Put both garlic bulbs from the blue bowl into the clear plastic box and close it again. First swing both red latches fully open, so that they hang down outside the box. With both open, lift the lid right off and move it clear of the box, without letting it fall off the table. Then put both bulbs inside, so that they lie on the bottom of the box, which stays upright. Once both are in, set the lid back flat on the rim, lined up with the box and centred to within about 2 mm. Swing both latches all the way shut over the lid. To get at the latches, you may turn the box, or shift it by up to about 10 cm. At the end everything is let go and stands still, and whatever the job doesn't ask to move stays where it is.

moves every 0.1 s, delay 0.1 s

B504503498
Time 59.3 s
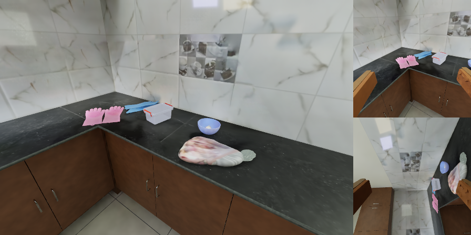C526 R623518264500505600498600495072e683563193 L376509301501506600600502499072e314546251 E500527

R500503501 L501496498 B508507497
R500503501 L501496498 B511510497
L501497499 B515512497
L500498499 B516513496
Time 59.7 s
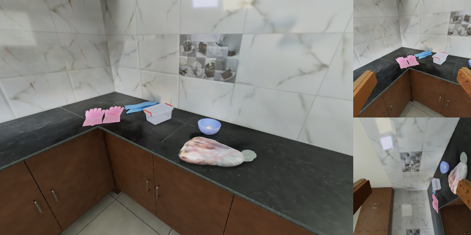C526 R621515259499505600498600495072e680560188 L374506296501506600600502499072e312543246 E500527

L500498499 B517513496
B517513495
B517513495
B517513496
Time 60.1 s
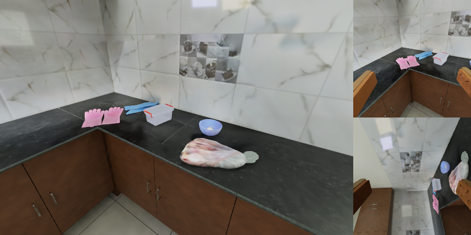C527 R624521265500505600498600495072e683566193 L377512303501506600600502498072e315549253 E500527

B517513496
B517513496
B517512495
B517512495
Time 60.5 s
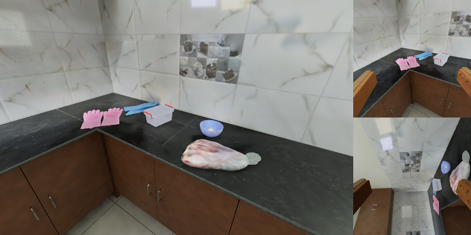C526 R624522268499505600498600495072e684567197 L377513303500506600600502499072e315550253 E500527

B517513495
B517513496
B517513496
B518513496
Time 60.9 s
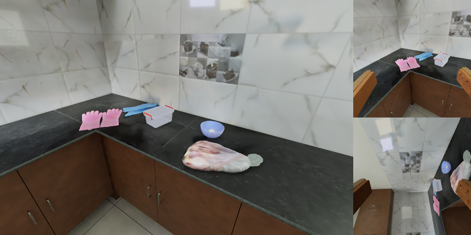C526 R623516263499505600498600495072e682561192 L376507299501506600600502499072e314544249 E500527

B518513496
B518513495
B517513495
B517513496
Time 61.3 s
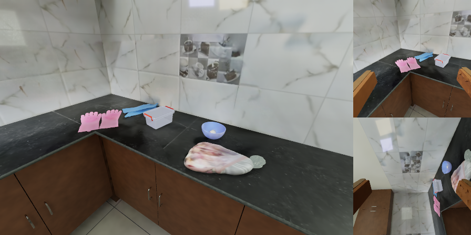C526 R623516264499505600498600495072e684561193 L376507299501506600600502499072e315544249 E500527

B517513496
B517513496
B517513496
B517513495
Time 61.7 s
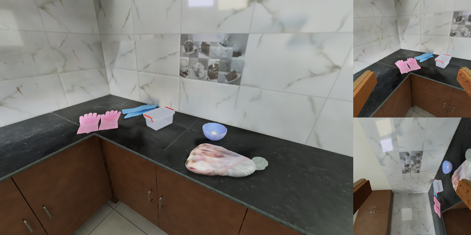C526 R625517266499505600498600495072e685562196 L378508302501506600600502499072e317545252 E500527

B517513495
B517513495
B517513496
B517513496
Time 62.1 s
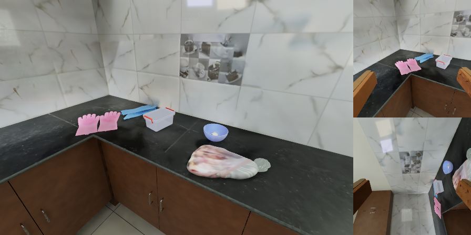C527 R621522266499505600498600495072e681567196 L374513302500506600600502499072e313550251 E500527

B517513496
B517513495
B517513495
B517513495
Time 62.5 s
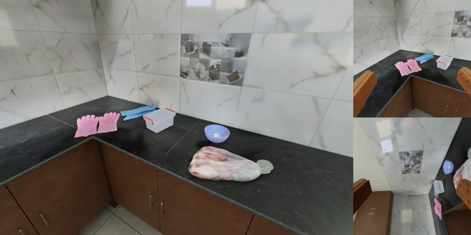C528 R627519265500505600498600495072e686564193 L381510305502506600600502498072e319547255 E500527

B517513496
B517513496
B517513496
B517513495
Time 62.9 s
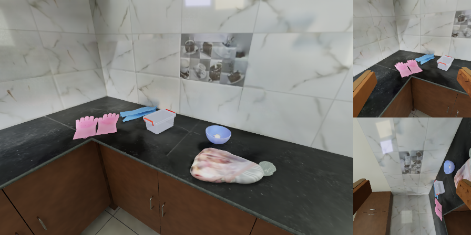C526 R623518264499505600498600495072e683563193 L376508299501506600600502499072e315546249 E500527

B517513495
B517513496
B517513496
B517513496
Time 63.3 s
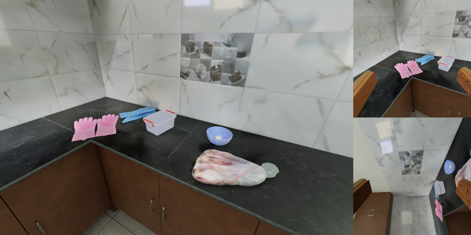C526 R623519262500505600498600495072e682564190 L377509301502506600600502498072e315547252 E500527

B517513496
B517513495
B517513495
B517513495
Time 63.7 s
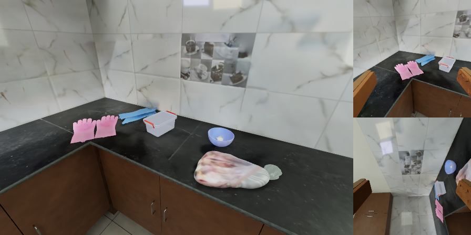C526 R622520264500505600498600495072e681565192 L375510303502506600600502498072e313548253 E500527

B517513496
B517513496
B517513496
B517513496
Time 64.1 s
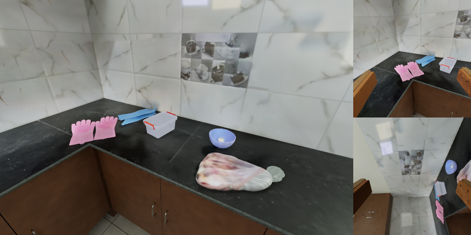C527 R623519262500505600498600495072e682564190 L376510301502506600600502498072e314547251 E500527

B517513495
B518514495
B518514496
B518514496
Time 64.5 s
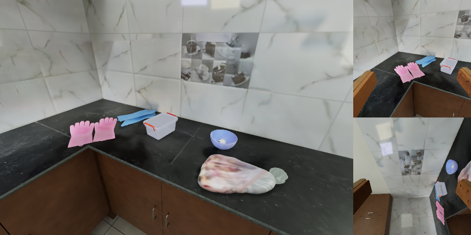C526 R623517264499505600498600495072e683562193 L377507301501506600600502499072e315545251 E500527

B517513496
B517513495
B517513495
B517513495
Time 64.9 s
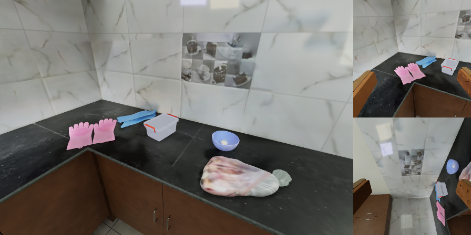C526 R624518267499505600498600495072e684563196 L376509302500506600600502499072e315546252 E500527

B517513495
B517513496
B517513496
B517513496
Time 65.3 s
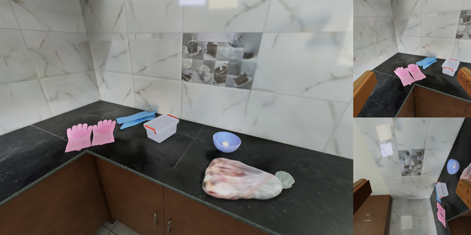C526 R624519263499505600498600495072e684564192 L377509300501506600600502499072e315547250 E500527

B517513496
B517514495
B517514495
B517514496
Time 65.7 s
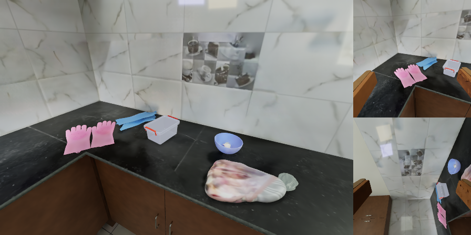C527 R623518263498505600498600495072e683563193 L375508297500506600600502500072e314546247 E500527

B517513496
B517513496
B517513495
B517513495
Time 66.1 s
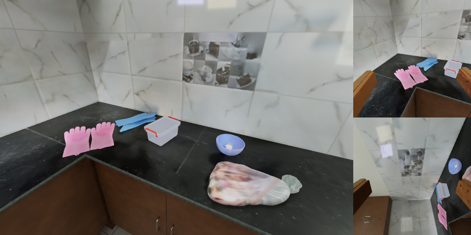C527 R623519265500505600498600495072e683564193 L376509302501506600600502499072e315547252 E500527

B517513496
B517513496
B517513496
B517513495
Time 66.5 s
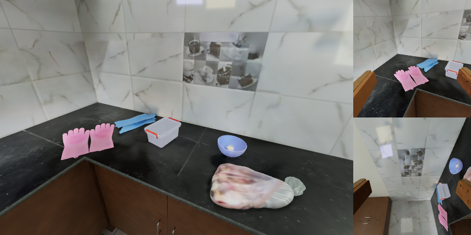C527 R624516265499505600498600495072e684561194 L377507302501506600600502499072e316544252 E500527

B517514495
B517514495
B517514496
B517513496
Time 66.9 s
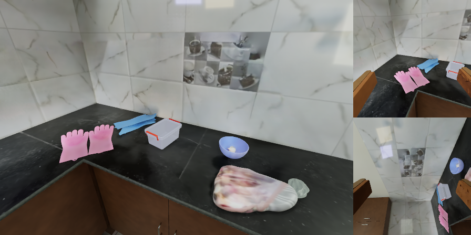C527 R624519264499505600498600495072e684564193 L377510301501506600600502499072e316547251 E500527

B517513496
B517513495
B517513496
B517514496
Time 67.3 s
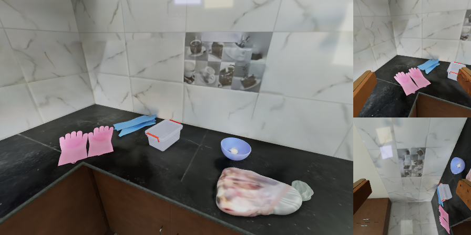C526 R622519263500505600498600495072e681564192 L375509303502506600600502498072e313547253 E500527

B517514495
B517514495
B517513496
B517513496
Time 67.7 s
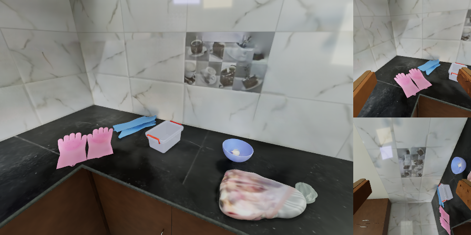C526 R621519265499505600498600495072e681564194 L373509301501506600600502499072e312547250 E500527

B517513496
B517513495
B517514495
B517514495
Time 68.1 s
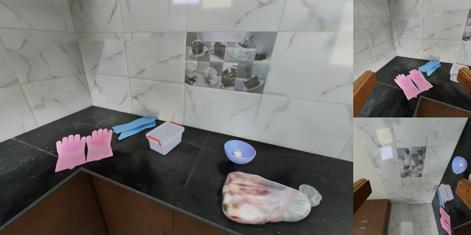C526 R624516265498505600498600495072e684561195 L377507300500506600600502500072e316544249 E500527

B517514496
B517513496
B517513496
B516513495
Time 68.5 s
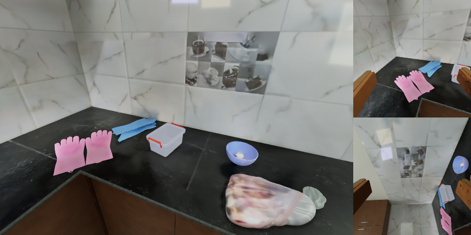C526 R621515265499505600498600495072e681560194 L374505301501506600600502499072e312543251 E500527

B516513495
B516514496
B517514496
B517514496
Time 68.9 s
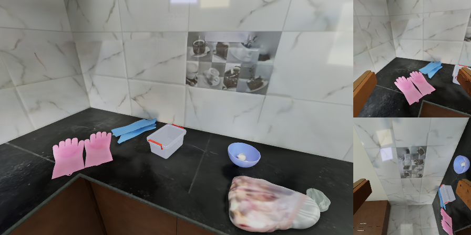C527 R624518264499505600498600495072e684563193 L377508300501506600600502499072e315546249 E500527

B517514495
B517513495
B517513495
B517513496
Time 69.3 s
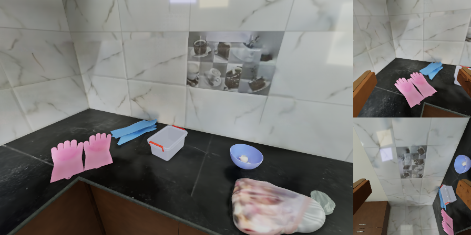C526 R624517265499505600498600495072e684562194 L377508302501506600600502499072e315545251 E500527

B517513496
B517514496
B517514496
B517514495
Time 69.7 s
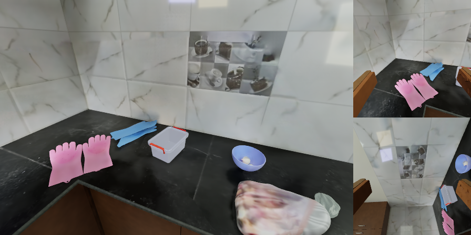C526 R624513263500505600498600495072e683558192 L377504301501506600600502498072e315541251 E500527

B517514495
B517513495
B517513496
B517513496
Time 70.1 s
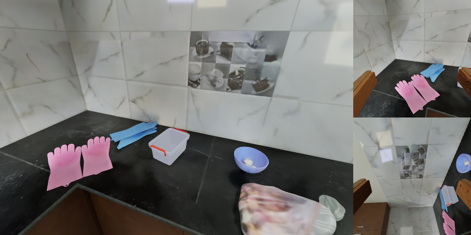C527 R624518263500505600498600495072e684563192 L377509301502506600600502498072e316546251 E500527

B517514496
B517514496
B517514495
B517514495
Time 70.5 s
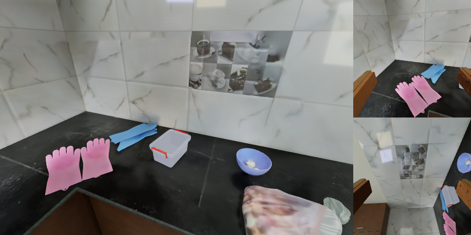C526 R627518264499505600498600495072e687563193 L380509300501506600600502499072e319546250 E500527

B517513496
B517513496
B517513495
B516514496
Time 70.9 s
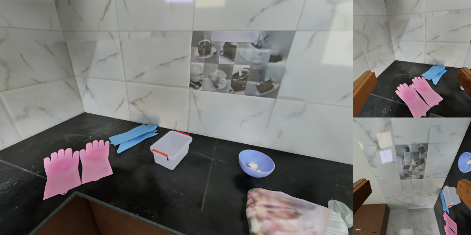C526 R621519263499505600498600495072e681564193 L374509299501506600600502499072e312547248 E500527

B516514496
B516514495
B517514495
B517513496
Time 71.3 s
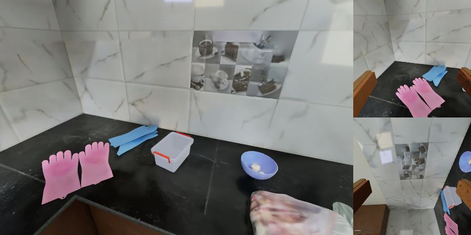C527 R619519266499505600498600495072e679565195 L372510302501506600600502499072e311548251 E500527

B517513496
B517513496
B517514496
B517514495
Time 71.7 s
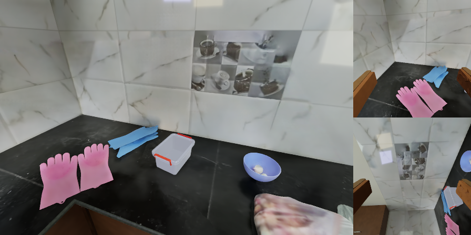C526 R624518263500505600498600495072e683563192 L377508302502506600600502498072e315546252 E500527

B517514495
B517514495
B517514496
B517514496
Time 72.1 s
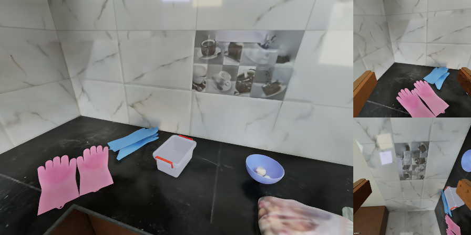C526 R622518264500505600498600495072e681563192 L375508302502506600600502498072e314546253 E500527

B517514496
B516513495
B516513495
B516513496
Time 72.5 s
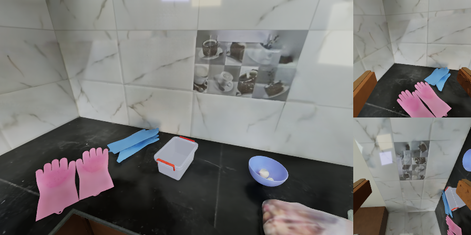C526 R624518263499505600498600495072e684563192 L377508299501506600600502499072e316546249 E500527

B517514496
B517514496
B517514495
B517514495
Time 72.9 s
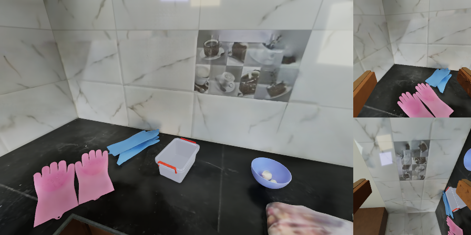C526 R624519264499505600498600495072e683564193 L377509301501506600600502499072e315547251 E500527

B517514495
B517514496
B517514496
B517514496
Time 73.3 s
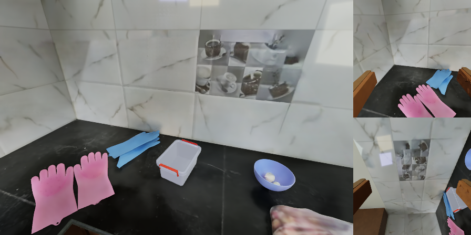C526 R623517265499505600498600495072e683562194 L375508300500506600600502499072e314545250 E500527

B517513496
B516513495
B516513495
B516514496
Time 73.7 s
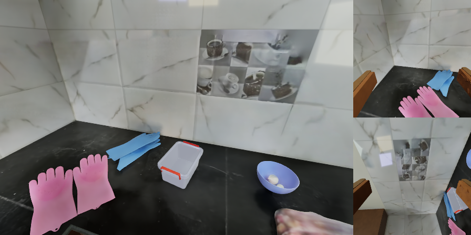C526 R624518266499505600498600495072e684563195 L377509302501506600600502499072e315546251 E500527

B517514496
B517514496
B517514495
B517514495
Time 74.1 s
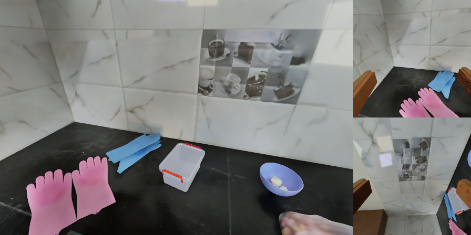C526 R626519261499505600498600495072e686564190 L379509296501506600600502499072e317547246 E500527

B517514495
B517514496
B517514496
B516514496
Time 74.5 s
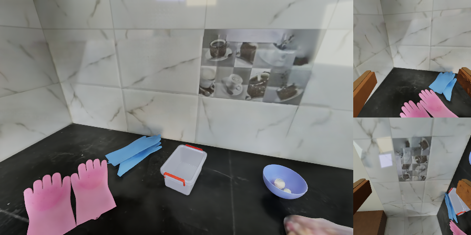C526 R626519269499505600498600495072e686564198 L379510306501506600600502499072e318547255 E500527

B516514496
B513510497
B509507498
B506504499
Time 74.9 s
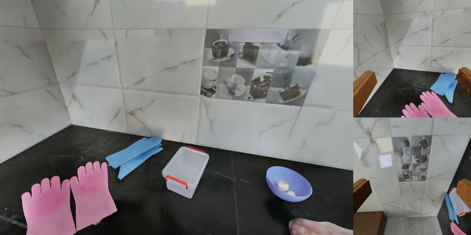C526 R623517263500505600498600495072e683562192 L377508301501506600600502499072e315545251 E500527

hold
hold
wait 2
R490507509496500498500 L509511502499502493500
R480514518492500496500 L517522504498505487500
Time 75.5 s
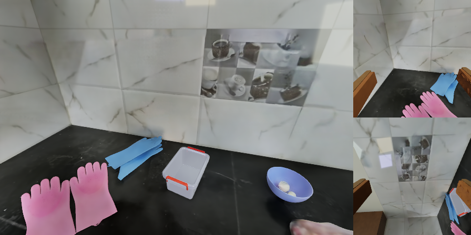C526 R623518264499506600498600494072e683560191 L377509299502506600600499499072e315547249 E500527

R470523528487500494500 L526534510497508481500
R461529535484499493500 L534543514495509475500
R459533536484499493500 L537546518493510475500
R459533536485499493500 L539544522494510476500
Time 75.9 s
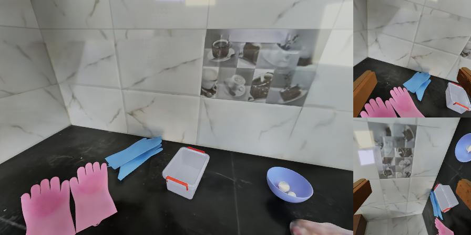C526 R608528277498525597506597475072e675538183 L391523304517507598593467486072e313556245 E500527

R458534535486499493500 L539542527493510477500
R457535534486499493500 L540539530492511479500
R456534533488498494500 L541534532492512480500
R456534533489497495500 L541533535492512482500
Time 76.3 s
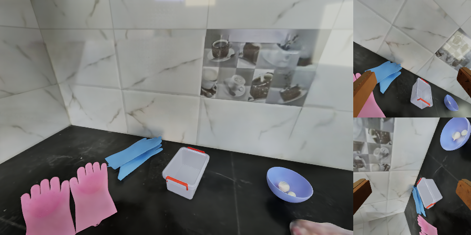C526 R585544294497546589517588455072e647498186 L411540317538505592569432475072e313563243 E500527

R457535531490497496500 L541530537492511484500
R456534530491496497500e415453535 L542526539492511485500
R455534528493496497500e414466535 L543522541492512487500
R454534528495496498500 L543518543492512488500
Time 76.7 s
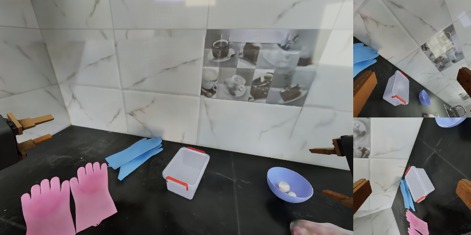C526 R567556306494556583522582446072e618476199 L427548332553504585548417473072e316563254 E500527

R453536527495495499500 L542517544492511489500
R453535527496494500500 L543515544493511491500
R450536524498493501500 L544515543493511492500
R449537523498493503500 L544516541492511493500
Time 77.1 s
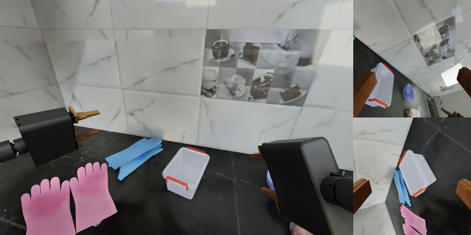C526 R546570318487560579525579444072e594470226 L445554351567502574530408476072e325565274 E500527

R449538520499493505500 L545517539491510495500
R449536519501493505500 L546518538491509497500
R448538517502492506500 L548520535491509499500
R447537516504491507500e471542571 L548522532490509501500
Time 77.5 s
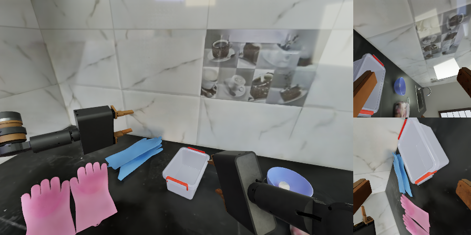C526 R524584328474557578525582449072e581477259 L465563368578507562520403486072e340559291 E500527

R458531511503493506500e477538554 L549523528489508504500
R469524507502495505500 L550524526490508506500
R485513503500498502500 L550526523490507509500
R497504500 L551529520489507511500
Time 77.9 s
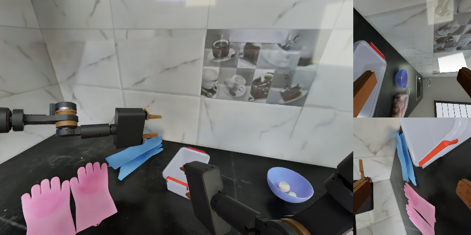C526 R507595333462550578523587455072e572491279 L486574380585521549523403502072e367533303 E500527

L552529514489507513500
L551531512489507515500
L541526507492506512500
L530519506495504509500
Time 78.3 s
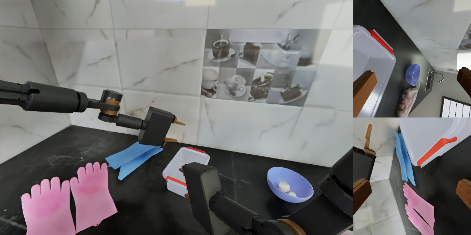C526 R507596333462550578523586455072e571491280 L510588386583545533542411516072e409518306 E500527

L516513501496502505500
L504502501
hold
hold
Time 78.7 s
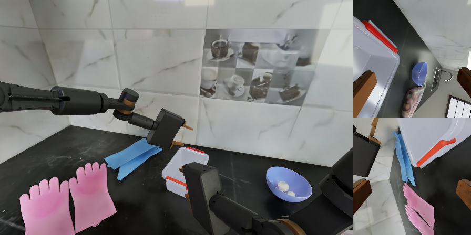C526 R507596333462550578523586455072e572492280 L513591387581550531546413519072e421522305 E500527

hold
R500502513 L507510507
R501504525 L515518514
R503505540 L517528516
R504507551 L517536515
R505512544e517523529 L510529507
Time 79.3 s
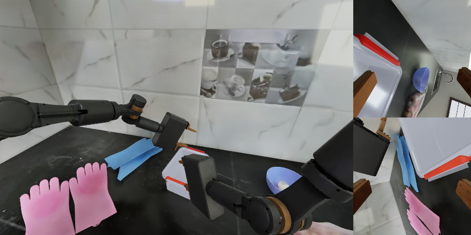C526 R507597346462550577523586455072e575495286 L518599393581550531546413518072e426531308 E500527

R504518532e512525528 L503520500
R501518515 L500514500
R501514503 L500512500
R500512500 L499508499
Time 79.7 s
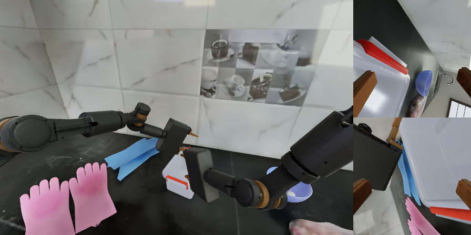C526 R508603357462550578522587455072e579503295 L521604395581549532545413519071e429539310 E500527

R500512500 L499505499
R500508500 L499505499
R500505500 L499505499
R501504500 L499505499
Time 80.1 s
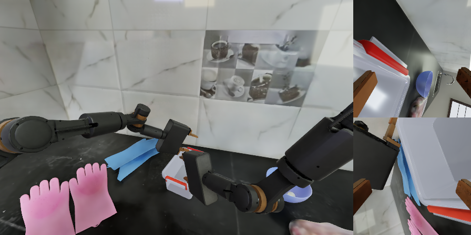C526 R507605358461549578521587456072e579505297 L520605396581548532545412518071e429540310 E500527

R501503500 L500506499
R501503500 L500506499
R501504500 L499505499
R500504500 L499505499
R500504500 L499506499
R505503499 L496504499
R510503499 L492502499
R513504499 L489503498
R514504499 L488505497
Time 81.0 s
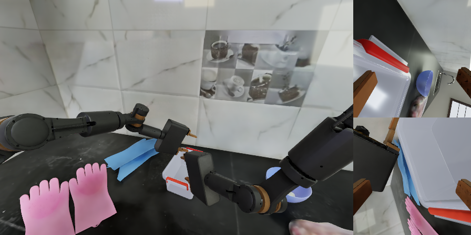C526 R510605357461548578522588457072e581505297 L518605395581549532545413518071e426538310 E500527

R515504501 L487504496
R517504502 L486504495
R518504503e520504507 L485504494
R518504505e521505508 L485504493
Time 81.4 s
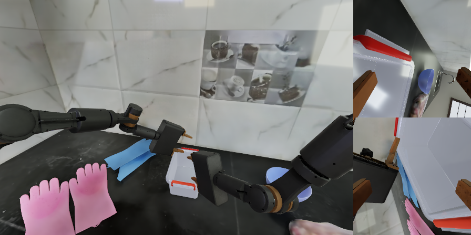C526 R516605358461548578522588457071e586505298 L513605394581549532545413518071e421534311 E500527

R518504506 L485504490
R517504508 L486504488
R517504510 L487504486
R516503511 L487504485
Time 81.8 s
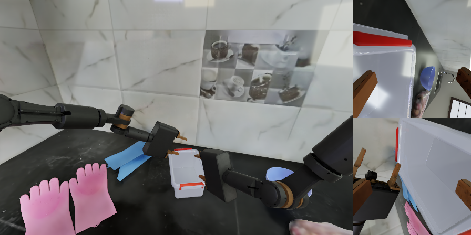C526 R523605361461548578522587457071e594506300 L507605389581549533545413518071e414530310 E500527

R515504513 L489503484
R514504514 L490504483
R511503514 L492504481
R510503515 L494504481
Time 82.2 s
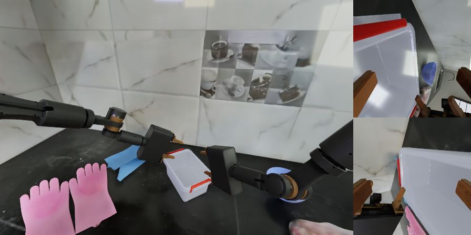C526 R528605366461549578522587457071e601507300 L503605382581549533545413518071e406525310 E500527

R508504515 L496504481
R506504515 L497504481
R504504514 L499504481
R503504514e508509506 L501504482
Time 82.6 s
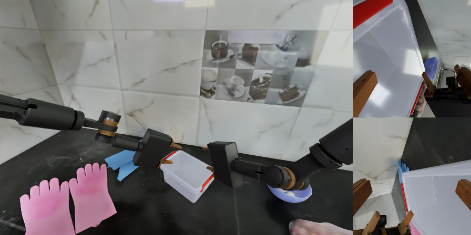C526 R531605373461549578522587456071e604508301 L501605374581549532546413517071e400523308 E500527

R501503513e507508506 L501504484
R500503511 L502504485
R500500500 L500500500500500500500 B500500500
R500500500 L500500500500500500500
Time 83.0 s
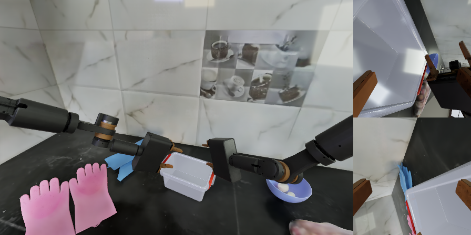C526 R532605377462549578522587456071e606510303 L502604369581549532545413518071e396522308 E500527

R500502502 L499507498
R500503501 L499503502
R500503500 L500503501
R500503500 L500503500
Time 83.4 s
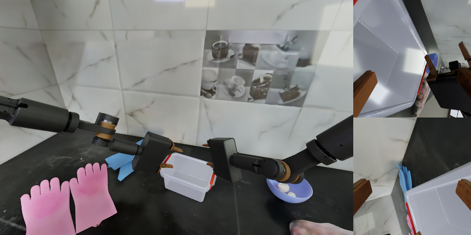C525 R534602379462549578522587456072e608507303 L504602371581549532546413518071e398519310 E500527

R500503500 L500503500
R498492499 L498492502
R496482498 L496482504500500499500
R479488489499500500500 L484485518502500495500
R463499480497499499500 L473490529503500492500
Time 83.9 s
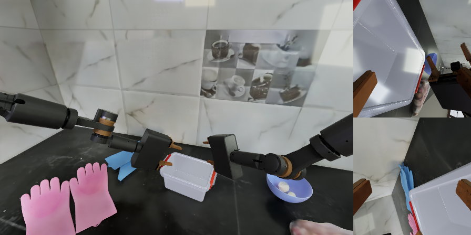C526 R531601376463550578522586455072e605506300 L500601371582548531545412517071e396520307 E500527

R471510485 L468496533502499491500
R486517495 L469497532502500491500
R496517499 L480509520501500495500
R499513499 L491521509501499498500
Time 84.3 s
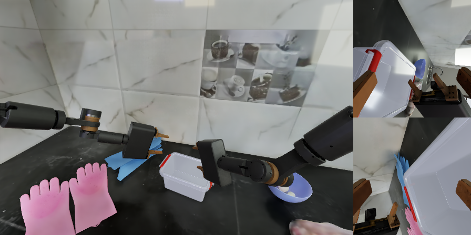C526 R521604371462552576524585454072e595506300 L488598384587536533534407514071e385529310 E500527

R499507499 L498519502
R500503500e503505504 L499514500
R500503500e504504504 L500507500
R500503499
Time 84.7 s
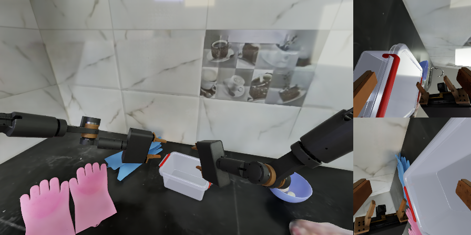C526 R520605372462551577523586455072e595508301 L487605385587535533533406513071e383536312 E500527

R500503499
R500503499
R501503499
R501503499
R500503499
R500503499
R501503499
R500503499 L507493495499494500500
R500503500 L514484491499488500500
R501503499 L522492487500494500500
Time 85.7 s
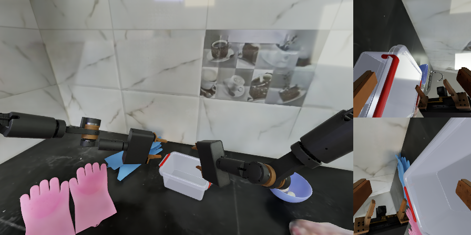C526 R520605372462551577522586455072e596508302 L488603384585536540532407516071e382535311 E500527

R500503499 L526504487
R500503499 L516512492
R501503499 L505517497
R500503499 L495511502
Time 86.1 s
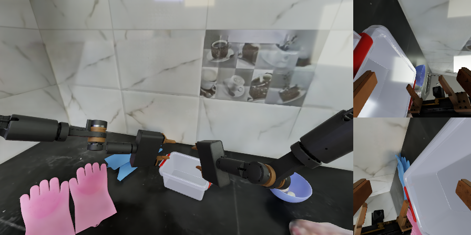C526 R520605372462551577522586455072e595508302 L497602380584534542531406515071e382537311 E500527

R500503499 L488505505
R500503499 L486504506
R500503499 L486502506
R500503499 L488498505
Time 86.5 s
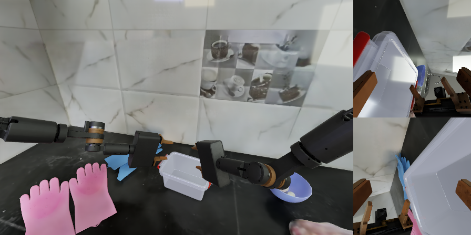C526 R520605372462551577523586455071e595508302 L493604381584534542530406516071e381538312 E500527

R501503500 L491495504
R501503500 L495502503
R500503499 L498511502
R500503499 L498517501
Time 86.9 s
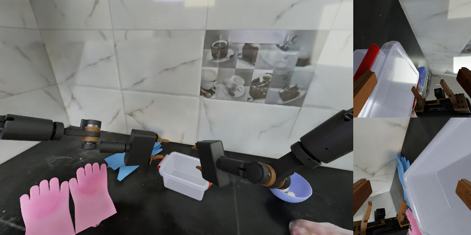C526 R520605372462551577523586455071e596508302 L489604383584535542531406515071e380537311 E500527

R500503499 L499518500
R500504499 L500518499
R501503499 L500517499
R500503499 L503516499
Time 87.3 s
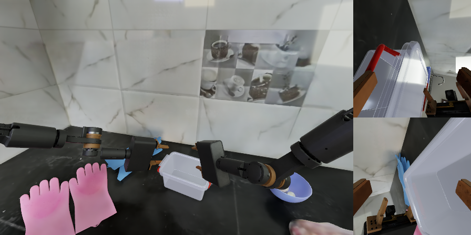C526 R520605372462551577523586455071e595508302 L489612383584535542532406516071e379544312 E500527

R500503499 L506514498
R500503499 L508511496
R500503500 L510508495
R500503500 L510506495
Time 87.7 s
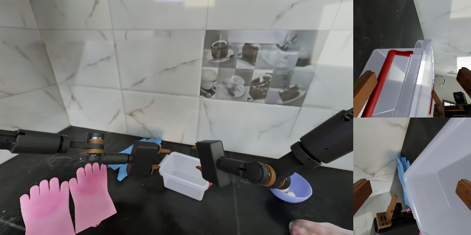C526 R520605372462551577523586455071e595508302 L492616382584535542532406516071e380548313 E500527

R500503499 L510504495
R500503499 L506503497
R501503499 L501502500
R501503499
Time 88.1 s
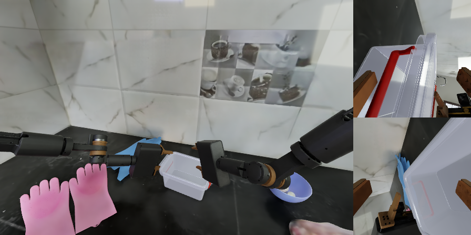C526 R520605372462551577523586455071e595508302 L494617381583535543532407515071e380550314 E500527

R500503499
R500503499
R500503499
R500503499
R500503499
R500504499 L490502504
R500503500 L480502508
R500503499 L481485509499499501500
R500504499 L483469509499499502500
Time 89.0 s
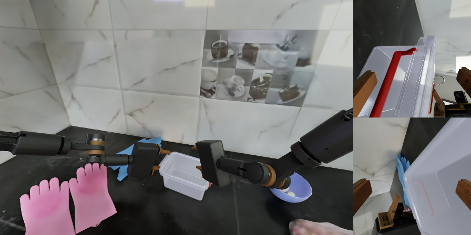C526 R520605372462551577523586455071e596508302 L490616382584536542531407517072e381546313 E500527

R504491498 L505459501498500506500
R507479495501499500500 L525456494496500510500
R523482486506497503500 L544475486497501510500
R538488479509496505500 L556497481498501510500
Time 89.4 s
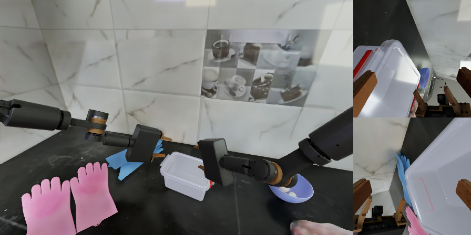C525 R526597370459547578523588459072e605504300 L499596383579546540540411523072e397521310 E500527

R545493476508496506500 L545512482498502507500
R546492477508496506500e568520496 L528517488499502505500
R531507484505497504500e545524502 L512517495
R519519493502499502500 L503514499
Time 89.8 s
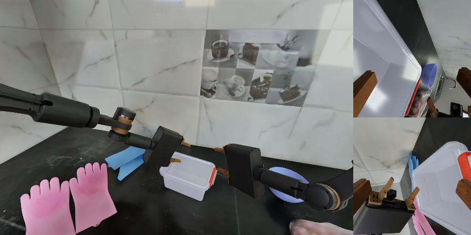C526 R540597359451535580519594470072e624511299 L511604375576553538547415525072e413518305 E500527

R508519496 L499508501
R502514499 L499503501
R499507500 L499502500
R499503500 L499502500
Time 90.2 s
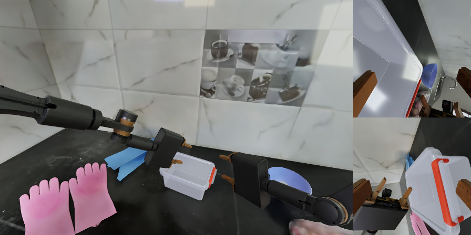C526 R543603358450534580519594471072e628517301 L512605376576553538546415525072e413520306 E500527

L499503501
L498503500
L498503500
L499502501
L499503500
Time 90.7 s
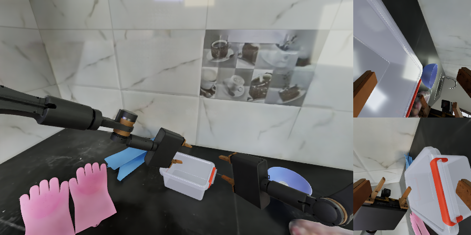C526 R543603357450534579519594471072e627518302 L511605376576552538547415524072e413520306 E500527

L498503500
R491495505500502500500 L499502500
R482489510500505500500 L499502500
R475494511 L499503500
R471503511 L499503500
R482510507 L498502500
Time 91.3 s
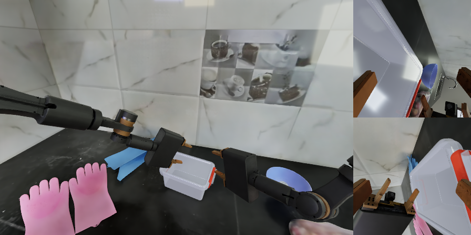C526 R536601362454534582517594470072e619516304 L511605376576553538547415524072e413520306 E500527

R494514502 L499502500
R503510497 L499503500
R510504495 L499503500
R512503495 L499502501
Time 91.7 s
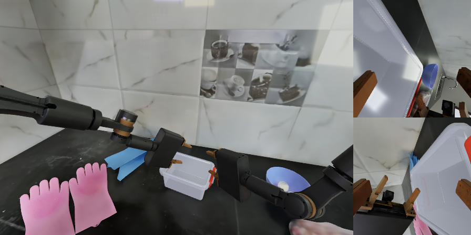C526 R533603363453532582517595473072e616519306 L511605376576553538547415524071e413520306 E500527

R512504495 L499502501
R509499496e512502498 L499503500
R507497497e511500498 L499503500
R505504498 L499503500
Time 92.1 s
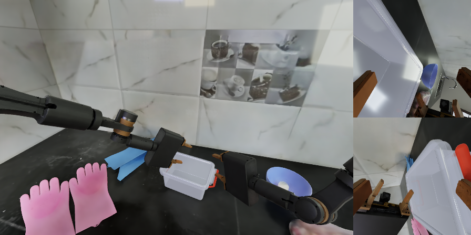C526 R538604361454534582517594471072e620519305 L511605376576553538547415524071e413520306 E500527

R503511499 L499503500
R503514499 L499503500
R502516498 L499502500
R501517499 L499502500
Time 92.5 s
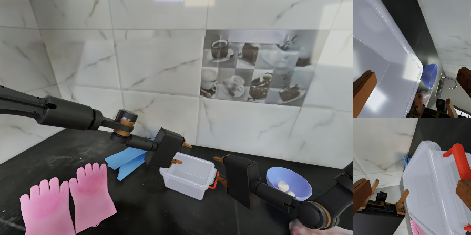C526 R539607360453534582517594471072e621522306 L511605376576553538547415524071e413520306 E500527

R500517500 L499503500
R497515501 L499503500
R495514502 L499503500
R493511503 L499503500
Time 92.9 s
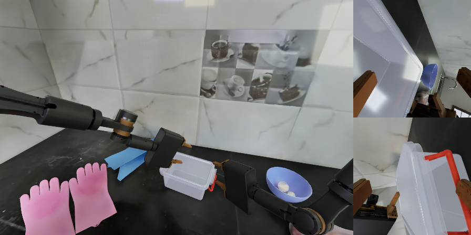C526 R539614360453534582517594471072e619527309 L511605376576553538547415524071e413520306 E500527

R491509504 L499503500
R490506504 L499503500
R490504504 L499503500
R494502502 L499502500
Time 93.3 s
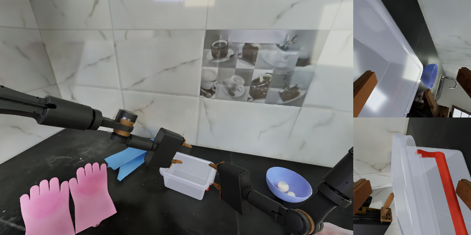C526 R535617362453534582517594471072e616530311 L511605376576553538547415524071e413520306 E500527

R498501500 L499503500
L499503500
L499502500
L499503500
L499503500
L499503500
L499503500
R510501495 L499503500
R520502491 L499502500
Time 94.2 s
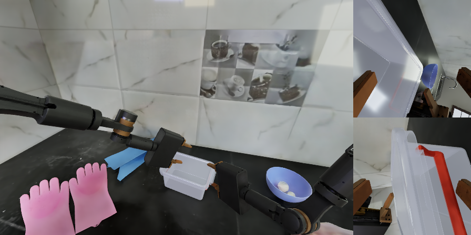C526 R535617362453534582517594471072e616530311 L511605376576553538547415524071e413520306 E500527

R526490486 L499502500
R528477482 L499503500
R510485492 L499503500
R492498502 L500503500
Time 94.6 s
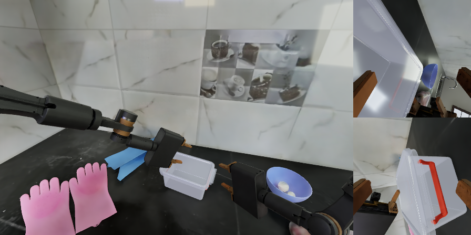C526 R545611356454534582517594470072e624526307 L511605376576553538547415524071e413519306 E500527

R492502502 L497492501500499499500
R498502501 L494481502
L473484508503500494500
L453489515507500490500
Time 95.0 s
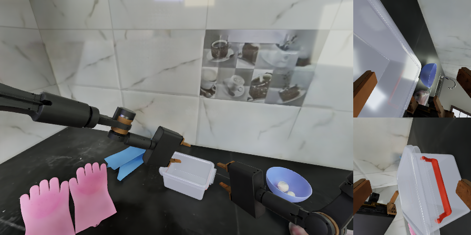C526 R542611356453534582517594471072e622525307 L509601376577551538545414523072e409519305 E500527

L445500516504499488500
L444504516504499489500
L453519511502499494500
L463532507
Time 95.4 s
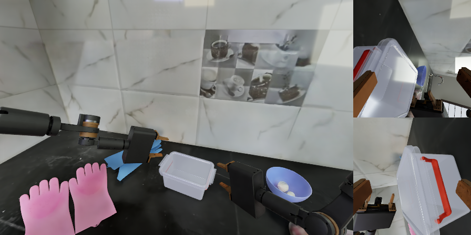C526 R542611356453534581517594471072e622525307 L484602383583535543531406516071e379534309 E500527

L488528500
L511521493
L510512494
L502504498
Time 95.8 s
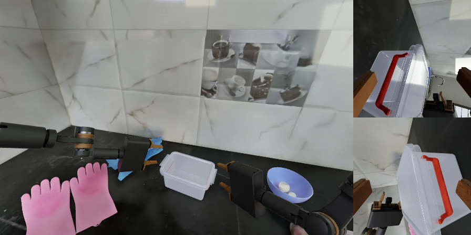C526 R542611356453534582517594471072e622525307 L483611381583536542532407517072e374542310 E500527

hold
hold
hold
R493495507 L499502502503500494460
R487489515500499500500 L498504503506500489460
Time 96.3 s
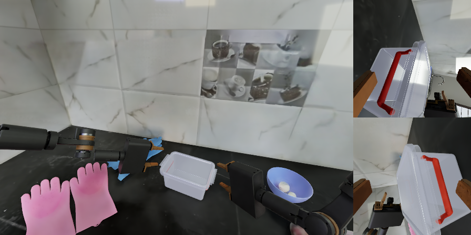C526 R542611357454535582517594470072e622525307 L485609381585531542528405513062e372549310 E500527

R487491513 L496510503507500484466
R489496508 L496511503509500480478
R493500503 L501512500505499485489
R498500501 L508511497502500491500
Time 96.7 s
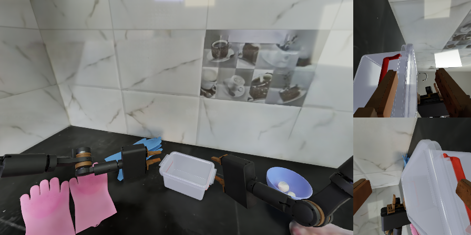C526 R537608361453534581518594471072e620523307 L483613382589507544507400503032e366569309 E500527

R500497500 L506504498502500496500
R500494500 L501503499
R499493501
R499493501
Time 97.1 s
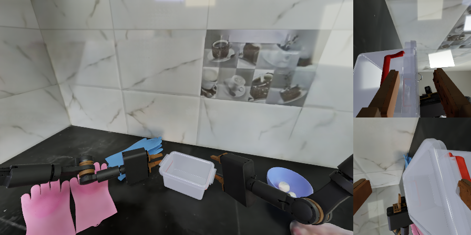C526 R537606362453534581518594471072e619521306 L485615381590501545501400501029e367577308 E500527

R499493500
R499493500
R495496503
R490499505
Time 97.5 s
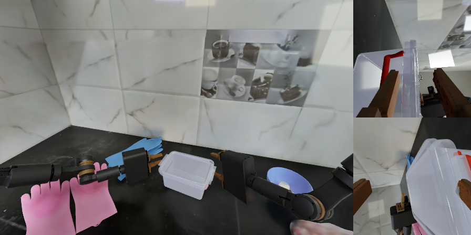C526 R536604362453534581518594471072e619519305 L485615381590501545501400501029e367577308 E500527

R488500505
R489501505
R488501505
R488500505
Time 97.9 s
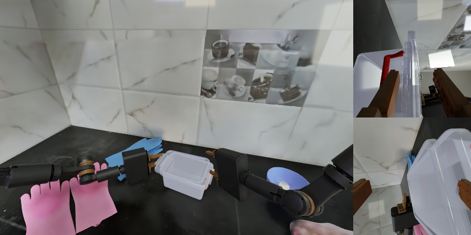C526 R532603364453534581517594471072e616519306 L485615381590501545501400500029e367577308 E500527

R493500502
Re503504502
Re504503501
hold
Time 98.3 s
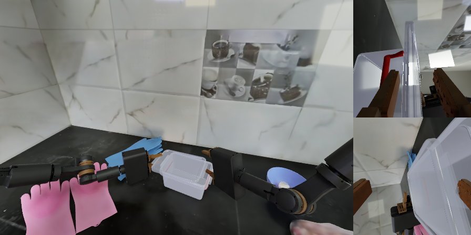C526 R529603365452534581518594471072e614520307 L485615381590501545501400500029e367577308 E500527

L501500500500500500471
L501500500500500500471
L500501500500500500481
L500501500499500500492
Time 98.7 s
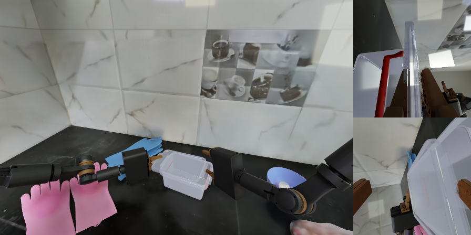C526 R529603365453534581518594471072e614520307 L485614382589500545500400501006e367577308 E500527

hold
hold
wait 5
R513500494
R526499488
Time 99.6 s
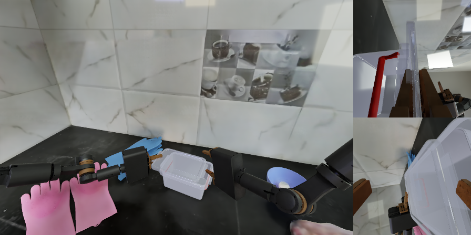C526 R530603364453534581518594471072e616519306 L485613382589500545500400501003e367577308 E500527

R536494485498498497486
R542490482496495494486
R544482486491491487494 L500491499499500498498
R544478489485486480500 L499481499499500497498
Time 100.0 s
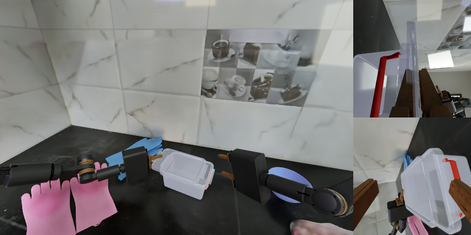C526 R545601356450543575528590466060e631512296 L485613381589501545500400501003e366577308 E500527

R550484496486485478500 L494475486
R557496501486485478500 L489471474500500499498
R557504505486485479500 L484475466
R557508505486484478500 L483481460
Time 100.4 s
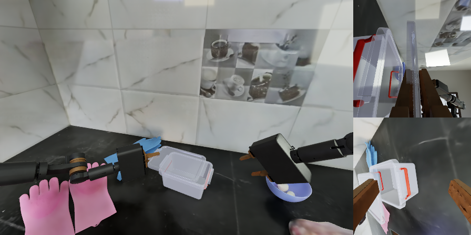C526 R567599353456576548564564459059e645500276 L482603373590499544498400502003e358574304 E500527

R557510505486485478500e489496506 L483487456
R556512504485485478500e477495514 L483494454500500501498
R556512504485484478500 L483497454
R556511506486485478500 L484497454500500501498
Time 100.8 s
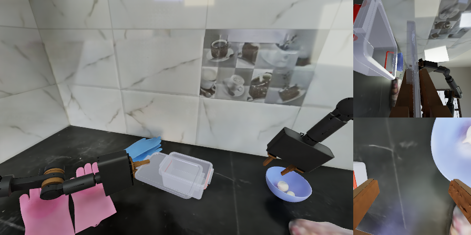C526 R592603354477595519590528468059e642500279 L476598353590500544499400501003e343579292 E500527

R544510504489488483500 L486498460
R533508503491491487500 L488499467500500501498
R517504502495495493500e485502510 L494500482
R503501501e492498502 L499500496
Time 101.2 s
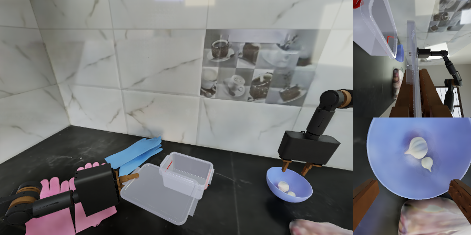C526 R610607355499600501598501481059e634502287 L470597338590501544501400500003e334585281 E500527

hold
hold
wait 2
R502515505500505500500
R505530510500510500500
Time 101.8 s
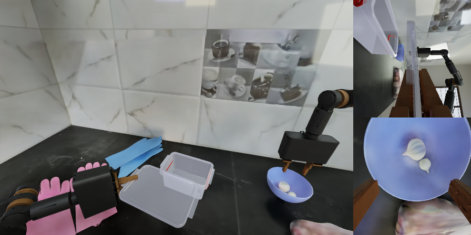C526 R611608356500600500598500480059e632503289 L470597337590501544501400501003e334586280 E500527

R506542510500511500500
R505549511500512500500
R503541505499506500500
R501532499
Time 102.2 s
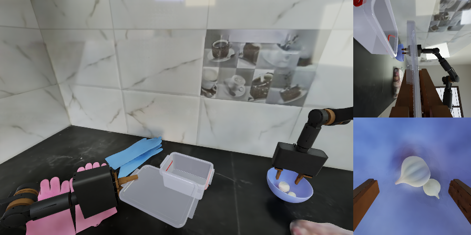C526 R613628360500600500594500465059e631512297 L470597337590501544501400501003e334586280 E500527

R500523499e494509508
R500517499e493506506
R501508499
R501502499
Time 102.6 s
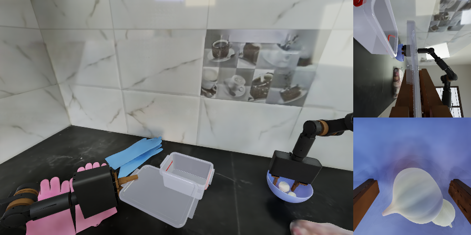C526 R613634360499600501594501465059e629516300 L470597337590501544501400501003e334586280 E500527

R500500500500501500495
R500500500500501500495
R500500500500500500493
R500500500500500500493
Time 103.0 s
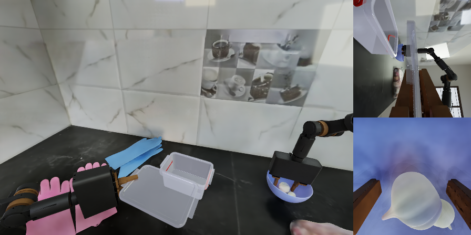C526 R613635360500600500594501465053e629516300 L470597337590501544501400501003e334586280 E500527

R500500500500500500493
R500500500500500500493
R500500500500500500493
R500500500500500500493
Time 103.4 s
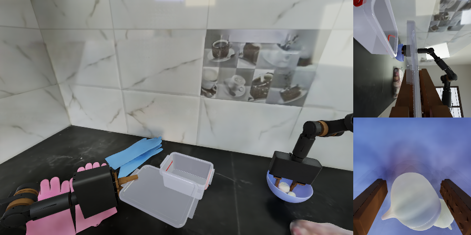C526 R613635360500600500594501465043e629516300 L470597337590501544501400501003e334586280 E500527

R500500500500500500493
R500500500500500500493
R500501500500500500493
R501501500500500500495
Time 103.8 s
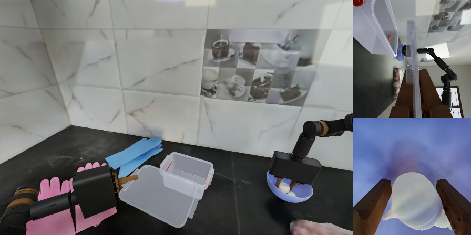C526 R613635360500600501594501465037e629516300 L470597337590501544501400501003e334586280 E500527

R500500500500500500495
R500500499500500500506
hold
hold
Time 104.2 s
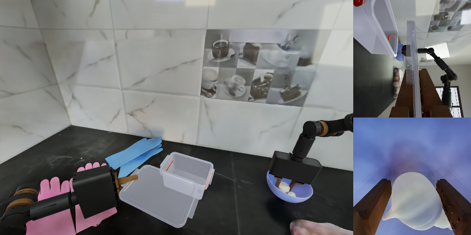C526 R613635360500600501594501465037e629516300 L470597337590501544501400501003e334586280 E500527

hold
R500487500
R500473500
R500456500
R500444501
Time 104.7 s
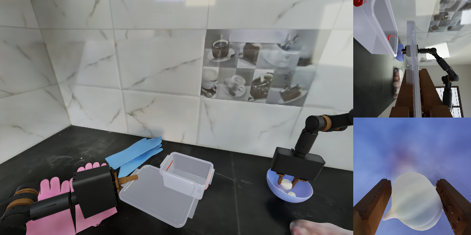C526 R613627359500600500594500465037e629512297 L470597337590501544501400501003e334586280 E500527

R493442503
R485444502e484474484
R464464503501501502500e476481493
R447484504502501503500
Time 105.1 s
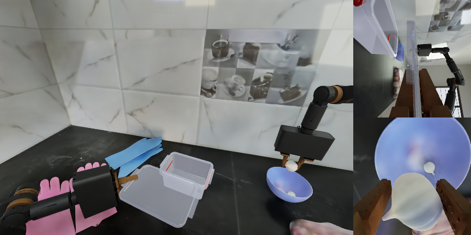C526 R607604360499600501593501464037e625501291 L470597337590501544501400501003e334586280 E500527

R441495502502500504500
R440499502502501504500
R441501502501501503500
R440502502501500503500e462500506
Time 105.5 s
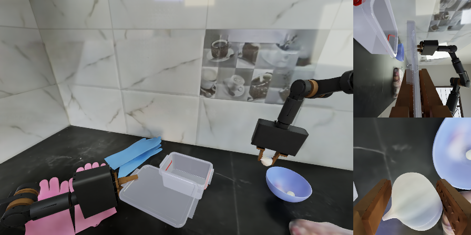C526 R582601362493600503592508463037e613499292 L470597337590501544501400501003e334586280 E500527

R439502502501501504500e461500505
R439502502502501503500
R441501502502500503500
R440501502501500504500
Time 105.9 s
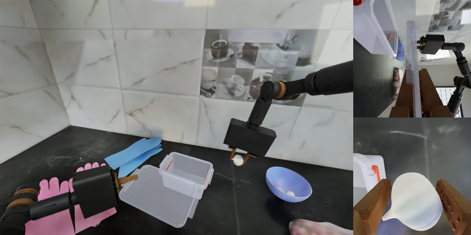C526 R556601363488599506591514461037e597500295 L470597337590501544501400501003e334586280 E500527

R440502502501501503500
R439503502501501503500
R440507502502500503500
R443512502502500503500e460518503
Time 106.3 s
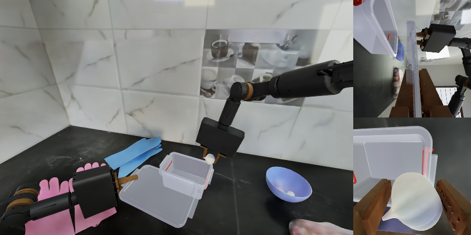C526 R526603364482598509590520460037e581506297 L470597337590501544501400501003e334586280 E500527

R454512501e465517502
R468511501
R483506500
R497502500
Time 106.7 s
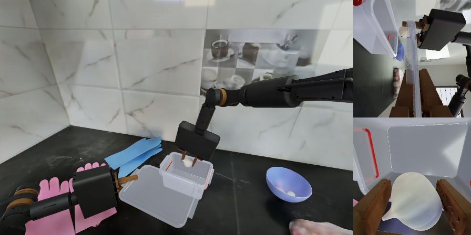C526 R511607364480598509589522461037e570512299 L470597337590501544501400501003e334586280 E500527

hold
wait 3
R497515501
R494530503
R492539503
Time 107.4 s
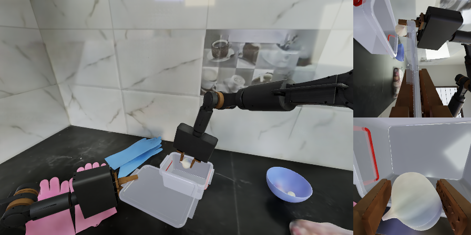C526 R510611365480597510589522461037e569515300 L470597337590501544501400501003e334586280 E500527

R490545503
R492539502
R494530501
R495522501
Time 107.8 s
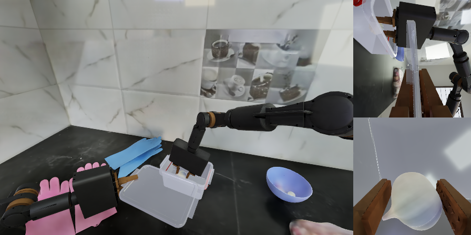C526 R506629367480597509589522460037e565526304 L470597337590501544501400501003e334586280 E500527

R496518501
R498510501
R499502500
hold
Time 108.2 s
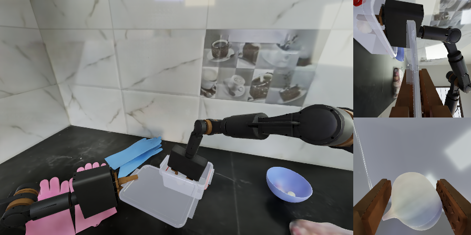C526 R505634367480597509589522460037e564531306 L470597337590501544501400501003e334586280 E500527

hold
hold
R500500500500501501514
R500500500500501501512
R500500500500500500505
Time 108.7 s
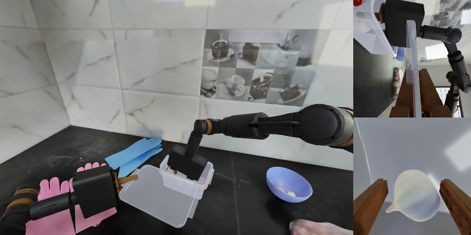C526 R505633368479597510589523460047e564530305 L470597337590501544501400501003e334586280 E500527

hold
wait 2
R503487498
R505473497
R508457497
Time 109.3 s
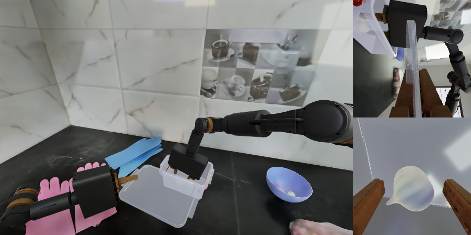C526 R506630367480597510589522460049e565527304 L470597337590501544501400501003e334586280 E500527

R510444497
R513441497501499500509
R517442496501498500509
R536462496501492498500
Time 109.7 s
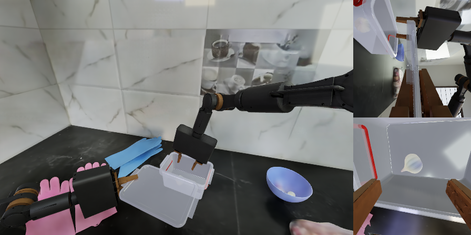C526 R512604365480597509589522461058e572512299 L470597337590501544501400501003e334586280 E500527

R553482497501485497500
R560493497500484496500
R561497498500484496500e532485494
R561500496500484497500e531487494
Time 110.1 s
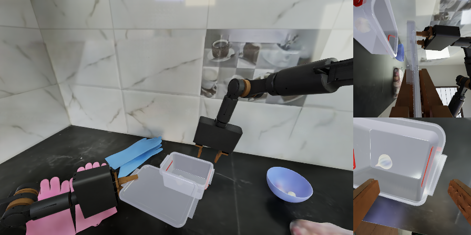C526 R533600363483598506597518482058e584503296 L470597337590501544501400501003e334586280 E500527

R562501496500484496500
R561502496500483496500
R561503496501483496500
R561505495500484496500
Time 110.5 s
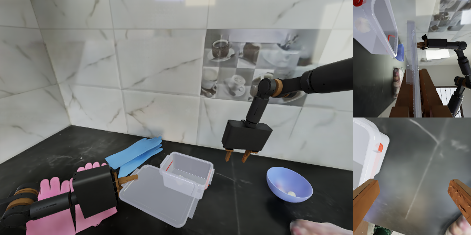C526 R560600361488599502599511509058e599499294 L470597337590501544501400501003e334586280 E500527

R561506496500484497500
R561507496500484497500
R560508496500484496500e527500494
R560509496501484496500e526501493
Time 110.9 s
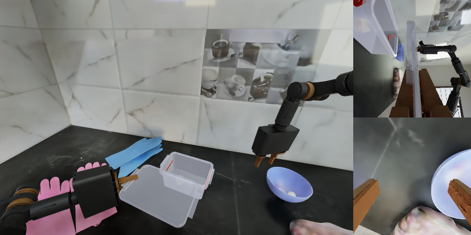C526 R590603359495600500592505538058e615499292 L470597337590501544501400501003e334586280 E500527

R559509495501484496500
R547507496500488498500
R534505498500491498500
R518502499500495499500
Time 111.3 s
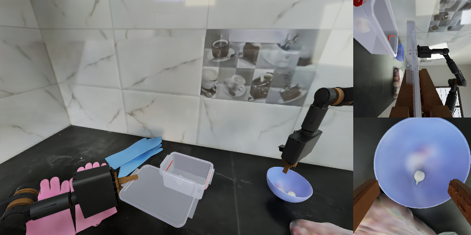C526 R610606358499600501584500554058e625500289 L470597337590501544501400501003e334586280 E500527

R504501499
hold
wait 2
R503515495500500500495
R506531490500500500495
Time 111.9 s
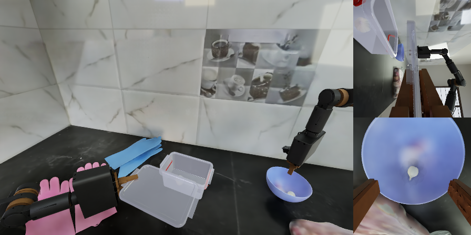C526 R612608358500600501582500557057e627501289 L470597337590501544501400501003e334586280 E500527

R508543487499501500493
R509550486499500500493
R505543490499500500494
R501532496
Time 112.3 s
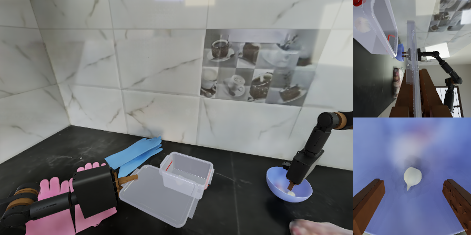C526 R615626353500600501582500557048e630506292 L470597337590501544501400501003e334586280 E500527

R500523498
R500517499
R500508500
Re496499501
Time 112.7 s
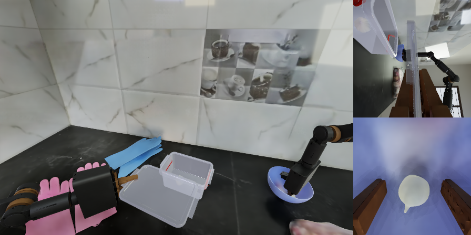C526 R616635352500600500582500557046e630511296 L470597337590501544501400501003e334586280 E500527

R500500500500500500495
R500500500500500500495
R500500500500500500493
R500500500500500500493
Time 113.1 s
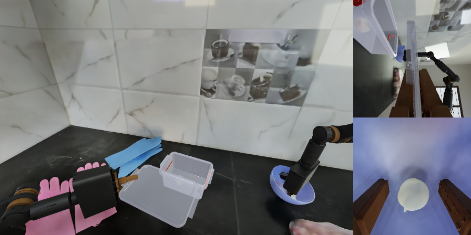C526 R615635352500600500582500557040e629511296 L470597337590501544501400501003e334586280 E500527

R500500500500500500493
R500500500500500500493
R501500500500500500493
R500500500500500500493
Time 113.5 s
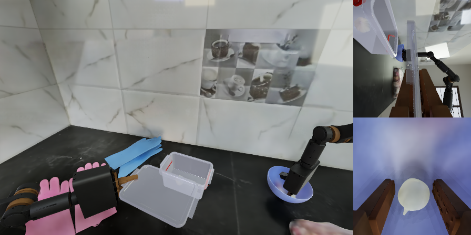C526 R615635352500600500582500557029e629511296 L470597337590501544501400501003e334586280 E500527

R500501500500500500493
R501500500500500500493
R500500500500500500493
R500500500500500500493
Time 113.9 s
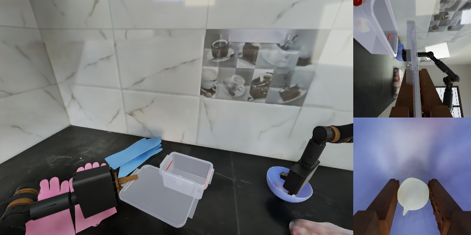C526 R615635352500600500582500557023e629511296 L470597337590501544501400501003e334586280 E500527

R500500500500500500495
R500500499500500500506
hold
hold
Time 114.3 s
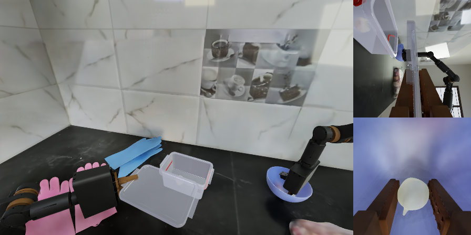C526 R616635352500600500582500557023e629511296 L470597337590501544501400501003e334586280 E500527

hold
hold
R500486500
R500472500
R500455501
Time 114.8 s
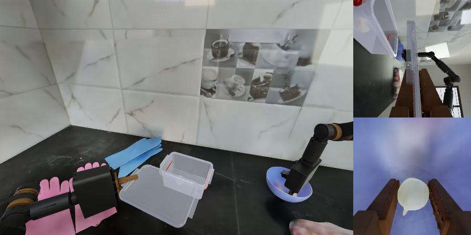C526 R616631352500600500582500557023e629509294 L470597337590501544501400501003e334586280 E500527

R500443501
R492441503502502500500
R484443504503505501500
R463464507504510503500
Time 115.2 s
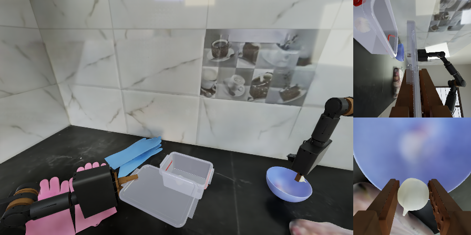C526 R614609352500600500584500554023e627498286 L470597337590501544501400501003e334586280 E500527

R445486509505515504500e464486499
R440497507504516504500e458490503
R440500508504516504500
R439502508504516504500
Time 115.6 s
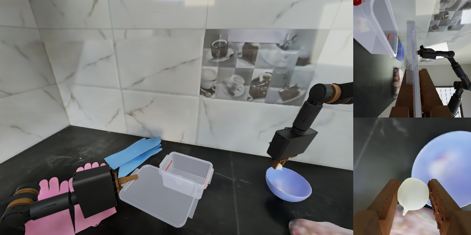C526 R588602357494599509595503530023e611492285 L470597337590501544501400501003e334586280 E500527

R440503508504516504500
R439503508504516504500
R439503507505516504500
R439503507505516504500
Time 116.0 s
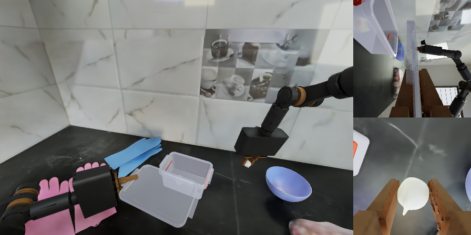C526 R564602360490598518599508508023e596492285 L470597337590501544501400501003e334586280 E500527

R439502507504516504500e445505495
R438503507504516504500e442509493
R438505507505516503500
R441508508504514503500
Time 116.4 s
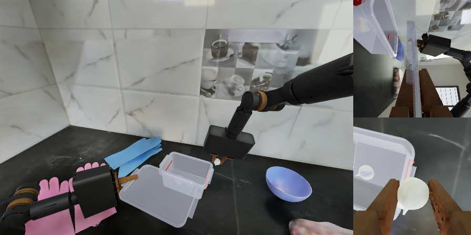C526 R533604364490595528596517479023e571496283 L470597337590501544501400501003e333586280 E500527

R441512507503512503500
R453512506503508502500
R466512503502505501500
R483507501501503500500
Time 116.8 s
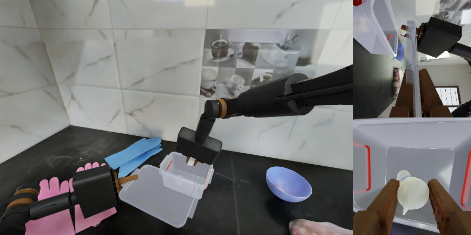C526 R514608366490594533592521467023e556503282 L470597337590501544501400501003e333586280 E500527

R496501501
hold
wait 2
R499515505
R497529510
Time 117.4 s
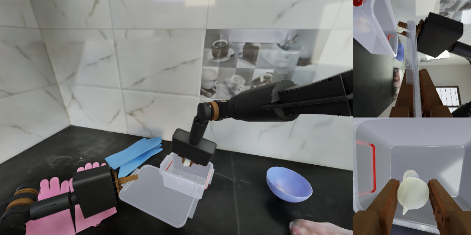C526 R512610367491594534592521466023e552507283 L470597337590501544501400501003e334586280 E500527

R496538513
R495543515
R497537512
R498529509
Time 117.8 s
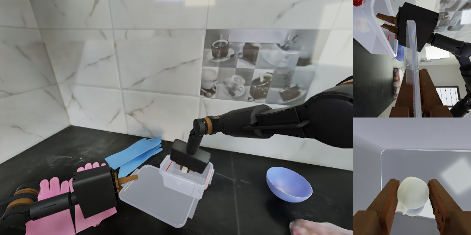C526 R510626373491594534591521466023e551518291 L470597337590501544501400501003e334586280 E500527

R498523507
R498518505
R499509502
R499502500
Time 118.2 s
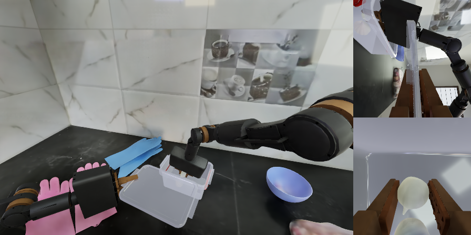C526 R509634376491594534591521465023e551525295 L470597337590501544501400501003e334586280 E500527

hold
hold
hold
R500500500500500500514
R500500500500500501512
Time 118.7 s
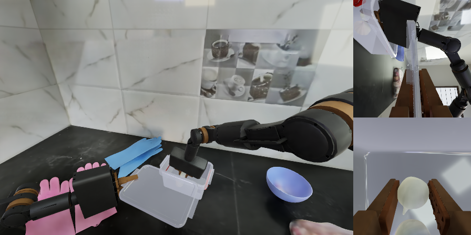C526 R509635376491594534591522465026e551526295 L470597337590501544501400501003e334586280 E500527

R500500500500500500505
hold
hold
hold
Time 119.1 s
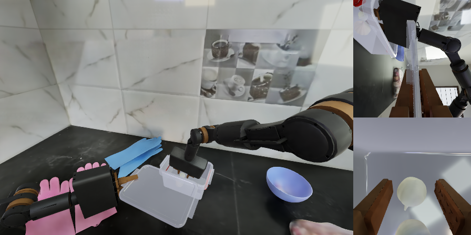C526 R509634376491594534591522465035e551525294 L470597337590501544501400501003e334586280 E500527

R501488497
R502475493
R504460488
R505448485
R506443484501500501500
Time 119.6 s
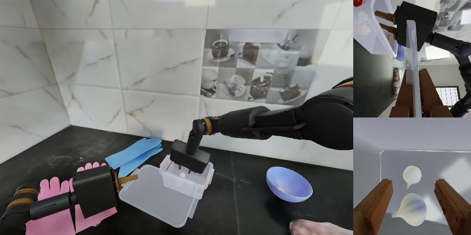C526 R511622372491594534591521466035e552515289 L470597337590501544501400501003e333586279 E500527

R507443484501501502500
R525455483506505510537
R540467484510508518537
R548478480510510522527
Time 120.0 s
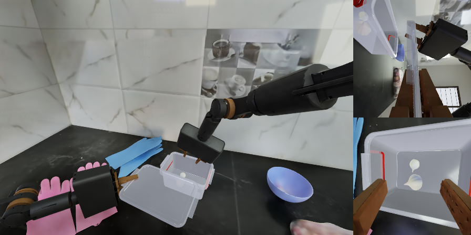C526 R518601365482590541587534463050e565497279 L470597337590501544501400501003e334586280 E500527

R550485483511512524516
R546495481510512525500e639516529
R541500483511511525500
R539511484510512525500
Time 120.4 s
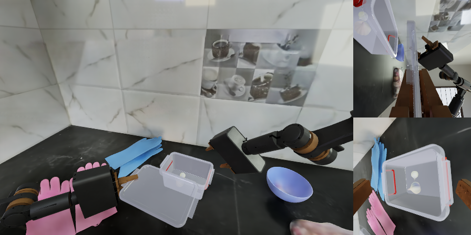C526 R540595358460566564559572463072e618499286 L470597337590501544501400501003e334586280 E500527

R533516485510511525500
R528524487509511525500e565596519
R524531489509511524500e541594517
R506532497504507513500
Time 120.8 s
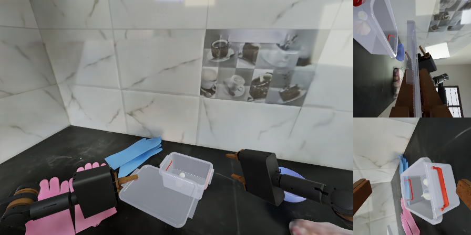C526 R551601354452539579526592471072e648528296 L470597337590501544501400501003e334586280 E500527

R489532504499502503500
R488514503
R497504500
hold
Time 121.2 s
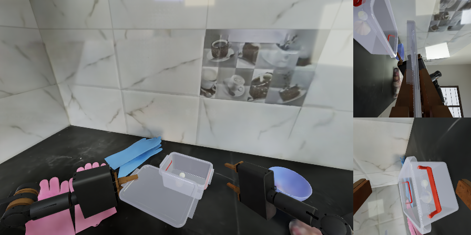C526 R548610354452534581518594471072e648543302 L470597337590501544501400501003e334586280 E500527

hold
hold
L509500511501500502498
L517499522502499504498
L525496531502500506498
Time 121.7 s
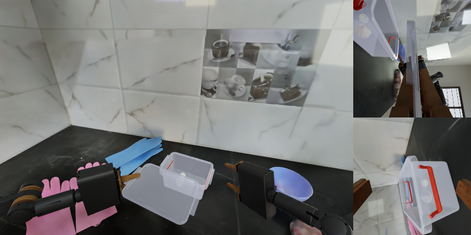C526 R548610354452534581518594471072e648543302 L474596342589504545505400499003e338585285 E500527

L530496536502500506498e530485536
L531494538504500507498e533479536
L531495537504501507498
L528497537504500505498
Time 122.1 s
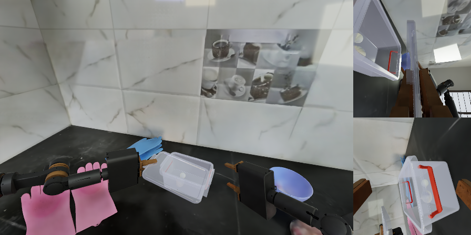C526 R549610354452534581518594471072e648543302 L485596357589510545513401496003e349579297 E500527

L525501537503500504498e537462528
L520508533e535466523
L514512529
L508515517
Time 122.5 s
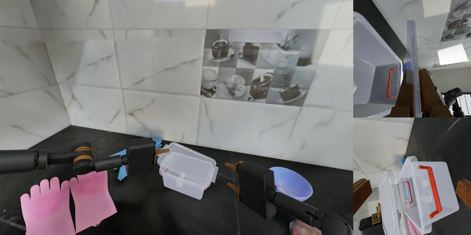C526 R549610354452534581518594471072e648543302 L494597372588512545517402494003e363566308 E500527

L504517507
L502517502
L500517500
R494492504499500499500 L497510501
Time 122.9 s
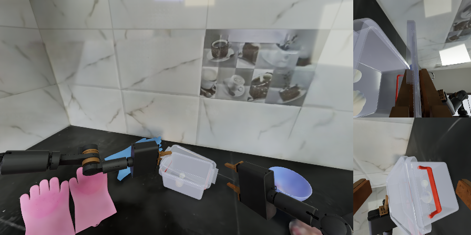C526 R549610354452534581518594471072e647542302 L495605375588512545517402493003e368566310 E500527

R487484508497500498500 L495503502
R482478511497500498500 L494500503
R481476512497500498500 L494500503
R476481513496499498500 L494500503
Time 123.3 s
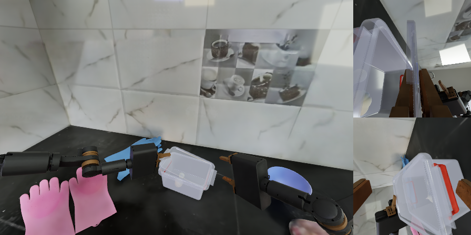C526 R543603357453539579520592466072e643535303 L494606376589512545517402494003e368567310 E500527

R473487514496499497500 L493500503
R472493514495500496500 L493500503
R471497515495500496500 L494501503
R472500513495499497500 L495506502499500498498
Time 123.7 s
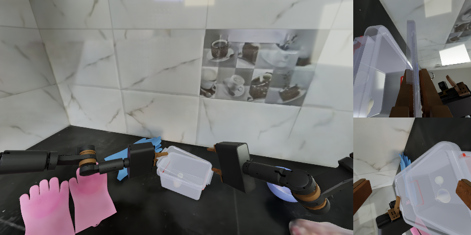C526 R532599364455548576524588459072e632526305 L491606377589512545516402494003e367566309 E500527

R475500512496499497500 L496510501498500495498
R486499506 L497512501497500494498
R496498501 L497513501497500494498
L499508501498500497498
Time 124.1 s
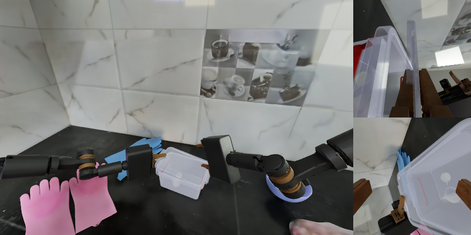C526 R524599368456552573527585455072e622521306 L489610378589506545508400496003e367569309 E500527

L500504500
hold
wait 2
R498509500 L500497500501500500514
R497517501 L500494500501500500513
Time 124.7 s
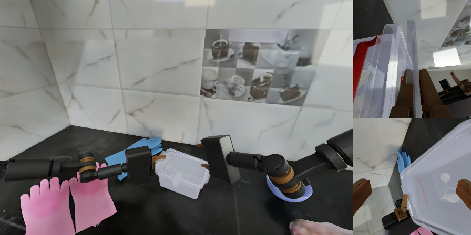C526 R524599368456552573527585455072e621522307 L489611378589506545508400498006e367571309 E500527

R498517500 L500496500500500500507
R499513500
R500507500 L495500502
R500502500 L490500504
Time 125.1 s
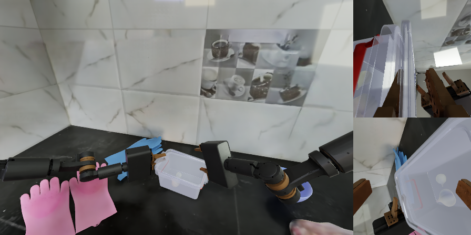C526 R523604368456552573527586456072e621526309 L489610378589506545509400497016e367570309 E500527

L488500505
L488499505
L488500506
L488500506
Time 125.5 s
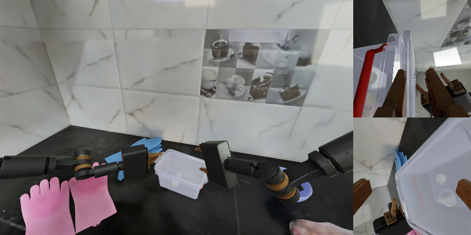C526 R523604368456552574527586456072e621526309 L484610380589506545508400497016e365568308 E500527

L485499507
L482500508
R490492505 L484498507492499509540
R479483510 L487495506485498517540
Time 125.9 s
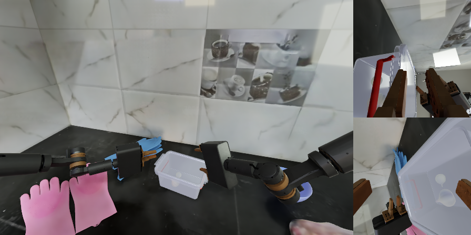C526 R522604369457553573527585455072e618526309 L476613383588515545515401504025e365560308 E500527

R474493511 L499494501489499515540
R474507511 L512498496493500512535
R486514505 L511502496496500506524
R497513500 L504500499499500501513
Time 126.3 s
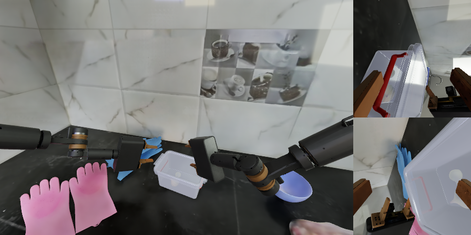C526 R513604373457552573528585456072e611526311 L478610383584534543530406516065e371542309 E500527

R500507500
R500502500
hold
hold
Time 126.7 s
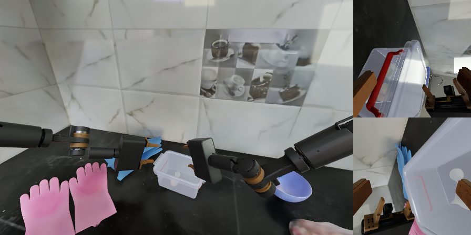C526 R512605373456551574527586456072e610528312 L479610382584534542530406516072e372541310 E500527

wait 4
L508504502
L515508504501499500500
L517507500
L516504495
L514503494
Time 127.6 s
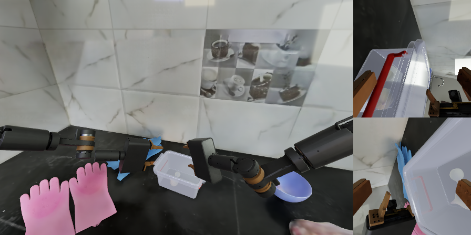C526 R512605373456551574527586456072e610528312 L484613383583535544531406516072e375544311 E500527

L514502494
L508505496
L502509499
L500511500
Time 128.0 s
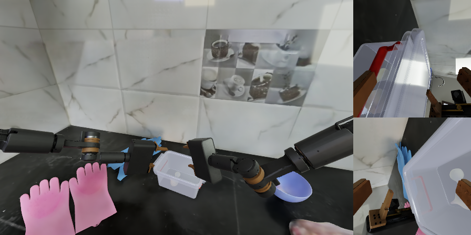C526 R512605373456551574527586456072e610528312 L488614382583534544531406516072e376547312 E500527

L500511500
L500507499
R500502500 L500503499
L496503501
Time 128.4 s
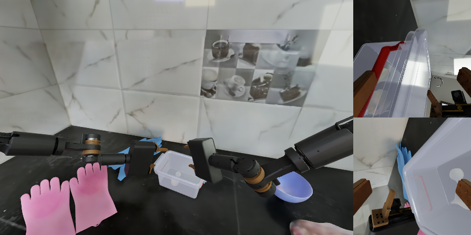C526 R513605374456551574527586456072e610528312 L488615382584533544529405515072e376549312 E500527

R500502499 L491504503
R500502499 L490503504
R500502500 L490502504
L490502504
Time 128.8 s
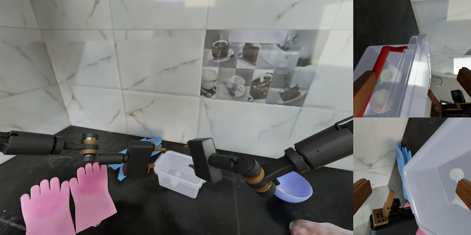C526 R513605374456551574527586456072e610528312 L486615383584533543529405515072e376548312 E500527

R501502500 L490502504
R501502500 L491498504
L492495503
L491495501
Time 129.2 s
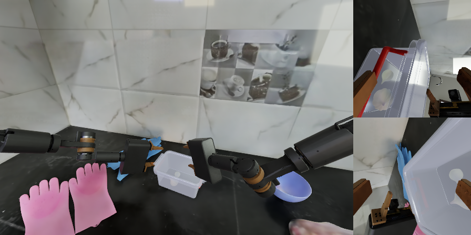C526 R512605374456551574527586456072e610528312 L482614384584533543529406516072e374546311 E500527

R500502500 L490494500
R500502500 L491505495
R500502499 L493515491
R500502500 L497512494
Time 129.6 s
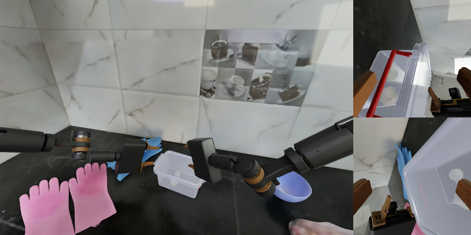C526 R512605374456551574527586456072e610528312 L478615383583534544531406515072e371545310 E500527

R500502500 L498506499
R500502500
R500502500
R500502499
R500502500
R500502500
R500502500
R500502500 L506505503499501500500
R500502500 L511510506
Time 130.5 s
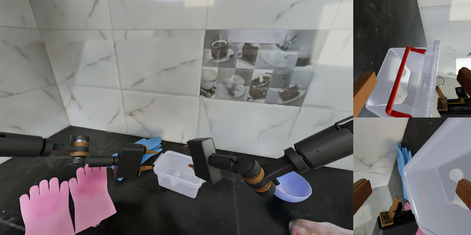C526 R512605374456551574527586456072e610528312 L478618382583534543530406516072e371548310 E500527

R500502499 L515509504500501501500
R500502499 L517508499
R500502500 L519505496
R500502500 L518503496
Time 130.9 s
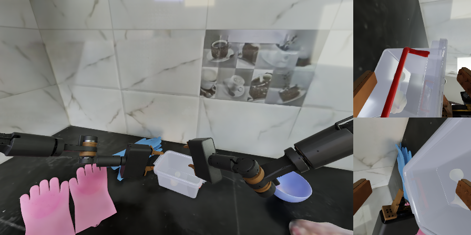C526 R512605374456551574527586456072e610528312 L485621383583536542532407516072e377549313 E500527

R500502500 L510498497
R500502500 L502493499
R500502500 L496493502
R501502500 L492494503
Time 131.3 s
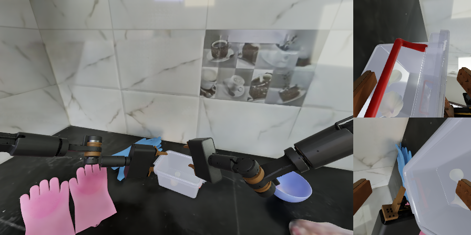C526 R512605374456551574527586456072e610528312 L487619383583536542532407516072e378548313 E500527

R501502500 L492494504
R500503500 L492493504
R500502499 L492492504
R500502499 L493491503
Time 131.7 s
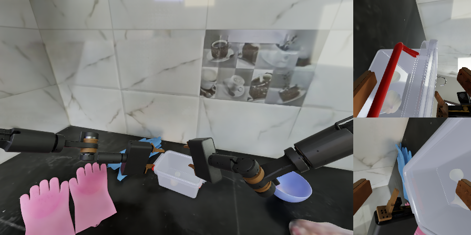C526 R512605374456551574527586456072e610528312 L483617384583536542532407516072e378545312 E500527

R500502500 L495489502
R500502500 L497488502
R500503500 L499488501
R500502500 L501488500
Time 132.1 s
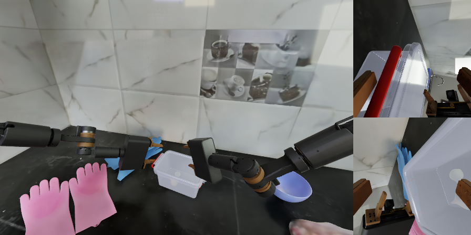C526 R512605374456551574527586456072e610528312 L482610385584535542531406516072e377541311 E500527

L501489500
R500502500 L501489500
R500502499 L503492499
R501502500 L504494498
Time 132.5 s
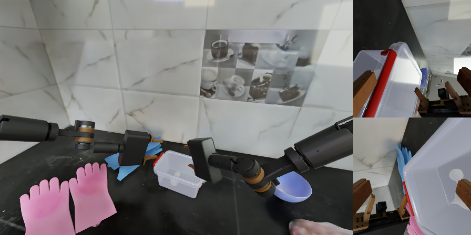C526 R512605374456551574527586456072e610528312 L483605385584535542531406516072e377536310 E500527

R500502500 L506497497
R500502499 L508499497
R500502499 L505501498
R500502500 L501502499
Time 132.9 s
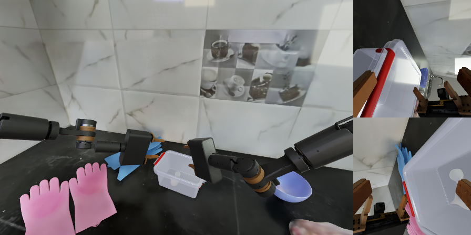C526 R512605374456551574527586456072e610528312 L484604384583536543532407516072e378535310 E500527

R500502500
R501502500
R500502500
R500502500
R500502500
R500502500
R501502500 L497493502498501502500
R500502499 L494486504497501504500
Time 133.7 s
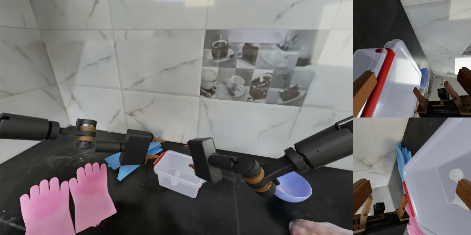C526 R513605374456551574527586456072e610528312 L484604384583537541533407518072e381532309 E500527

R500502500 L506487501498500506500
R500502500 L518492496498500507500
R502491498 L522497493499500506500
R505480497500500501500 L523501492499500505500
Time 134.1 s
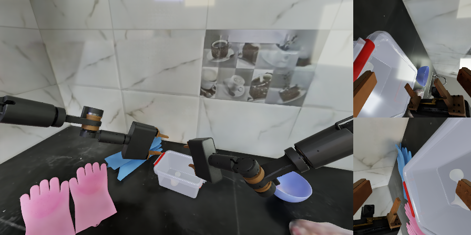C526 R513604373456552574527586456072e612528311 L489599383581544540539410520072e390522307 E500527

R523483486506500504500 L522503491498501504500
R542491477511500506500 L522503492498501504500
R548501473509500506500 L521503493498500504500
R549505473508501506500 L522503492499500504500
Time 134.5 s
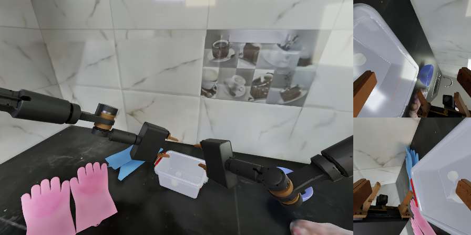C525 R526596367453541579522591466072e626527310 L501598381578550537545414523072e403515308 E500527

R541520478504501504500 L516510494500500503500
R532533484 L509516497
R509529496 L504516498
R489521506 L501514499
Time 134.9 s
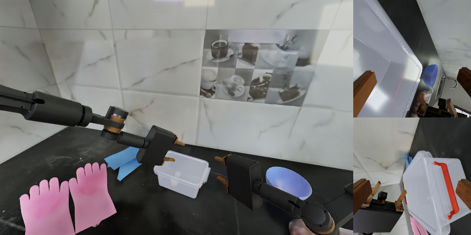C526 R539607358452534581518594471072e639540306 L504604377576553538547415524072e408517305 E500527

R489510504 L499508500
R496502500 L499503500
L499502501
L499502500
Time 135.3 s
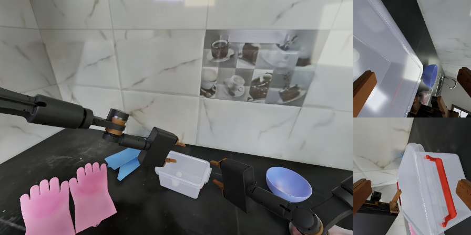C526 R536611359452534581518594471072e635544309 L505604377576552538546415523072e408519306 E500527

L499503500
L499503501
L500502500
hold
R495505505 L499502500
R489508511 L499502500
R487506510 L499502500
R486503507 L499502500
R486502506 L500503500
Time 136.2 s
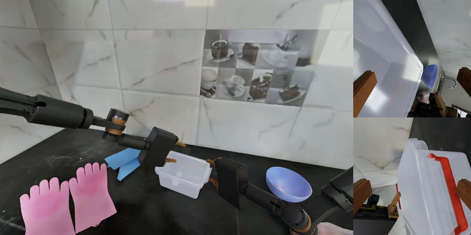C526 R532612362452534581518594471072e631545311 L505604377576552538546415524072e408519306 E500527

R487502506 L499503500
R493505503 L499502500
R498509500 L500502500e504499499
R499511500 L499503500
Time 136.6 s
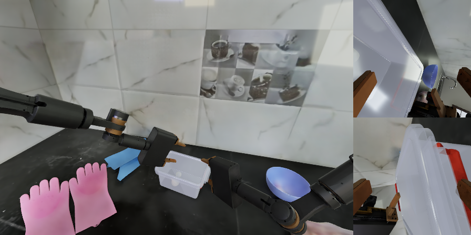C526 R528614364452534581518594471072e627546313 L505604377576552539546414523072e408519306 E500527

R499511500 L499502500
R500506500 L500502500
R500503499 L500502500
R504503497 L500502500
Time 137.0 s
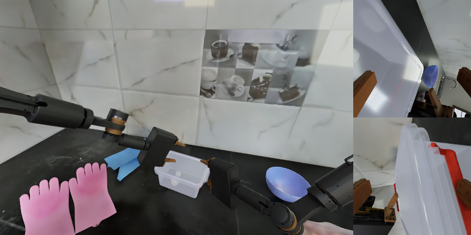C526 R528615365452532581517595472072e627548313 L505605378576552539547415523072e409519306 E500527

R508503496 L500502500
R510503495 L499502500
R511501495 L499503500
R509498496 L500502500
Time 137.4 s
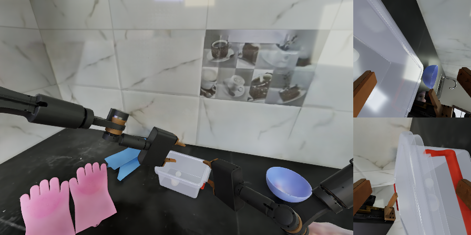C526 R531615363452532581516595472072e630548312 L505605377576552538546415523072e409519306 E500527

R508496496 L500502500
R509495495 L499502500
R509494494 L499502500
R506505493 L499503500
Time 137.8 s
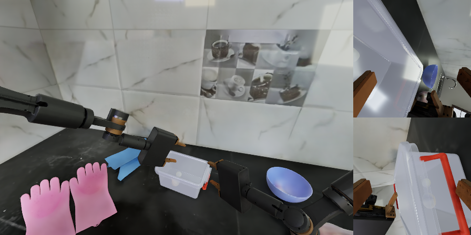C526 R535613361452534581517594471072e633547310 L505604377576552538546415523072e409519306 E500527

R502516493 L500503500
R501512496 L500502500
R500504499 L499502500
L499502500
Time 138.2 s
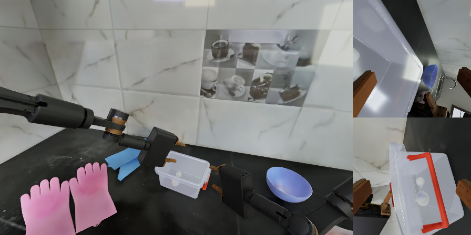C526 R536617359452534581518594471072e634549310 L505604377576552538546414524072e409519306 E500527

L500502500
L499503500
L499503500
L500502500
L500502500
R497506503 L499503500
R494511507 L499502500
R490509508 L500502500e504499499
R487505508 L500503500
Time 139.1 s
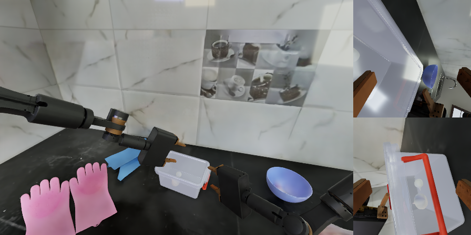C526 R534620361452534581518594471072e631551312 L505604377576552538546414524072e409519306 E500527

R487502509 L499502500
R487502509 L499502500
R492497505 L500502500
R498492500 L499502501
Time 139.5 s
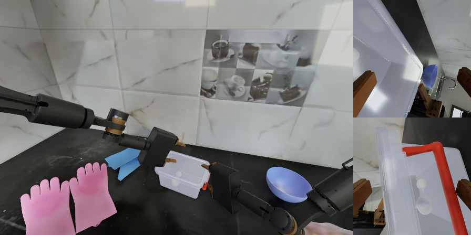C526 R529620364452534581518594471072e628551313 L505604377576552538546414523072e410518306 E500527

R504492498 L499503500
R507494497 L500503500
R508494497 L500502500
R508493497 L499502500
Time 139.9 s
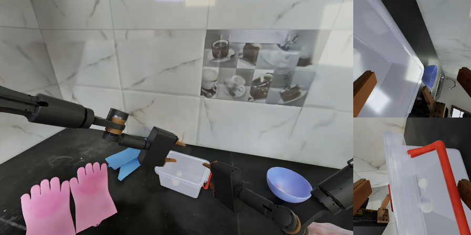C526 R531618363452535581518594470072e629549312 L505604378576552539546414524072e410518306 E500527

R507492497 L499503500
R506492498 L500503500
R505490499 L499503500
R503488499 L499503500
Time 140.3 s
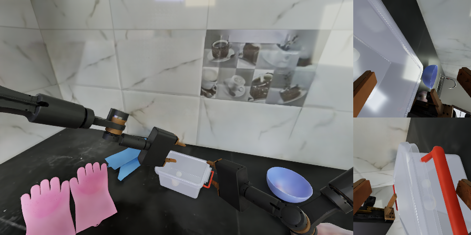C526 R534614362452534581518594471072e632546311 L505604377576552538546414524072e410518306 E500527

R501488500 L500502500
R499488500 L500502500
R498488500 L499503500
R498489501 L499502500
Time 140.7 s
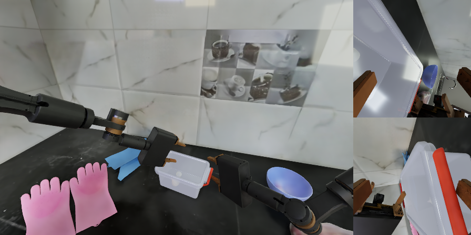C526 R534608362452534581518594471072e633542309 L505604377576552538546414524072e410518306 E500527

R497492502 L500502500
R497494502 L500502500
R495496503 L499502500
R492498503 L499502500
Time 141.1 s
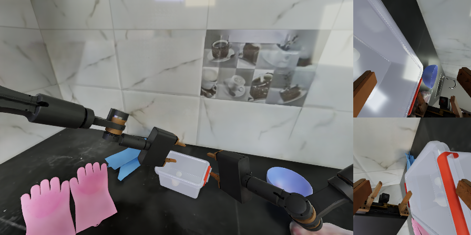C526 R533605363452534581518594471072e633539309 L505604377576552539546415523072e410518306 E500527

R495500501 L499503500
L500503500
L500502500
L500502499
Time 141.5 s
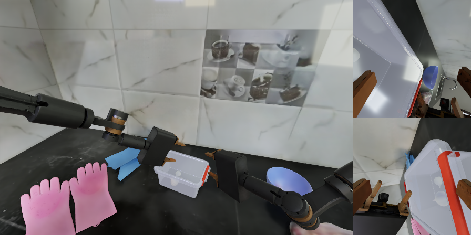C526 R532605363453535581518594471072e633538309 L504604378576552539547415523072e409518306 E500527

L500503499
L500503499
L500502500
L500502500
R512496493 L496491500
R525491486 L492479501500500499500
R530489484 L470481509504500493500
R533489482 L449487516507500487500
R519494490 L439496518504499488500
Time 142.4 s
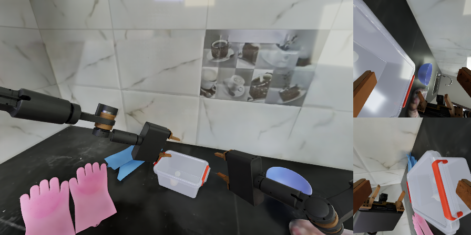C526 R541600357452534581517594471072e641536304 L496598379580545540541411519072e398518306 E500527

R505499499 L437501519503499491500
L450504514502499495500
L462506509
L480504506
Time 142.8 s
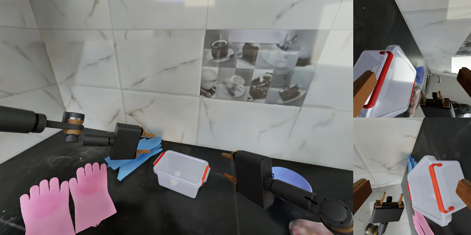C526 R544599355452534581517594470072e645534301 L474598385584534541530406516072e375528307 E500527

L496501502
hold
hold
hold
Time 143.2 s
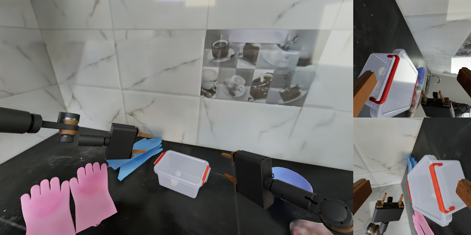C526 R544599355452534581517594471072e645534301 L470599386584534542530406516072e373528306 E500527

hold
hold
hold
hold
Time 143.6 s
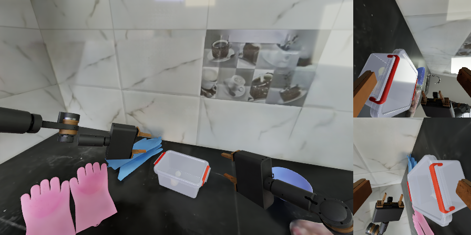C526 R544599355452534581517594471072e645534301 L470599386584534542530406516072e373528306 E500527

hold
hold
hold
hold
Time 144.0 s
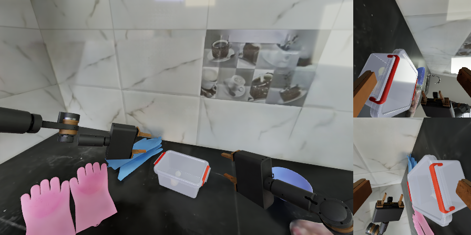C526 R544599355452534581517594471072e645534301 L470599386584534542530406516072e373528306 E500527

hold
hold
hold
hold
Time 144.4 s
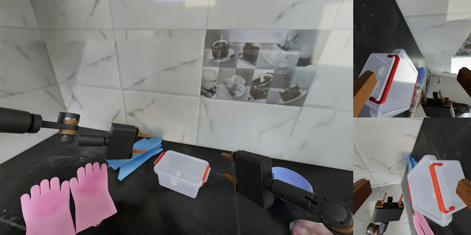C526 R544599355452534581517594471072e645534301 L470599386584534542530406516072e373528306 E500527

done
